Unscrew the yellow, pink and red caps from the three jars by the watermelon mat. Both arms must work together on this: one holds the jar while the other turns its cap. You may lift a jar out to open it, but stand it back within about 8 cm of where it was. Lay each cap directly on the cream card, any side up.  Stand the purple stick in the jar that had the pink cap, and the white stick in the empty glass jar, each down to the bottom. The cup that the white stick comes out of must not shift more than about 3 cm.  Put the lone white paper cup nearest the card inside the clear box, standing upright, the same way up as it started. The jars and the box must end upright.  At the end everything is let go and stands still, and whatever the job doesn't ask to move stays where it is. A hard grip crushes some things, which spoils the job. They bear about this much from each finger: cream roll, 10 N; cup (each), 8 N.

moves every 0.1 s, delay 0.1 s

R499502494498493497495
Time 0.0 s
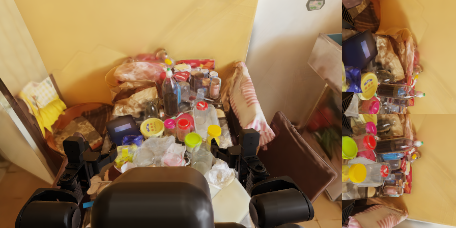C545 R542664387481528594598501519094e563691268 L431666385510528595599498490095e424693264

R498504488496487495495
R501504481495480491495
R499505475493474488495e574471498
R503509470491469484495e587453495
R503510467490465483495
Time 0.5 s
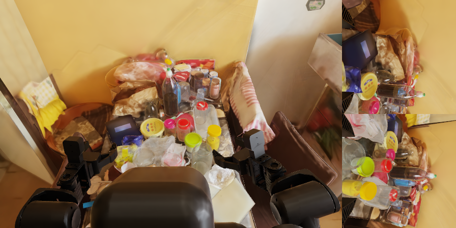C545 R538667377452542578583492555088e585682269 L431666385510528595599498490095e424693264

R502513465489464483495
R501514465489463483495
R499516464490462483495
R497518463491462484500
R492521462492461486500
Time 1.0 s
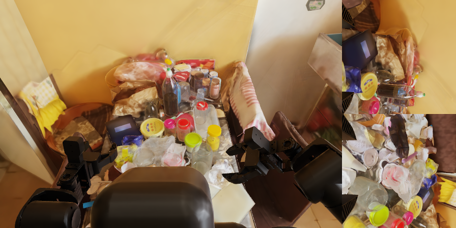C545 R537672357432569524523489597081e616649272 L431666385510528595599498490095e424693264

R488520464494461488500
R494513479497477492500
R487515477499475494500
R479522465499463494500
R469526459499457496500
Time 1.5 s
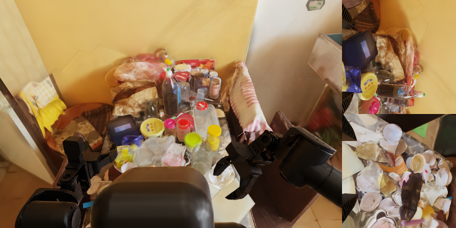C545 R531682340445581480461496592080e617640285 L431666385510528595599498490095e424693264

R467528460501457497500
R466529460501457499500e468526538
R466528460501458499500e466520539
R473525467501464498500
R476521471500470499500
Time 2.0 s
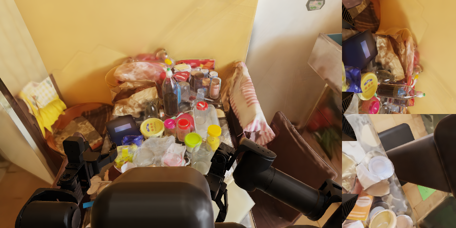C545 R515696319478584451408498538080e602656303 L431666385510528595599498490095e424693264

R484515481501479498500e480496528
R489511487501485498500e485494522
R495505495501492499500
R499502499
hold
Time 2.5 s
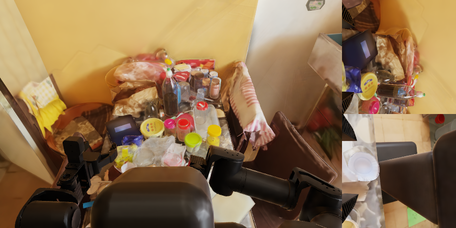C545 R509702311495585447400500510080e592657314 L431666385510528595599498490095e424693264

hold
hold
R500508496
R500516492500499500500
R501522487499498500500
R501523486e504492503 Le489498498
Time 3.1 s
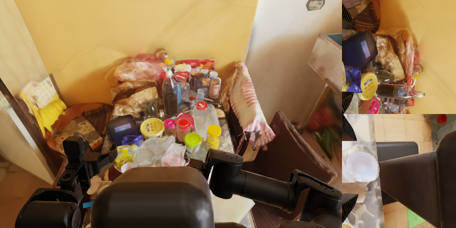C545 R509706309495585448400499508080e592658313 L431666385510528595599498490095e424693264

R500522486e504488506 Le486498498
R503520489 L496501500
R501516490
R501512491
R500506495499499500495e501493505 Le487497498
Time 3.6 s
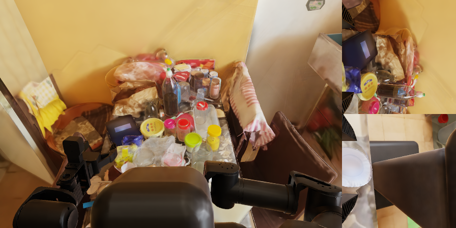C545 R508716303495585448400499508080e593656313 L431666386511528595599498490095e421693264

R500502498499499500495e501491507 Le487497498
R502500502501500500495 L497501500
R501500500500500500495
R500500499500500500495
R500500499500500500495
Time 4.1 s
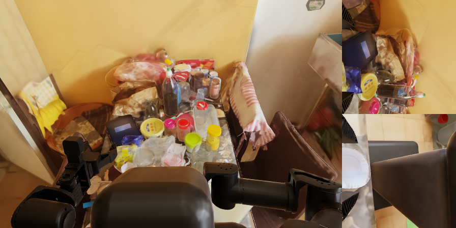C545 R509717303496585447400499507074e593655314 L430666385510528595599498490095e419692263

R500500500500500500495
R500500500500500500495
R500500500500500500495
R500500500500500500495
R500500500500500500495
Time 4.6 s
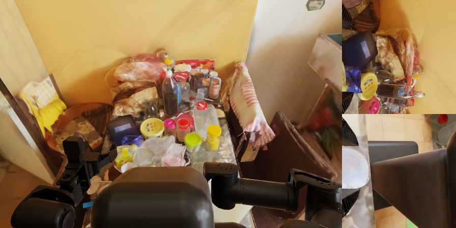C545 R509717303496585447400499507066e593655314 L430666385510528595599498490095e418692263

hold
hold
hold
hold
R505494494 L500501499497505503460
R510487488500502500500 L499503497494511505460
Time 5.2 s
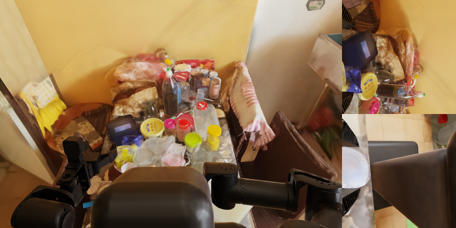C545 R509717302496585447400499507064e595654314 L431667385512530595599498488093e415691264

R507471492500510500500 L494500498491516508460
R501459497500516500500e525473491 L492502497489520510460e436470530
R504450511501522501500e530464487 L489499498489522512460e425455525
R511446521502527500500 L487503496487522513471
R521458543502529500500 L489504496487523513484
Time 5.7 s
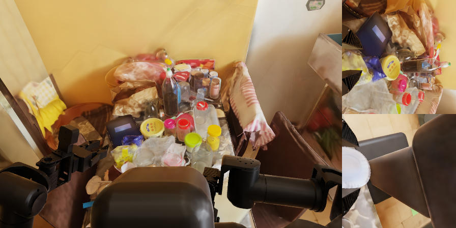C545 R512698302481584449406500535064e606643308 L430670382538551577588507453030e389676275

R529470558502528500500 L492505496487524513494
R534477568502529499500 L491507495486524513500e452416514
R534478568502529499500 L491507495485524513500e469423519
R535479568501529500500 L488510495487524513500
R535479567501528500500 L489511494489525512500
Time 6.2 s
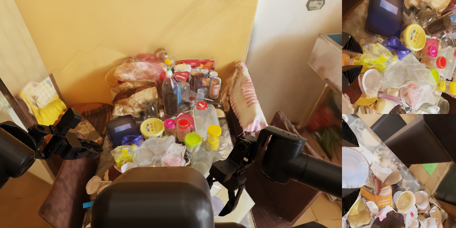C545 R526683331459585466436500576064e617629297 L427673378551577539555506416019e365641283

R532481569501529500500 L487519492492526512500
R528481571501529500500 L485524491495527511500
R521483573501530500500e491508518 L482531488497528510500
R514485575501530500500e486512526 L480534488499529509500
R505491574500529501500 L482533487499527507500
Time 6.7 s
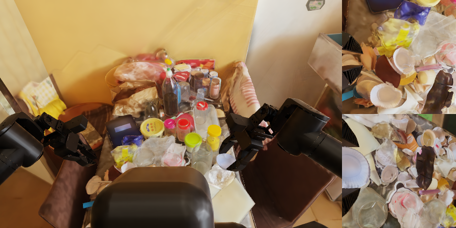C545 R540675368448585492484499599064e615627300 L419684373544589505505503400019e365635289

R500493576500529501500 L484530489499524507500
R494494576501529501500 L488523492499517505500
R490496575501529501500 L492516494499512503500
R488497574500528501500 L496508497500506502500
R489497574500528501500 L500503500
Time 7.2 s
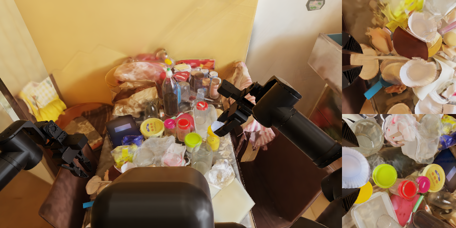C545 R538673407451585521537499593064e598631320 L412696368535593491471501404019e367638291

R489500573501528502500
R490504570500527502500
R492519550499519502500 Le499494501
R494530533499512501500 Le499493502
R500532517499506500500
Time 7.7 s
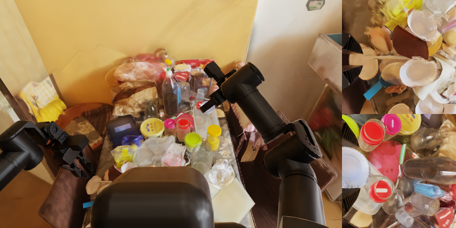C545 R532677440463584541572498569064e570631338 L412697368535593490470501405019e367638292

R498526506
R501514502
R500506500
hold
hold
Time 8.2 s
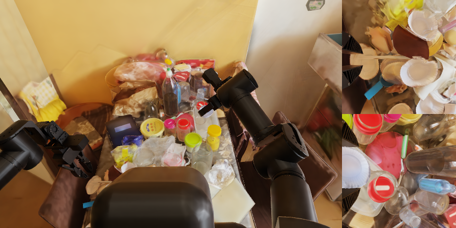C545 R531686443464584541574499567064e564633339 L412696368534593490470501405019e367637292

hold
hold
R500511502 L502506500
R501522503 L503512500500499500500
R502536503 L505518499
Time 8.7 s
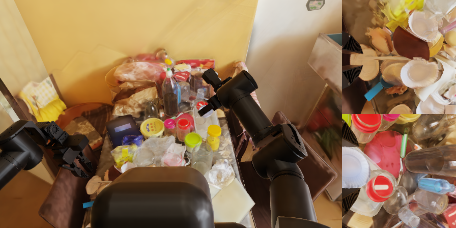C545 R531688444464583542574498567064e563633339 L412697368535593491471502404019e367637292

R502542504 L506520499499498500500
R502538502 L506518498
R503531500 L506516497
R502526499 L506514497
R501525498 L506514497
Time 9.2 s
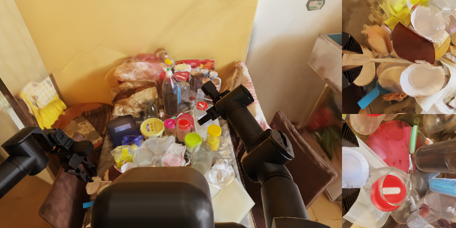C545 R531704446464583542574499567064e557636339 L415705368535593492473502404019e367640292

R501522498 L505512498
R502519499 L504511498
R502512499 L502507498499500500481
R504507497 L502504498499500500481
R504507496 L501502499500500500489
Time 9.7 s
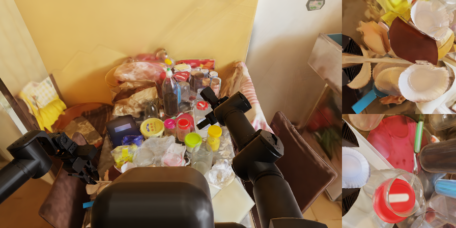C545 R531711447463583542574498567064e551636340 L416710368535593491473501404005e368641292

R504506496 L501501499
R504506496 L501501499
R503506496
R503505496498501500506 L499495500501500506496
R503503497498501500506 L497488500504500513496
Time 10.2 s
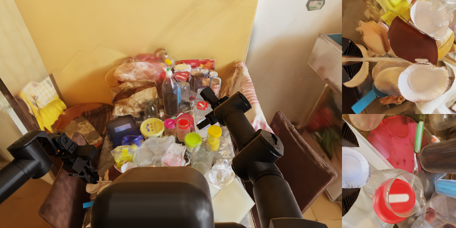C545 R531711447464583542574498567064e551636340 L416710368533594491473501404005e368641292

R503500497499501500505 L495482502505501515496
R503497497499501500505e514505498 L493481503505501515496
R502486499500500500505 L486484506504501509496
R501474500 L480488508
R499455501 L480477507
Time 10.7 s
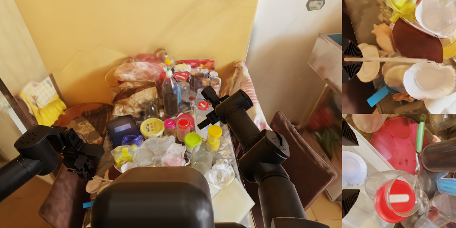C545 R532708445464584540575500566069e556637339 L411703369512599497471501404005e367638293

R498442501 L489464505
R500440491506497505495 L500449506
R500462489506496505495 L503466504
R507467478506496505495 L507462506502501499496e500485507
R500456465510493510495 L528462508499502497496e508488521
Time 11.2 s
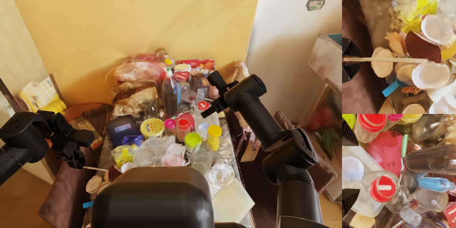C545 R533686441459580543573500568067e573637334 L408686370512599497472500404005e367634295

R508449458514492512495 L547461517500504495496
R501459450513491513495 L563478518498506494496
R494463446513491513495 L566486519498505494496
R487472443511492512495 L567490518498506494496e532494540
R481478442510493511495 L566489519498506494496e534488538
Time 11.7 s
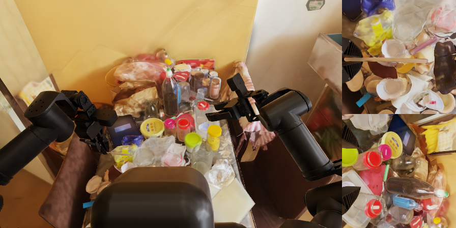C545 R532664417436558550562501578060e598649314 L435674378521597492465500406005e378633312

R476483441509492511495 L563488520498505495496
R476486441508492511495e507530453 L564490519498505494496
R475487441508493511495e502530452 L555492516498504494496
R473486440508493512495 L547492513499504495496e531484520
R470490451506495509495 L533494511499502497496e522481514
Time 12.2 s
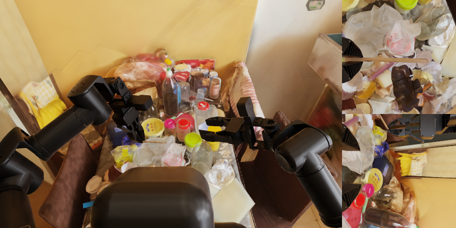C545 R520656387419534548551501586052e604662291 L467670387531594485456500410005e397630329

R465494463504496506495 L521494509500502499496
R468495477503497503495 L510497505
R474498488501499501495 L504498502
R486499495500499500495 Le498489500
R494497497501499500495 Le498489500
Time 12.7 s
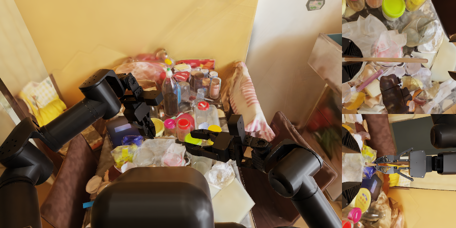C545 R507654374415526546548500588045e600670283 L475669389533593484454501411005e403626332

R499498499501500500495 L497498502
R499499499501500500495 L498499501
R499499499500499500495
R498498499500499500495
R499499500500500500495
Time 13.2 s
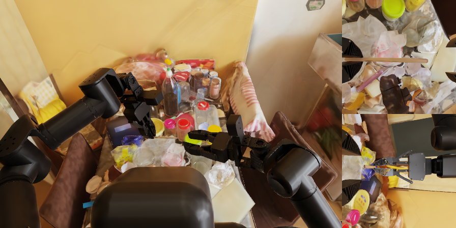C545 R506654373415526545547500588038e600670283 L475668390533593484454501411005e403624332

R500500500500500500495
R500500499500500500495
hold
hold
hold
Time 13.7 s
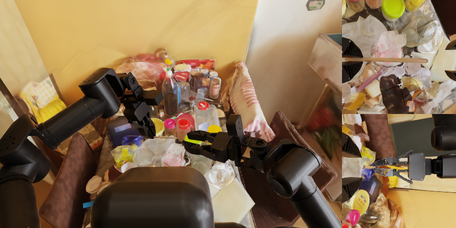C545 R506654373415526546547500588032e600670284 L475668390533593484454501411005e403623332

hold
R491502504
R483504508
R479505510
R480506511 Le498489500
R483506509 Le498487500
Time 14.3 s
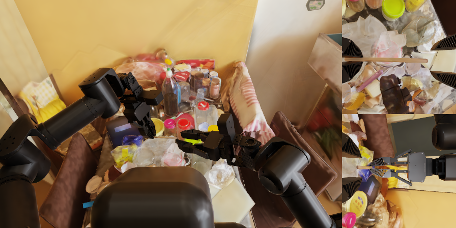C545 R500655376415526546547500588031e597671288 L475668389533593484454501411005e403623332

R486505507 L497499501
R493502504500500500469
R498501502500500500469
R500500502500500500478
hold
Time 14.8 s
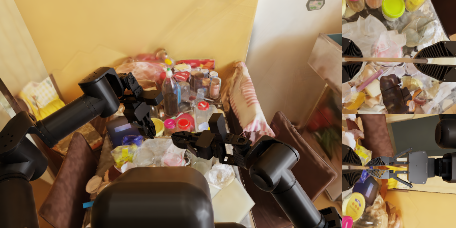C545 R495657378415526546547500588005e593673292 L475668389533593484454501411005e402620332

hold
hold
L501500500500500500521
L501500500500500500521
L501500500500500500516
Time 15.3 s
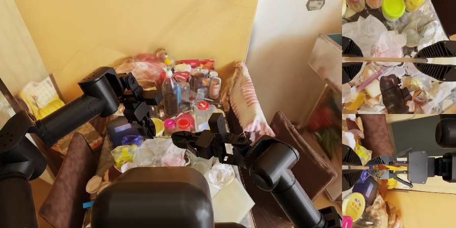C545 R495656379415526545547500588005e593673292 L475668389533593484454501411018e402620332

L501500500500500500507
hold
hold
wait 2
R509498497499501498496 L493489504
R518495494498501497496 L487478507
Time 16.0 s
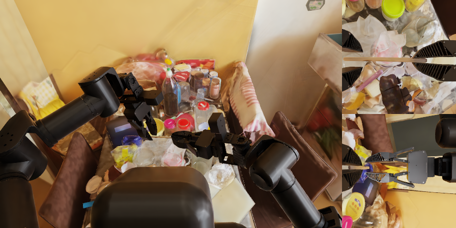C545 R496656378415526545547500588005e594671293 L474668390532593484454501411025e401619332

R528490499494504489496 L485466503502489497540
R534490504490507482496 L485460496504478494540e467479481
R540479512489509476496 L488461487506473493540e462482476
R543479515484510472496 L492466482506471493525
R540482520480509468496e520367557 L496471480505472492514
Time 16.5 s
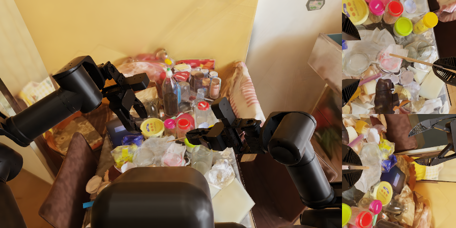C545 R509654378430555545555502584005e595657308 L468651388543590502487508401068e391613326

R545490523474511463496e504345548 L496472481505474493506
R546490527474513463496e484344535 L497480485504481495500
R549491529474515463496e463346523 L498485489503487496500
R548490528479516467496e456368512 L499494494501494497500
R547487527484515472496e452389504 L502498497
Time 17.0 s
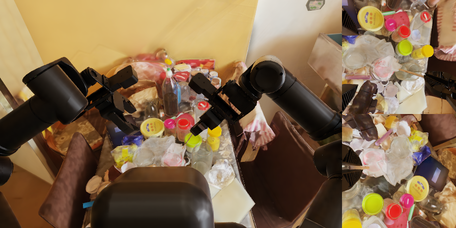C545 R514653382459588524558505582005e593613327 L466640381546585525525515404078e385614321

R541486523492513480496e467426497
R529487516499509490496e484463494 Le498495498
R511496505500503497496 Le498495498
R502501500 L498499502
hold
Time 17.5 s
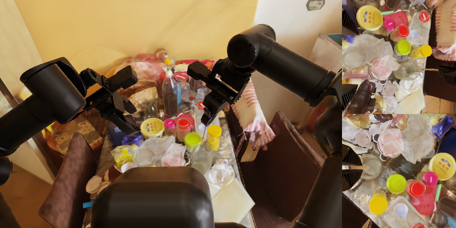C545 R525650389481597518568499574005e582588327 L466640381547585525525515404078e385614321

hold
hold
hold
hold
hold
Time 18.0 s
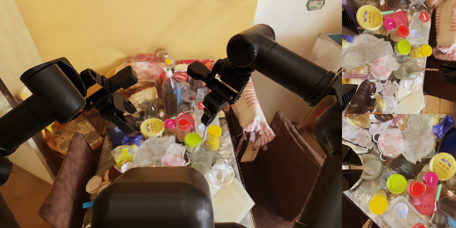C545 R525650389482597518568499574005e582588327 L467640381547585525525514404078e385614321

hold
R501511499
R501522498
R502538497
R501546497e511511498
R501553496e510514499
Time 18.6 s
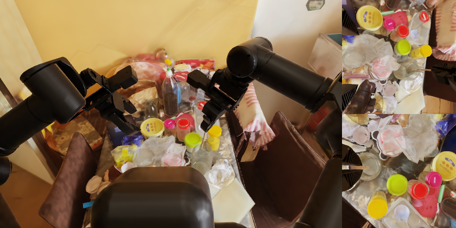C545 R525660389481596518568499573005e585592328 L467640381547585525525514404078e385614321

R503554497
R502548497
R501539497
R500528499
R500522498
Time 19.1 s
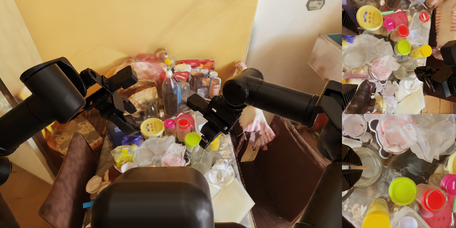C545 R525682388482597518568499574005e588600329 L467640381547585525525514404078e385614321

R500517499
R501515499
R501509499500500500514
R501504499500500500512
R501503499500500500509
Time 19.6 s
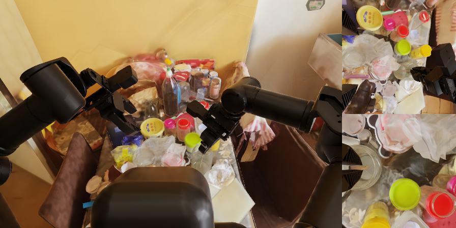C545 R525689388481597518568499574010e588603329 L467640381547585525525514404078e385614321

hold
hold
hold
hold
R500487500
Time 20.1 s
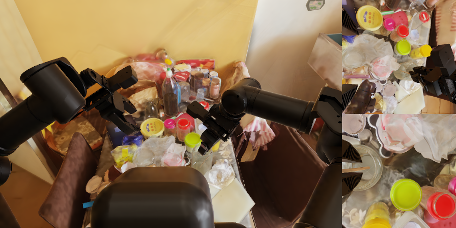C545 R525689388481597518568499574015e589604329 L467640381547585525525514404078e385614321

R500474500
R506461512507498507540
R513457520512497514540
R525467529519494524540
R530478537525491532535
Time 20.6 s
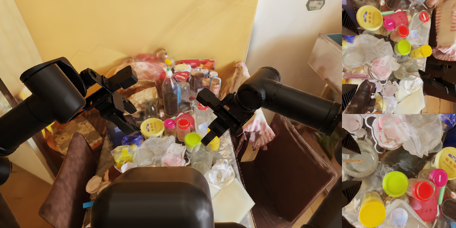C545 R529674395466589529564500576048e598603321 L467640381547585525525514404078e385614321

R532499532522493531524
R519508515512496518514
R516513515511497517505
R512504517511496515500
R518533515508500514500
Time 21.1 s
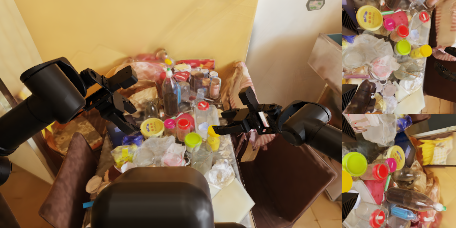C545 R540672409428550547555500584078e613620304 L467640381547585525525514404078e385614321

R508540519512500518500
R507548511507500514500
R506538507504501508500e486535511
R502515505502501504500e492520505
R501506502
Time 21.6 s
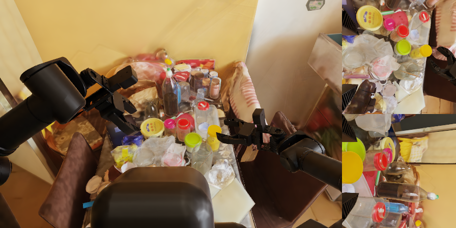C545 R542685415419527553555499584078e609633308 L467640381547585525525514404078e385614321

R500498502
hold
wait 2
R494510503
R489521505
R487529505
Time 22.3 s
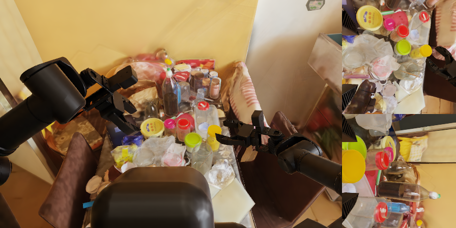C545 R541688417419526553555500584078e608636309 L467640381547585525525514404078e385613321

R490531506
R492527505 Le497491497
R494522504 Le497489496
R498512502500500500460 L498498501
R500504500500500500460
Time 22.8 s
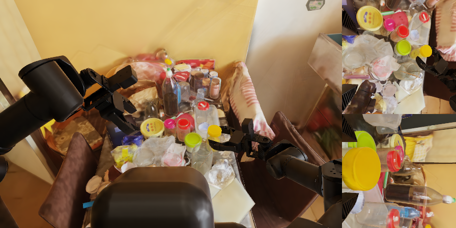C545 R536700419419526553555500584075e601643315 L466640381547585525525515404078e384611320

R501500500500500500460
R501500500500500500460
R501500500500500500460
R501500500500500500460
R501487500 L506499502501499500500
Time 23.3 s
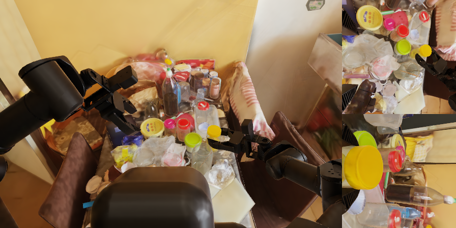C545 R535701419419526553555500584059e601643314 L467640381547585525525514404078e385611321

R501474501 L512498504502499501500
R500453502 L521497504502500501500
R498442501 L524495506503499501500
R498431501e519476485 L531493507504499500500e524491515
R498429501e516478485 L535494508504499501500e527489515
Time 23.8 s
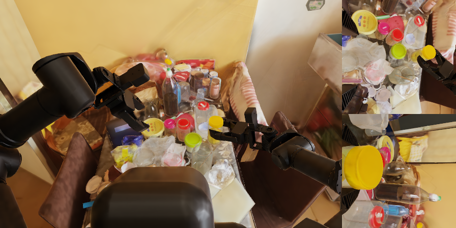C545 R536683419419527553555501584058e607634311 L475639384545584530527519406078e392610326

R486432495507500496460 L537491511505499502500
R474438489511499490460 L540492510505499501500
R455463478515498484460 L535498510505499501500
R444483473520499479490 L530504510503499501500
R441498468518497480490 L522512508
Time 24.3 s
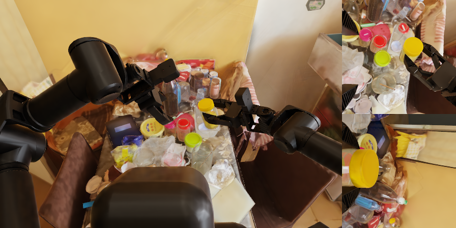C545 R525658414426532559554475580057e613624305 L493636390543581539529529409078e406605333

R447499471517497482490 L515517508e508498502
R461500479512498487490e493504510 L508516506e501495499
R470499483508498491490e494505509 L503511506
R486498493504500496490 L501504503
R492497496 L501502500
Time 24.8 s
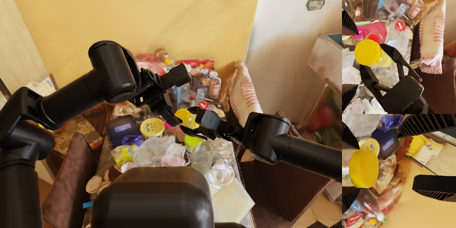C545 R505658404434536566542445572057e611624309 L499642393542582539529529409078e411604334

R500497501
R499498500
R499498500
R499498500
R499498500
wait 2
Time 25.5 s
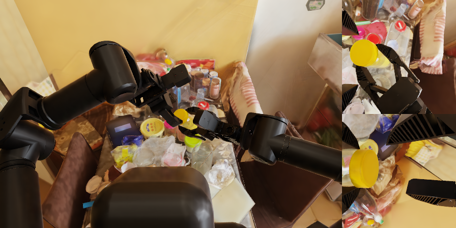C545 R504658403434535566542445572057e610624309 L499642393542582539529529409078e411605334

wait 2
L501508507498502496500
L502517513495503492500
L499526517493502491500
L502528517493503491500e492515499
L504523513495502495500e499510501
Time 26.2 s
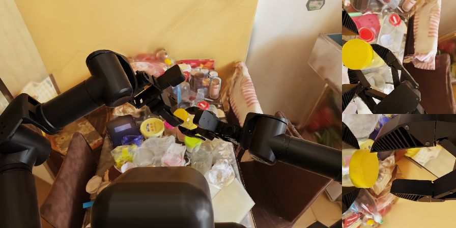C545 R504658403433535566542444572057e610624309 L502648398554578531527519406078e408609334

L503518509
L505507502500500500460
L501503501500500500460
L500500500500500500460
L501501498500500500460
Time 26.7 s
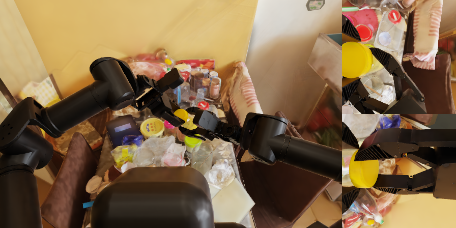C545 R504658403434536566542444572057e610624309 L503654401556578529527516405060e408612334

L501501498500500500460
L501501498499501500460
L501501498
L501501498
L501501498
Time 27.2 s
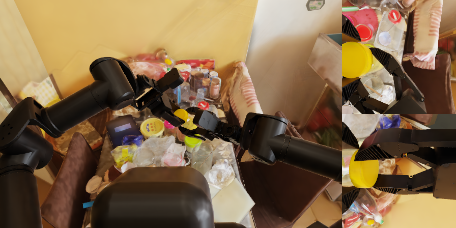C545 R504658403434536566542444572057e610624309 L503654401556578529527516405060e408612334

L501501498
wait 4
R500499500500500500514
R500499500500500500513
R500499500500500500511
R500499501501500500506
R501503500 L498499503
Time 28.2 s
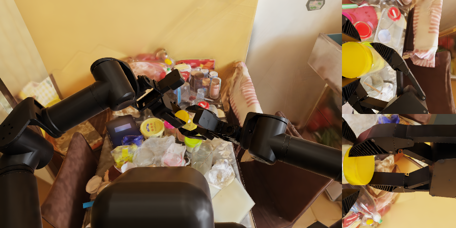C545 R504657403433535566542444572068e610624309 L504654400556578528526515405060e408612334

R501503500 L498499503
R501504500 L499499502
R501503500 L499499501
R501506502497503496500
R501508505495506492500
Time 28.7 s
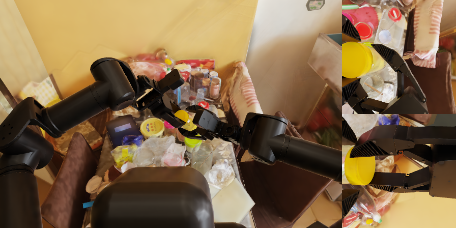C545 R505659404435537566542444572069e610623310 L503654401556578528527515405060e408612334

R497501504496506492500
R497499504497505493500
R498498502499502496460
R498497501500500499460
R500498501500500500460
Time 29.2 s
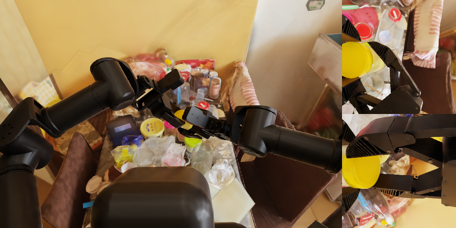C545 R504661405445548568541444572060e606621315 L503654401556578529527516405060e408612334

R501498502500500500460
R501498502500500500460
R501498502501501500460
R501498502
R501498501
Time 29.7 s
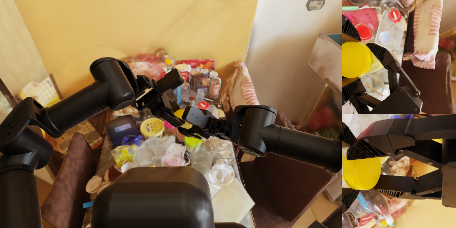C545 R504661405445548568541444572057e606621316 L503654401556578529527516405060e408612335

hold
hold
L501500499492488496490
L501500499483477492490
L501501500474467487490
L501501500469459484490
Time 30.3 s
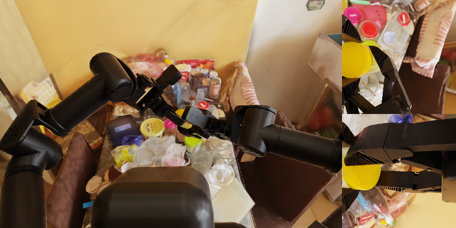C545 R504660405445547569541444572057e606621316 L503654401555578530548500412060e412616336

L500501499463452482490
L498501498457443479490
R497501498 L495501496450437478490e476535489
R493503495 L490504492443433477490e474539486
R491507491497497500490 L487509488446442481490e480536487
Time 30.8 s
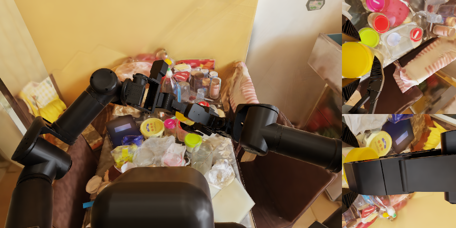C545 R507657409448545572544441568057e606620315 L506651404557573536582452467060e412628335

R489511488496496500490 L487513485452452485490e486530489
R489510488496496500490 L488512485468472492490e490518492
R492506492498497500490 L490505488485488497490e492507495
R498501499 L496499495497498500490
L499499498
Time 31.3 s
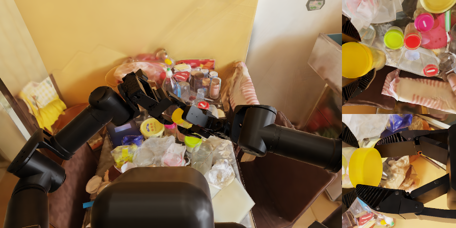C545 R504660405445548568541444572057e606620316 L502652400555579528575439525060e407636332

R502501501
R503501501
R503501501
R502501501
R502500501
hold
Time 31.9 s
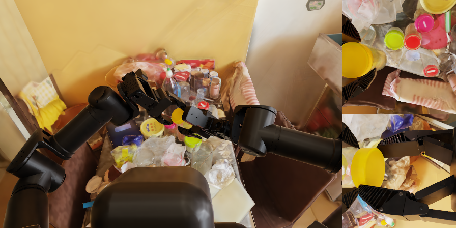C545 R504661405445548568541444572057e606621315 L502652400555579528576439524060e407636332

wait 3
R509506504499500502490 L494492495
R517513508499500503490 L487483491501501500490
R537508515495501509490 L484486474505506505490
R544501512489499517490 L482494463510509509490
R559493519488500521490 L492504448514516512490
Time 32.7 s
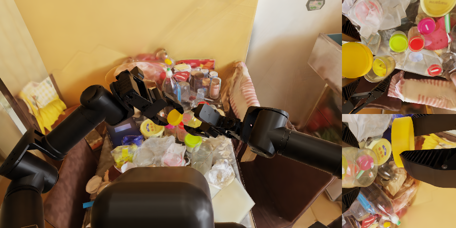C545 R516662409437544564547456577057e610623309 L497647389552581528581443513060e403634331

R561492520488499523490 L500513440516521514490
R565493522488500523490 L525525451513525510490e498494501
R563495521487500523490 L545533468510526505490e517495510
R548520517490501517490 L553537478509525504490
R532545513494501511490 L555537481508524504490
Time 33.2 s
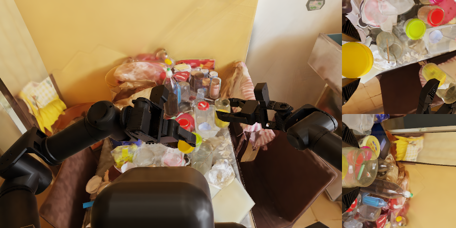C545 R543658418421529554554492584057e613627304 L510657368552582525584457467060e403633330

R511565503495499505490e486535511 L556537482507524503490
R504570500e485537509 L556536482507524503490
R498561498 L553539484507523503490
R499555498 L552541486507522503490
R499541499 L541549493505514503490
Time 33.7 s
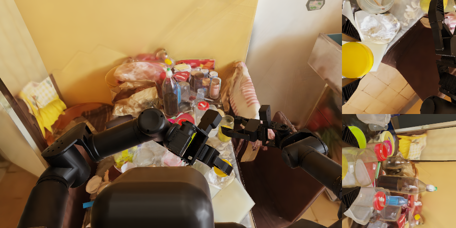C545 R549686421419525553555499584057e607641309 L540676357557581511560468427060e427636337

R498532498 L531555498503507502490
R498523499 L520559502
R498521498 L514557502
R497513498 L509546504
R497506498 L506537503
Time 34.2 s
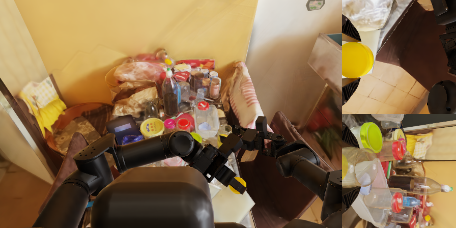C545 R549699421419526553555499584057e601648311 L555702355557582507552471420060e442643335

R497503498500500500514 L499527508
R497503498500500500511 L498522505
R497491497499499500508 L500512504500500501514
R498478498 L500506503499500501511
R499457501 L500502504500499502509
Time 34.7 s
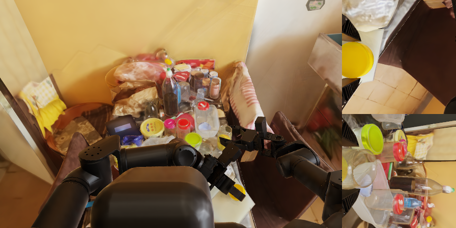C545 R548698420419527553555500584066e602647311 L556712356558581508552472419063e442642335

R497446500 L500502504
R476453507502502501506e510487494 L496489503
R455468514502504501506e498499503 L492476502
R437486513500504502505 L486459504507507502508
R435495516500505502500 L479453504513513504508
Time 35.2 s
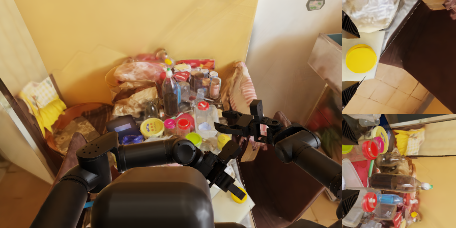C545 R536678426424526559561499579071e605641311 L552705355555583508550475417071e441637337

R433498516501505501500 L479454505517517505506
R435498517501505501500 L480461504520520506500
R447509512500503501500 L484472504516516505500
R459522509500503501500e471523513 L489479503511511504500e494483501
R481528505e480522504 L493490503506505502500e497494500
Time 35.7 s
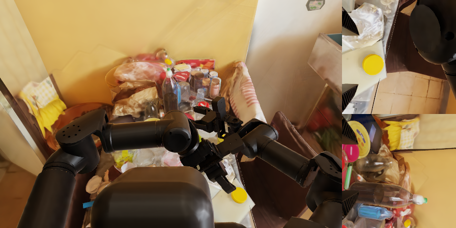C545 R509680433428524566567499574072e594646320 L543689356551585515526502403077e436623339

R492526500 L499495501
R502514501 L499499502
R499505499 L500499502
R498501499 L500499502
R498501499
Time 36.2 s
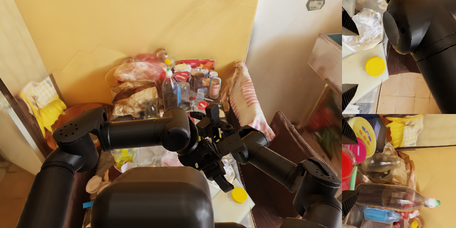C545 R506688434429524567569499573072e589652320 L543687357550585516523505403077e435621339

R498501499
R497500499
R498501499
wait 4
R498512500
R497524501
R499533500
R501533501
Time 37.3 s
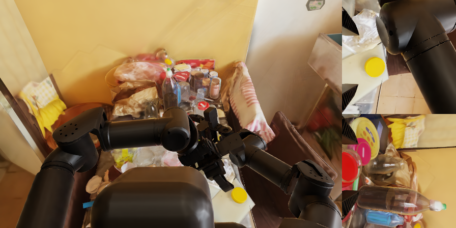C545 R504693434429523566568499573072e586654321 L543687357551585517523505403077e435621339

R502528501
R501523501
R502512501500501499460
R501504500499500499460
R501501500499500500460
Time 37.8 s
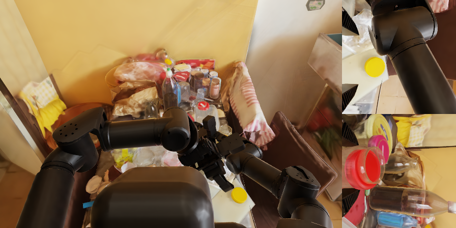C545 R504704434429524566568499573063e581659321 L543687357551585517523505403077e435621339

R501501500500500500460
R501501500500500500460
R501501500500500500460
R501488500 L491493502501500500500
R501476500 L481485505502500501500
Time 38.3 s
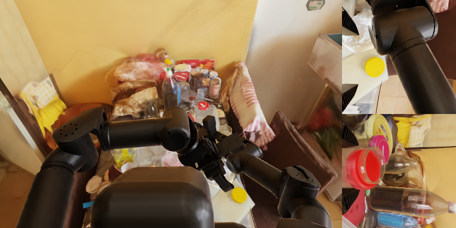C545 R504704434429525566568500573060e582657321 L541686357550585517523506403077e432620339

R500454502 L470474508504500502500
R499440502 L464467510505501502500
R499430502e520481498 L455460513505501502500
R498428501e516482499 L450456513506501502500
R498429492505500497490 L449454515507501502500
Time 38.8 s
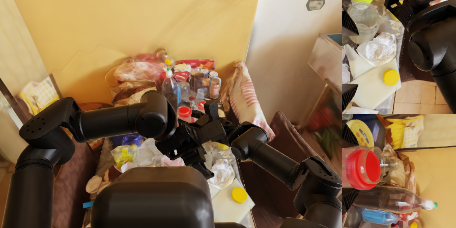C545 R505681434429526566568500573060e591649320 L523672362547585522522513403077e420611337

R499432482509499492490 L450454515507501502500
R497452461515497485490 L459450525508501502500
R496471446520496479490 L467448533508501502500
R494489441519496478490 L482448540509501502500e495465487
R494492445518496480490e521491476 L492450546509501502500e505463489
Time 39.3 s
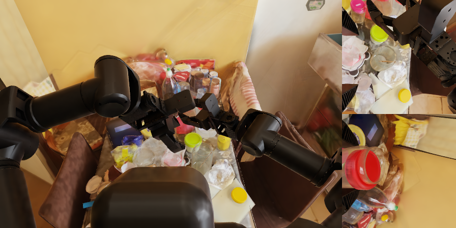C545 R506659415436527572561461569060e605638312 L501645377544583533519527406077e406598331

R494494459513497486490e514496482 L502469543508500502500
R495495471508498491490 L508487538506500502500
R498496486504499495490 L510507522
R499496496 L509515512
R500496501 L506513504
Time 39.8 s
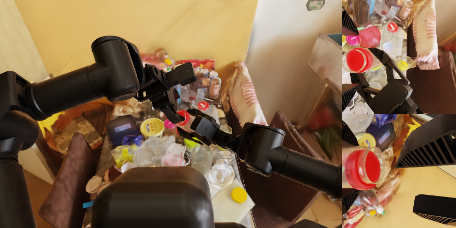C545 R504658402438528573551443565060e610635306 L503637393542581540518536408077e410590330

R500497500 L502506500
R500497500
R500497500
R500497501
R500498500
hold
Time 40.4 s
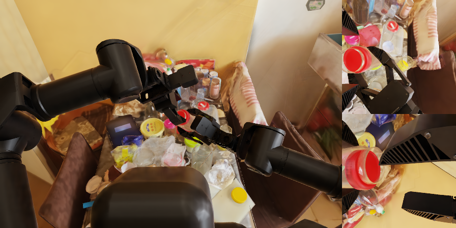C545 R504657402438528573551443564060e610635306 L503640394542582540518536408077e411591331

hold
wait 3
L503507503
L506514506
L507520508499500499500
L508520509
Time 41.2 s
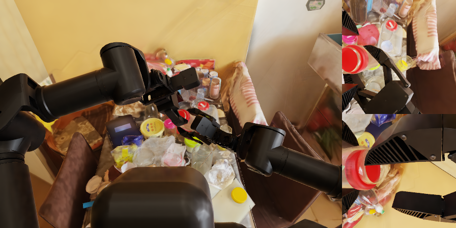C545 R504657402438528573551443564060e610635306 L505643395543581540517536408077e412593332

L506517507
L505513505
L502506503500499500470
L500503501500499500470
L499501500500500500476
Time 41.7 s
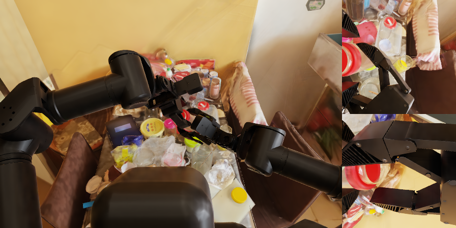C545 R504657402438528573551443564060e610635306 L508649398543581539518535408056e415597334

L499500500500500501490
L499500500500500501491
L499501500500500500492
L499501500500500500491
L498500502493488495490
L498499505487475489490
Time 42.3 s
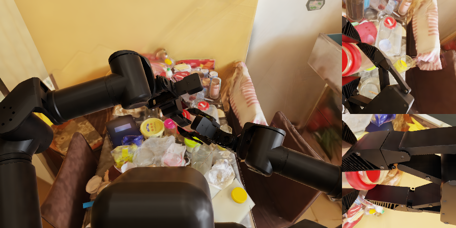C545 R504657402438528573551443564060e610635306 L508649398543581540522533408056e415598334

L498499507481465484490
L496499508478460480490
L496500507481467483490
L495501506484473487490
L497501503492487493490e494499499
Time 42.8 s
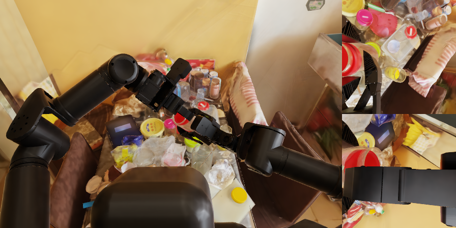C545 R504657402438528573551443564060e610635306 L507648400542582540571498430056e419607337

L499501502498497499490e496494498
L499500500500500501522
L499500500500500500522
L499500500500500500517
L499500501500500500507
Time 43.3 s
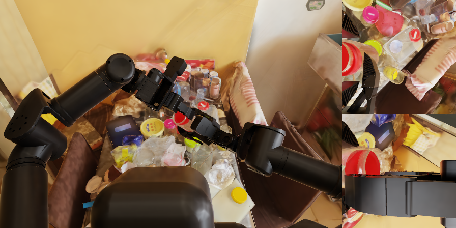C545 R504657402438528573551443564059e610635306 L506649400542582539575492435073e418607337

hold
hold
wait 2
L502500498507512506500
L504500496513524511500
L507496492518534515500
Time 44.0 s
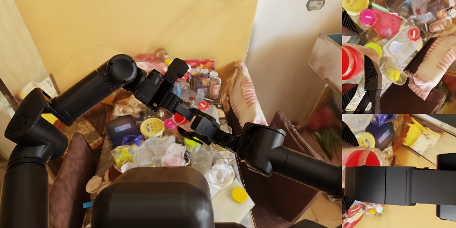C545 R504657402438528573551443564059e610635306 L506650401542582539567501426077e418606337

L506496491522540518500e489472491
L503498491519535516500e485471490
L498502492515527514500e487477491
L496503495506511507470
L498501499501502502470
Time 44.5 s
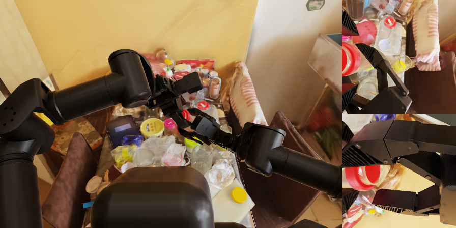C545 R504657402438528573551443564059e610635306 L508649398544581539519534408074e415598334

L499499501501500501476
L500500499500500500491
L500500499500500500492
L500500500500500500492
L499499502493488495490
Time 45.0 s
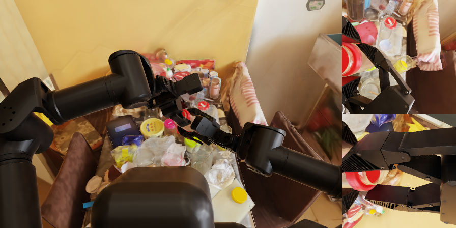C545 R504657402438528573551443564059e610635306 L508649398543581539518535408056e416598334

L499499504487476489490
L498498506481466483490
L496498506478460480490
L496499505481467483490
L495500504484473487490
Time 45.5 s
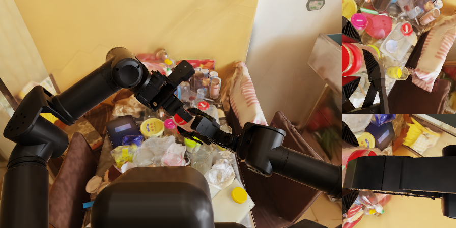C545 R504657402438528573551443564059e610635306 L507648400542581540563506422056e419605337

L495498501491486493490e492496498
L496496499498497499490e493490497
L497495499
L498499500
hold
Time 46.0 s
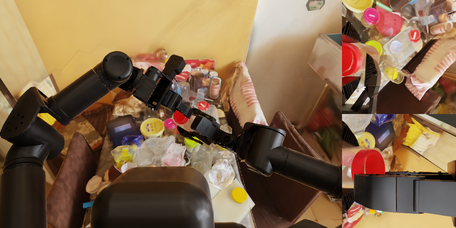C545 R504657402438528574551443564059e610635306 L505647400542582539575492435056e416606336

hold
R504508507500500501490 L494491495
R508516515499500502490 L489482490
R505518533493503508490 L486485475500504500490
R497512546489505513490 L484493462501508501490
R495506558488506515490 L488504447501512503490
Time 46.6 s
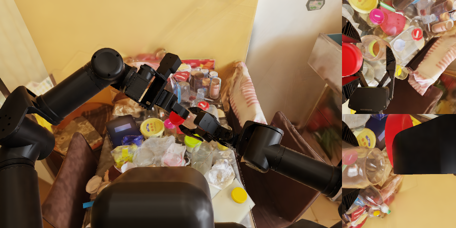C545 R505662412437527573557451566059e606639310 L501642392543582537573492432056e411604334

R496505564488506517490 L494511437501514503490
R496504566488507518490e456521531 L511526442501516503490
R496506566487508517490e450517531 L527537450501516503490
R497518559488507516490 L537544453500516503490
R500528553489506514490 L539545456500516502490
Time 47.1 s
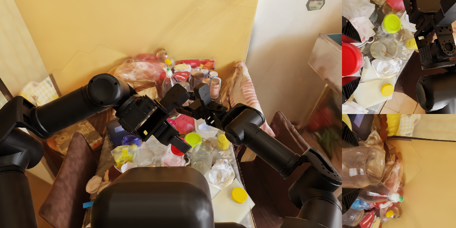C545 R500666446437524574574490566059e584649325 L508655362547584526551498414056e407612333

R504548530493504508490 L540545457500516502490
R507560509498502503490 L540545457500515503490
R507567498 L539547460499514503490
R504561496 L537550463499513502490
R502542498 L530554475499509502490
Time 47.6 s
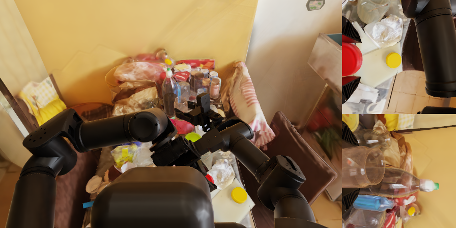C545 R502689453438523575577499564059e568655329 L527676345549586516529501404056e421624338

R503533498 L524558484499505501490
R502523499 L518557494
R501521498 L515555496
R500513498 L511543499
R500507498 L507534497
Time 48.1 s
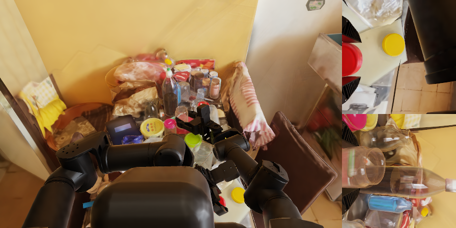C545 R503702453438523575577499564059e560659329 L538703341549586513522502403056e431640336

R499501499500500500514 L504524499
R499501499500500500510 L501521498
R499490499500500500508 L501511499500500500515
R500479499 L500504498499500501515
R499461499 L501500500500500500511
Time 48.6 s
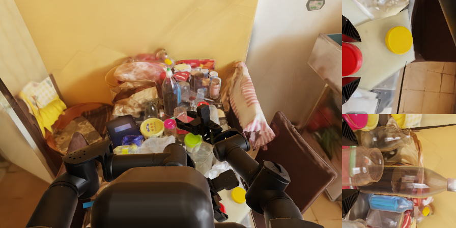C545 R504701453438524575577500564068e562658328 L539713340549587512522501402061e432645334

R497450499 L501500501500500500505
R491453482496494495500 L498488500
R485465463491489491500 L494477500
R482484451490486488500e529484495 L489463502502500499508
R480502446488484487500e517488497 L483455502503500499508
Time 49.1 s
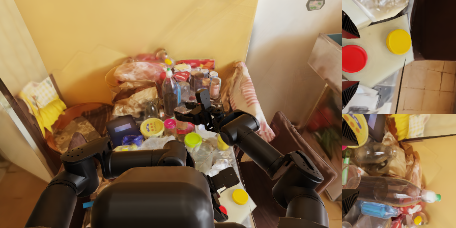C545 R501683443435537566571499571068e579651327 L537707339548587511522500402070e431643335

R486522464492490492500 L480455503504499498507
R495533487498496497500 L478459505504499498500
R499538493498499499500 L482471503503500499500
R499530496 L487478503503500499500
R499513499 L493489501
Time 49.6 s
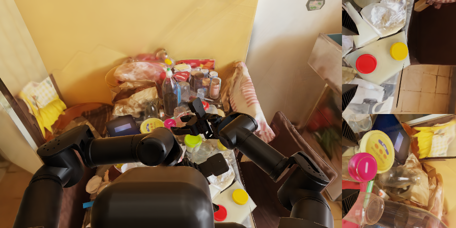C545 R497695431432549554562499579068e581652325 L527689340550585516523504403078e421634337

R499507498 L498496502
R499502499
hold
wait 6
R495509505
R489518510
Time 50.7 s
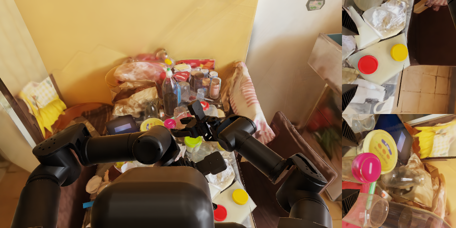C545 R496698432432549554562499579068e578653326 L526687340550585516523505403078e420633337

R485524511
R487524513
R490520511
R492515510
R496507506500500499460
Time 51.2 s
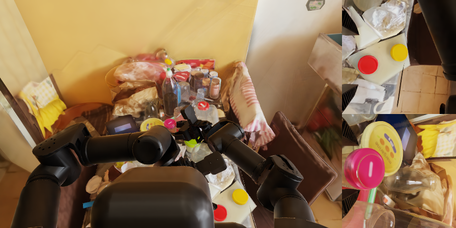C545 R489709436432550554562500579068e568656329 L526687340550585516523505403078e420633337

R499501502500500499460
R502498502500500500460
R501499501500500500460
R501498501500500500460
R501498501500500500460
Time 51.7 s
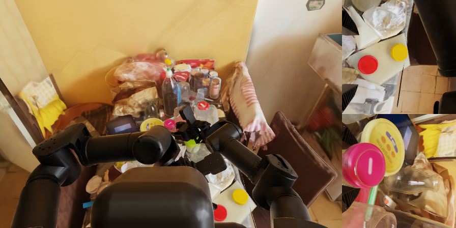C545 R489710437432550553561500579055e566655330 L526687340550585516523505403078e420633337

R500487501 L494492506501499500500
R500476501 L489485513
R500458502 L482474522503499501500
R500448502 L477467527504499501500
R499439502 L472459534505498501500
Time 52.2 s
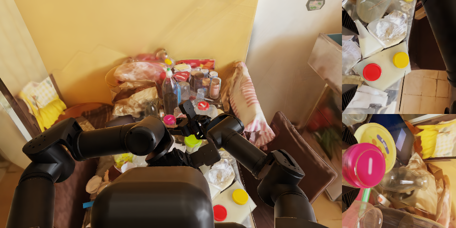C545 R489700437432551553561500579055e569652330 L520680346549585519524508403078e415627336

R499435502e510483505 L468455537505497502500e477460495
R502435497503500499490e512484503 L468452539505497502500e478457493
R504435492504500498490 L467451541506498502500
R513449476510499491490 L472452544506498501500
R519460463515498485490 L478452546507497501500
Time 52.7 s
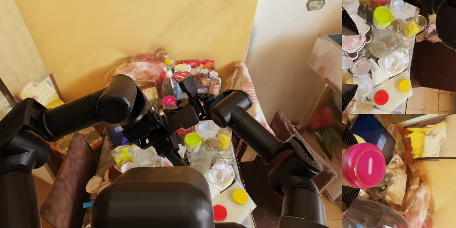C545 R491670434435552555562494578055e577643331 L504657365545585528526517405078e406610334

R522478450516497482490 L485454547507498501500e498467493
R522485446517497481490 L490456547507499500500e499462491
R521493450515497482490 L495474544506498501500
R517493456513497484490e525498479 L502493538504498501500
R513495468509498489490e516500485 L508510522
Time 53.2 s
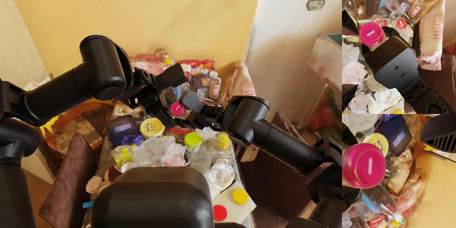C545 R505660409451552570549450571055e597638321 L498638391543581539529529409078e407597331

R507495477507499493490 L508515511e505496501
R505497490504500496490 L506512503e502496499
R501499496 L500505501
hold
hold
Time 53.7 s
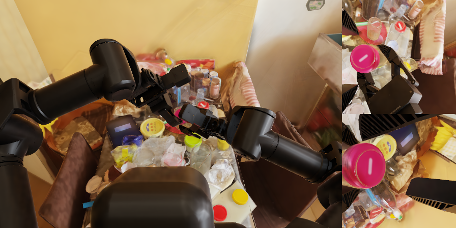C545 R507658404454551573545443569055e601638317 L499642394542582540529529409078e409596332

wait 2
L504507503
L507514506
L509520508
L509520508
L508517506
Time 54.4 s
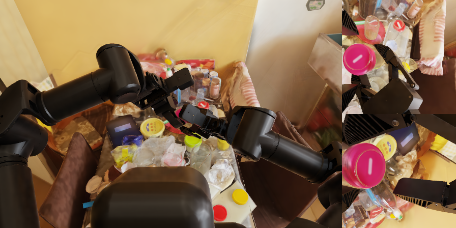C545 R507658404454551573545443569055e601638317 L502647396542581540529530409078e411598333

L506513504
L503507502500500500460e501497500
L501503501500500500460e499495499
L498500502501500500460
L499501500500500500460
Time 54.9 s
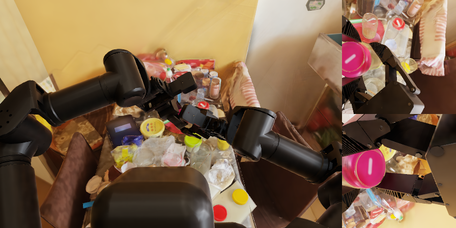C545 R507659404454551572545443569055e601638317 L504651398542581540529530409057e413599334

L500501500500500500460
L500501500500500500460
L500501500493488495490
L500501500487475489490
L500500500480464482490
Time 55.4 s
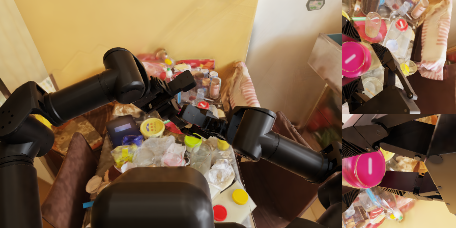C545 R507659404454551572545443569055e601638317 L504651398541581541541523412057e413601334

L500500500476457478490
L499500501472450475490
L498501500468444474490
R498503498 L496503497468446475490e477533495
R497505497 L495505495472453479490e482533495
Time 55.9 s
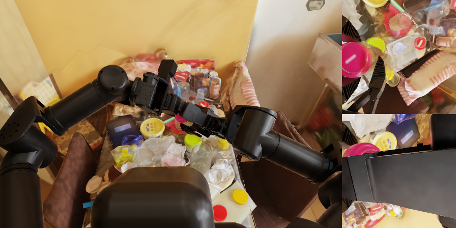C545 R508657405454550574546442567055e601638317 L505649398542581541589473463057e410613335

R497505497 L496505495480466484490
R499503498 L498503497487477489490
L498498497494489495490
L497494497498497498490
L497495498
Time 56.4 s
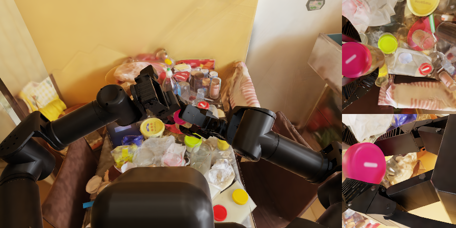C545 R506659404454551572545443569055e601638317 L504650397541582539586450514057e405622334

L499498499
hold
hold
R503506504499500501490 L494490494501501500490
R505512508 L489481488
R502515514494497505490 L486484471503510503490
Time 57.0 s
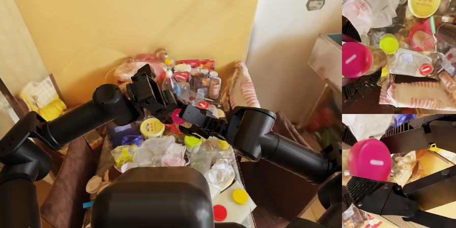C545 R507659405453551572545444569055e601638317 L502647395542582538585450514057e403622332

R494515514488494509490 L485492457506519506490
R494513521486494511490 L492504445510528508490
R487513523485492513490 L500512437512534508490
R488514525484493514490 L522525445513535507490
R489514525483493514490 L540536457513534505490
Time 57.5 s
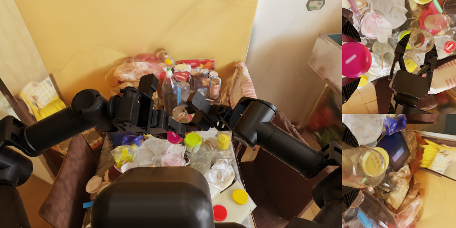C545 R502666413434554552543470585055e597640320 L500648370548582531587462467057e395621328

R490511522486494512490 L550542459512534505490
R492509519489495510490 L550541462512532505490
R494507513491496507490 L551541463512532505490
R496506511493498505490 L550541463512533505490e552521513
R497501506497499503490 L549542464511531504490e554523508
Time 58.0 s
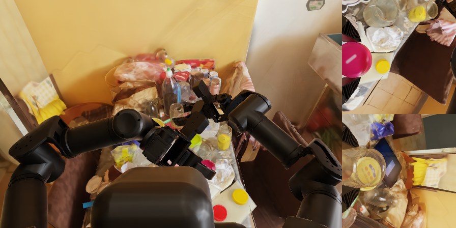C545 R497672421420551533537497593055e587642327 L526668350556581519551485415057e413628335

R499500502 L550543465510530504490
L541550474508522503490
L532556483505514502490
L521560492501506502490
L517558496
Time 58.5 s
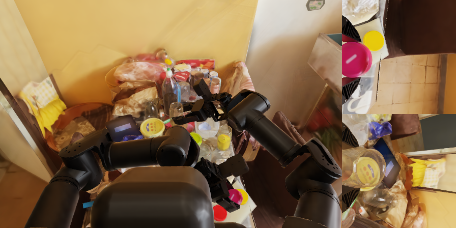C545 R497672423420550532536499593055e585642328 L547693339557581510514502401057e435640336

L511548499
L508538498
L505527499
L501522498
L500511499499500500514
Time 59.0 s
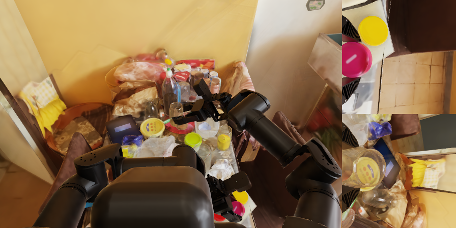C545 R496672422419550532536499593055e585642328 L552713339557582509514501401057e439648333

L500504499499500500514
L500500501500500500511
L500500500500500500505
hold
hold
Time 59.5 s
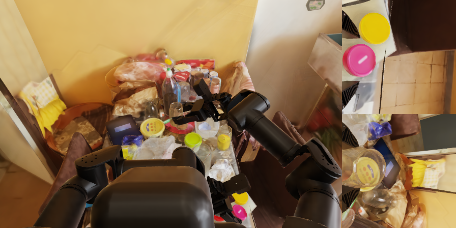C545 R496672422419550532536499593055e585642328 L552715339557582508513500401069e439649333

hold
hold
hold
hold
L496488500
L493476500
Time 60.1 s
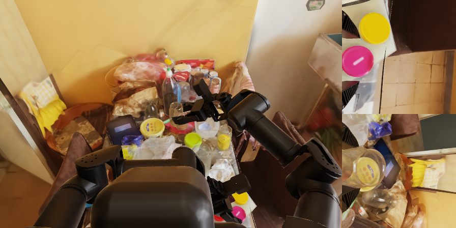C545 R496672422419550532536499593055e585642328 L551714338556582507513500401069e436648333

L482462505501500499460
L472456508501499498460
L458454515502498497460e456487502
L449455517502498496477
L445455519502498496489
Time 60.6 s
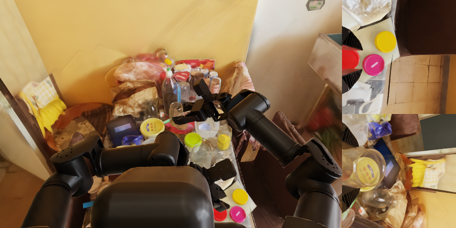C545 R496672422419550532536499593055e585642328 L536696341558581509515500401027e424642334

L445455518501499497500
L443459521502498496500
L441463523502497496500
L437475525502498496500
L435484528503498495500
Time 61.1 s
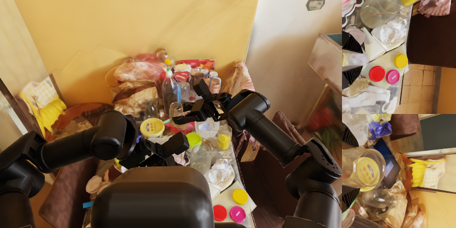C545 R496672422419550532536499593055e585642328 L506677351564576511518500402020e394633325

L434497527502498495500e446502449
L434505527501498495500e455504447
L435509526500498494500
L436510527500498495500
L450523521499498497500
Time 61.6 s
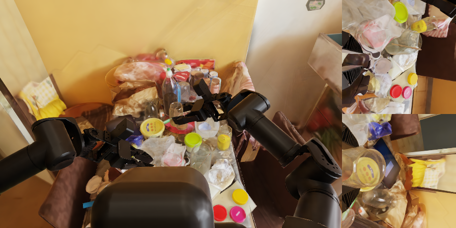C545 R496672422419550532536499593055e585642328 L472675365571569515520501402020e370632301

L465533515500498497500
L483533504
L493528500
L500514499
L500505499
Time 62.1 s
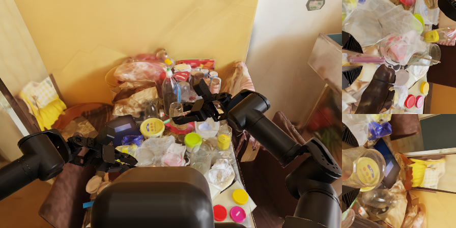C545 R496672422419550532536499593055e585642328 L460688370573566517521501402020e366634292

hold
hold
L504509500
L508517500500501500500
L510521499
L509520500
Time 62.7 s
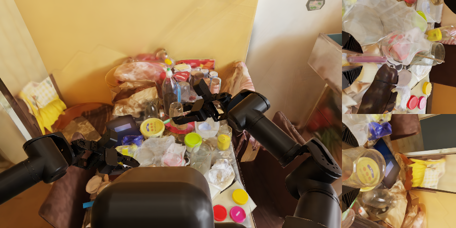C545 R496672422419550532536499593055e585642328 L462692371573566516521501402020e367636294

L507517500499501500500
L506515499
L504512500
L504511499
L502507500500500500480
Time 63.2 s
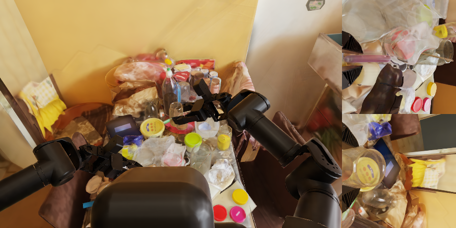C545 R496672422419550532536499593055e585642328 L465700371573567515520501402020e369639296

L501503499500500500480
L500500500500500500487
L501500499500500500490
L501500499500500500490
L501500499500500500490
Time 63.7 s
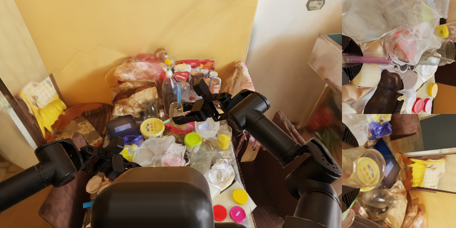C545 R496672422419550532536499593055e585642328 L465701371573567516520501402011e369640296

L499489500
L498477499
L500462505
L502455508
R501499501504500498490 L506444512
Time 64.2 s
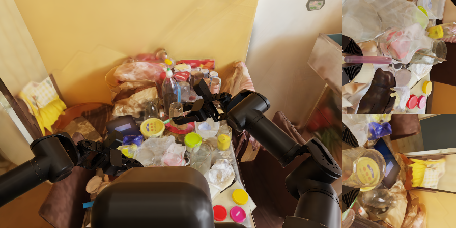C545 R496672422419550532536499593055e585642328 L465689371573567515520499402011e370636298

R502499503508500496490 L508437514501499500490
R503498504512500493490 L515435520496491500490e516492530
R504499504514501491490 L519438524491484500490e527495541
R504497503517501490490 L524452526486477499490
R504497504519500489490 L525465528483470500490
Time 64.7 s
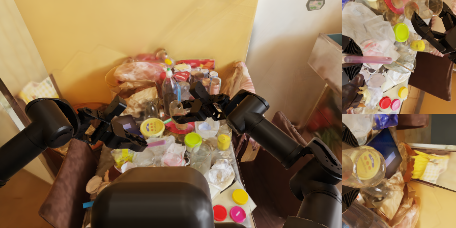C545 R498670425425551543536477590055e588641326 L471664379569570519538488408010e376632310

R504498504520500489490 L526474526479468500490
R504497504520500489490 L527473528476464500490e533463533
R504498503519500489490 L529472531471458501490e532454529
R504497503518501490490 L527472536468453503490e535454527
R503498502515501491490 L521477536467453505490e536462524
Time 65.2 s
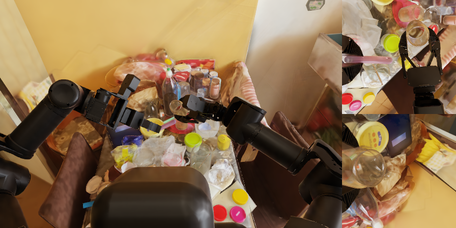C545 R500667429436545562528439574055e592641323 L484653389563573528569464437010e391626325

R503499502513500492490 L516483532469457506490e536470521
R503499502510500494490e502506496 L510490521476468505490e529481515
R503498502507500496490e501506497 L509493511489484502490
R501500500503500499490 L503496506496494500490
L502497501
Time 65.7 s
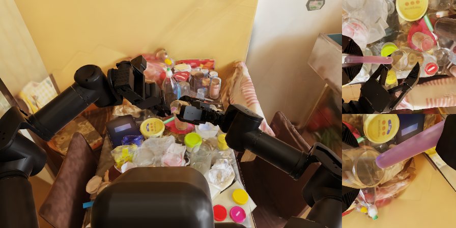C545 R501666430441539570521423561055e593642322 L491647399545585527589455494010e403617333

hold
hold
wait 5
L504508509
L507515518
L509519523
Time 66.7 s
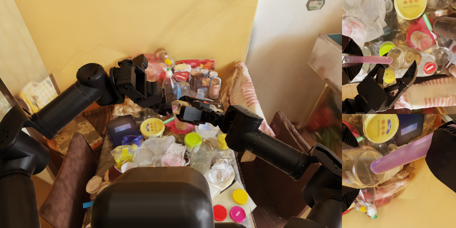C545 R501666430440539570521423560055e593643322 L492648402545585527589454494010e406616334

L509519525
L509517525
L508515526e534503508
L506510522e531501506
L506508517
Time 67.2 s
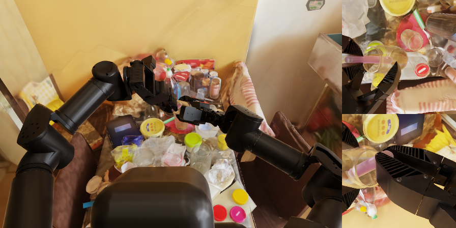C545 R501666430440539570521423560055e593643322 L497656414545585527589455494010e420617338

L502505510500499500514
L499500504500499501510
L499500501500500500508
hold
hold
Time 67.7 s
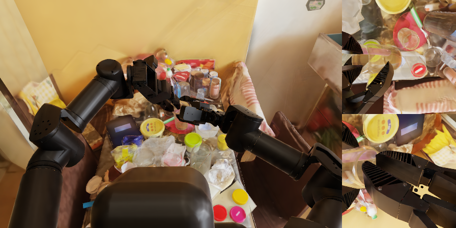C545 R501666430440539570521423560055e593643322 L498657418545585527589455494019e426616339

hold
hold
L495493495
L491485489
R497503500494501504490 L484480481
R494506500488502507490 L479479473
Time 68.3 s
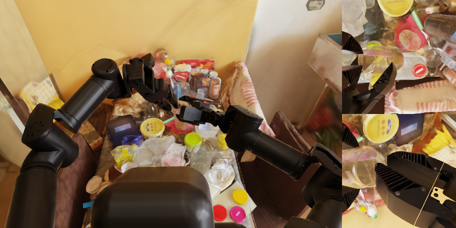C545 R501666430440539570522424561055e593643322 L495653415545585527589455495020e420616338

R490509502481502512490 L472482467
R488510503476503515490 L469485462
R489511504474504516490 L471490465
R487511504473503517490 L475491470
R487515505473503518490 L483494478
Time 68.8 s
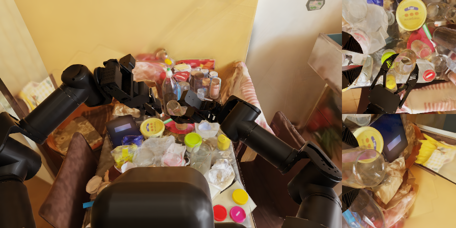C545 R495672430432549554539462584055e585645326 L481645398545585527589455495020e398618330

R488520505473504518490 L487495484
R492540506482503511490 L494498491
R495559506491502505490 L498499498
R496564502495501501490e476525497
R497558501e475522497
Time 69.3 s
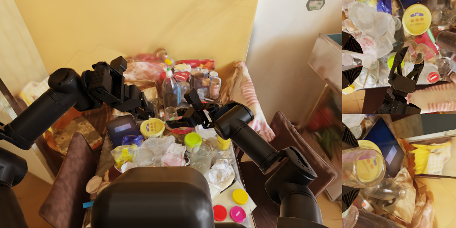C545 R490690432424550542547498588055e573651330 L476644393545585527589455494020e391619326

R497540502 Le497493498
R499531501 Le497492498
R499523501
R498520500
R498512499
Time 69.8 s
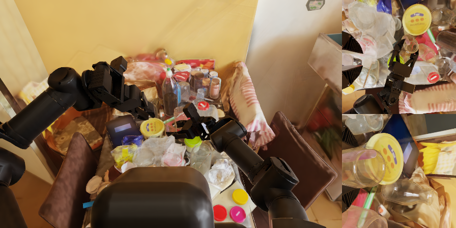C545 R490707434424550542547499588055e565657329 L476644393545585527589455494020e391617326

R498505498
R498501499500499500514
R498501499500499500510
R498501499500500500508
R498501499
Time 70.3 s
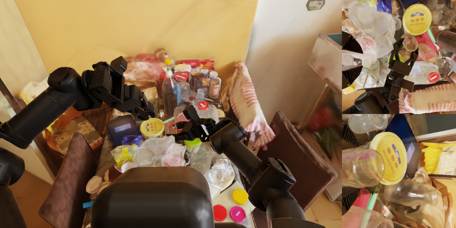C545 R490709434424550541547499588062e563657329 L476644392545585526589455494020e391617326

R498501499
hold
hold
R500488499
R500475499
R501455502
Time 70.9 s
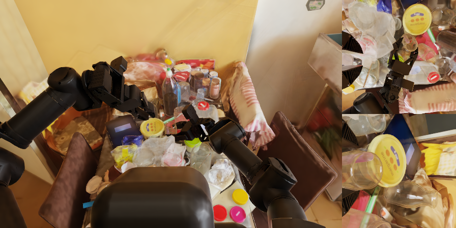C545 R489707433424551541547500588064e564656329 L476644392545585526589455494020e390617326

R500442503
R511445516501507500509
R523455528500514499509
R531477534499518498507 Le498495498
R533491537499520498500 Le498494498
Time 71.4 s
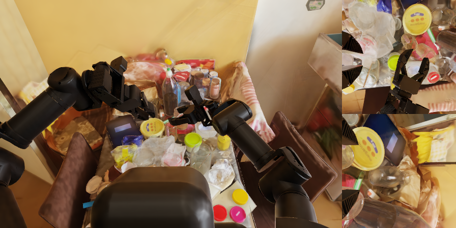C545 R495686440431552550559500581071e570650331 L476644392545585526589454494020e390617325

R525502528499515498500
R518500520499511499500
R509499511500506500500
R502497504
R501498501
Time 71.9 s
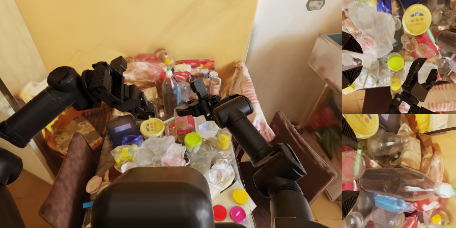C545 R505686451444554562574500567072e566647334 L476644393545585527589455494020e390615325

hold
hold
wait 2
R498512503
R495525506
R492537505
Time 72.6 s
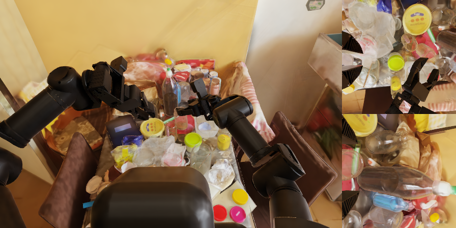C545 R504688452444553563574499567072e565648334 L476644392545585527589455494020e390615325

R493538505
R496531504
R498525503
R499512502499500499460
R500504501499500499460
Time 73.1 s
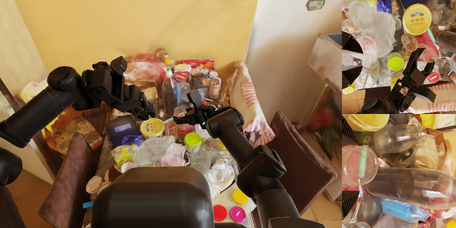C545 R502703454444554563574500567069e555649335 L476644392545585527589455494020e390615325

R500498501500500500460
R499499500500500500460
R499499500500500500460
R500499500500500500460
R503492497501499500490
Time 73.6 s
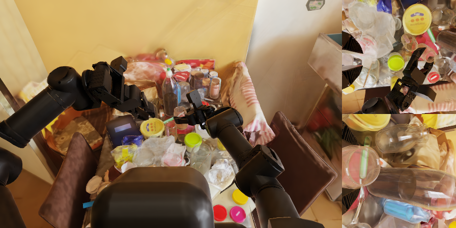C545 R501703455444555562574500567059e555649335 L476644392545585527589455494020e390615325

R505484495
R507488481501495501490
R504494468501490502490
R507502463501490501490
R504501465501491501490
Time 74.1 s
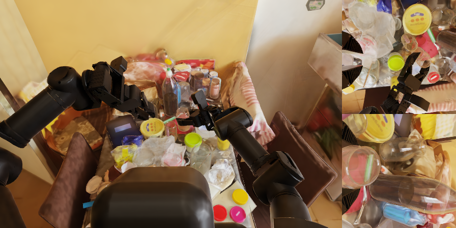C545 R505698446438553558568500573059e567653330 L476644392545585527589455494020e390615325

R500505474501493501490
R500509483501496500490
R498512490
R498513495
R498509498
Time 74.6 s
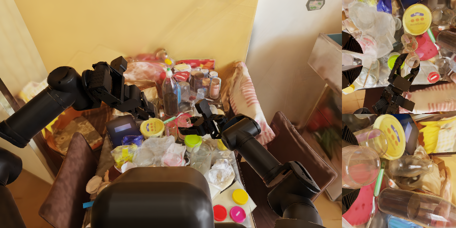C545 R505702436433551554562499579059e576657324 L476644392545585527589455494020e390615325

R499504499
R499502499499499500514
R499502499499499500511
R499502500500500500509
hold
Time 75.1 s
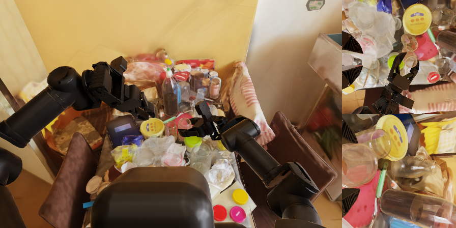C545 R505703436433552553562499579067e576658324 L476644392545585527589455494020e390615325

hold
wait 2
R500488500
R500476500
R503456501
R504446500
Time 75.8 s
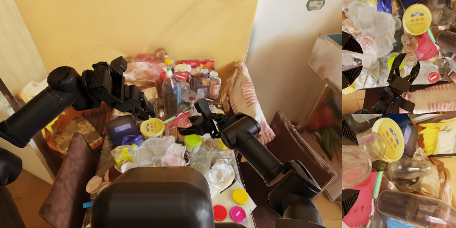C545 R504698435433552552561500579069e578656324 L476644392545585526589455494020e390615325

R511446495
R517452489
R518467489
R512476492
R506489495
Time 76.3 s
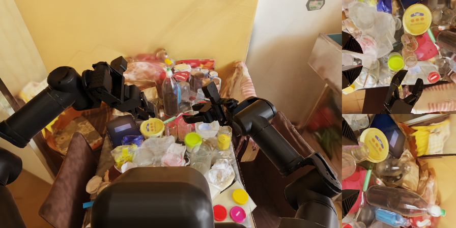C545 R510676431433552553561500579069e586650324 L476644392545585526589455494020e390615325

R504496499
hold
hold
hold
hold
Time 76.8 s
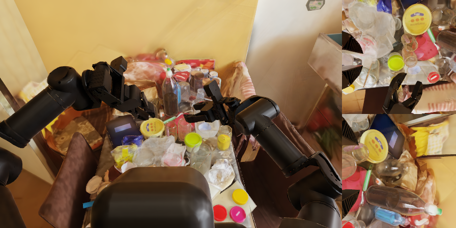C545 R511675430433551553561499579069e588649323 L476644392545585526589455494020e390615325

hold
hold
hold
hold
hold
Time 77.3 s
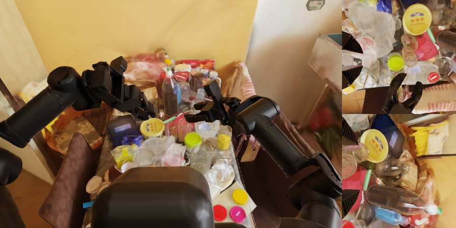C545 R512675430433551553562499579069e588649323 L476644392545585526589455494020e390615325

hold
hold
hold
hold
hold
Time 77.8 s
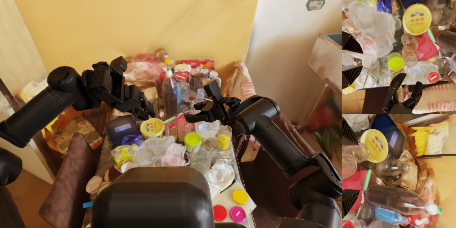C545 R512675430433551553562499579069e588649323 L476644392545585526589455494020e390615325

done
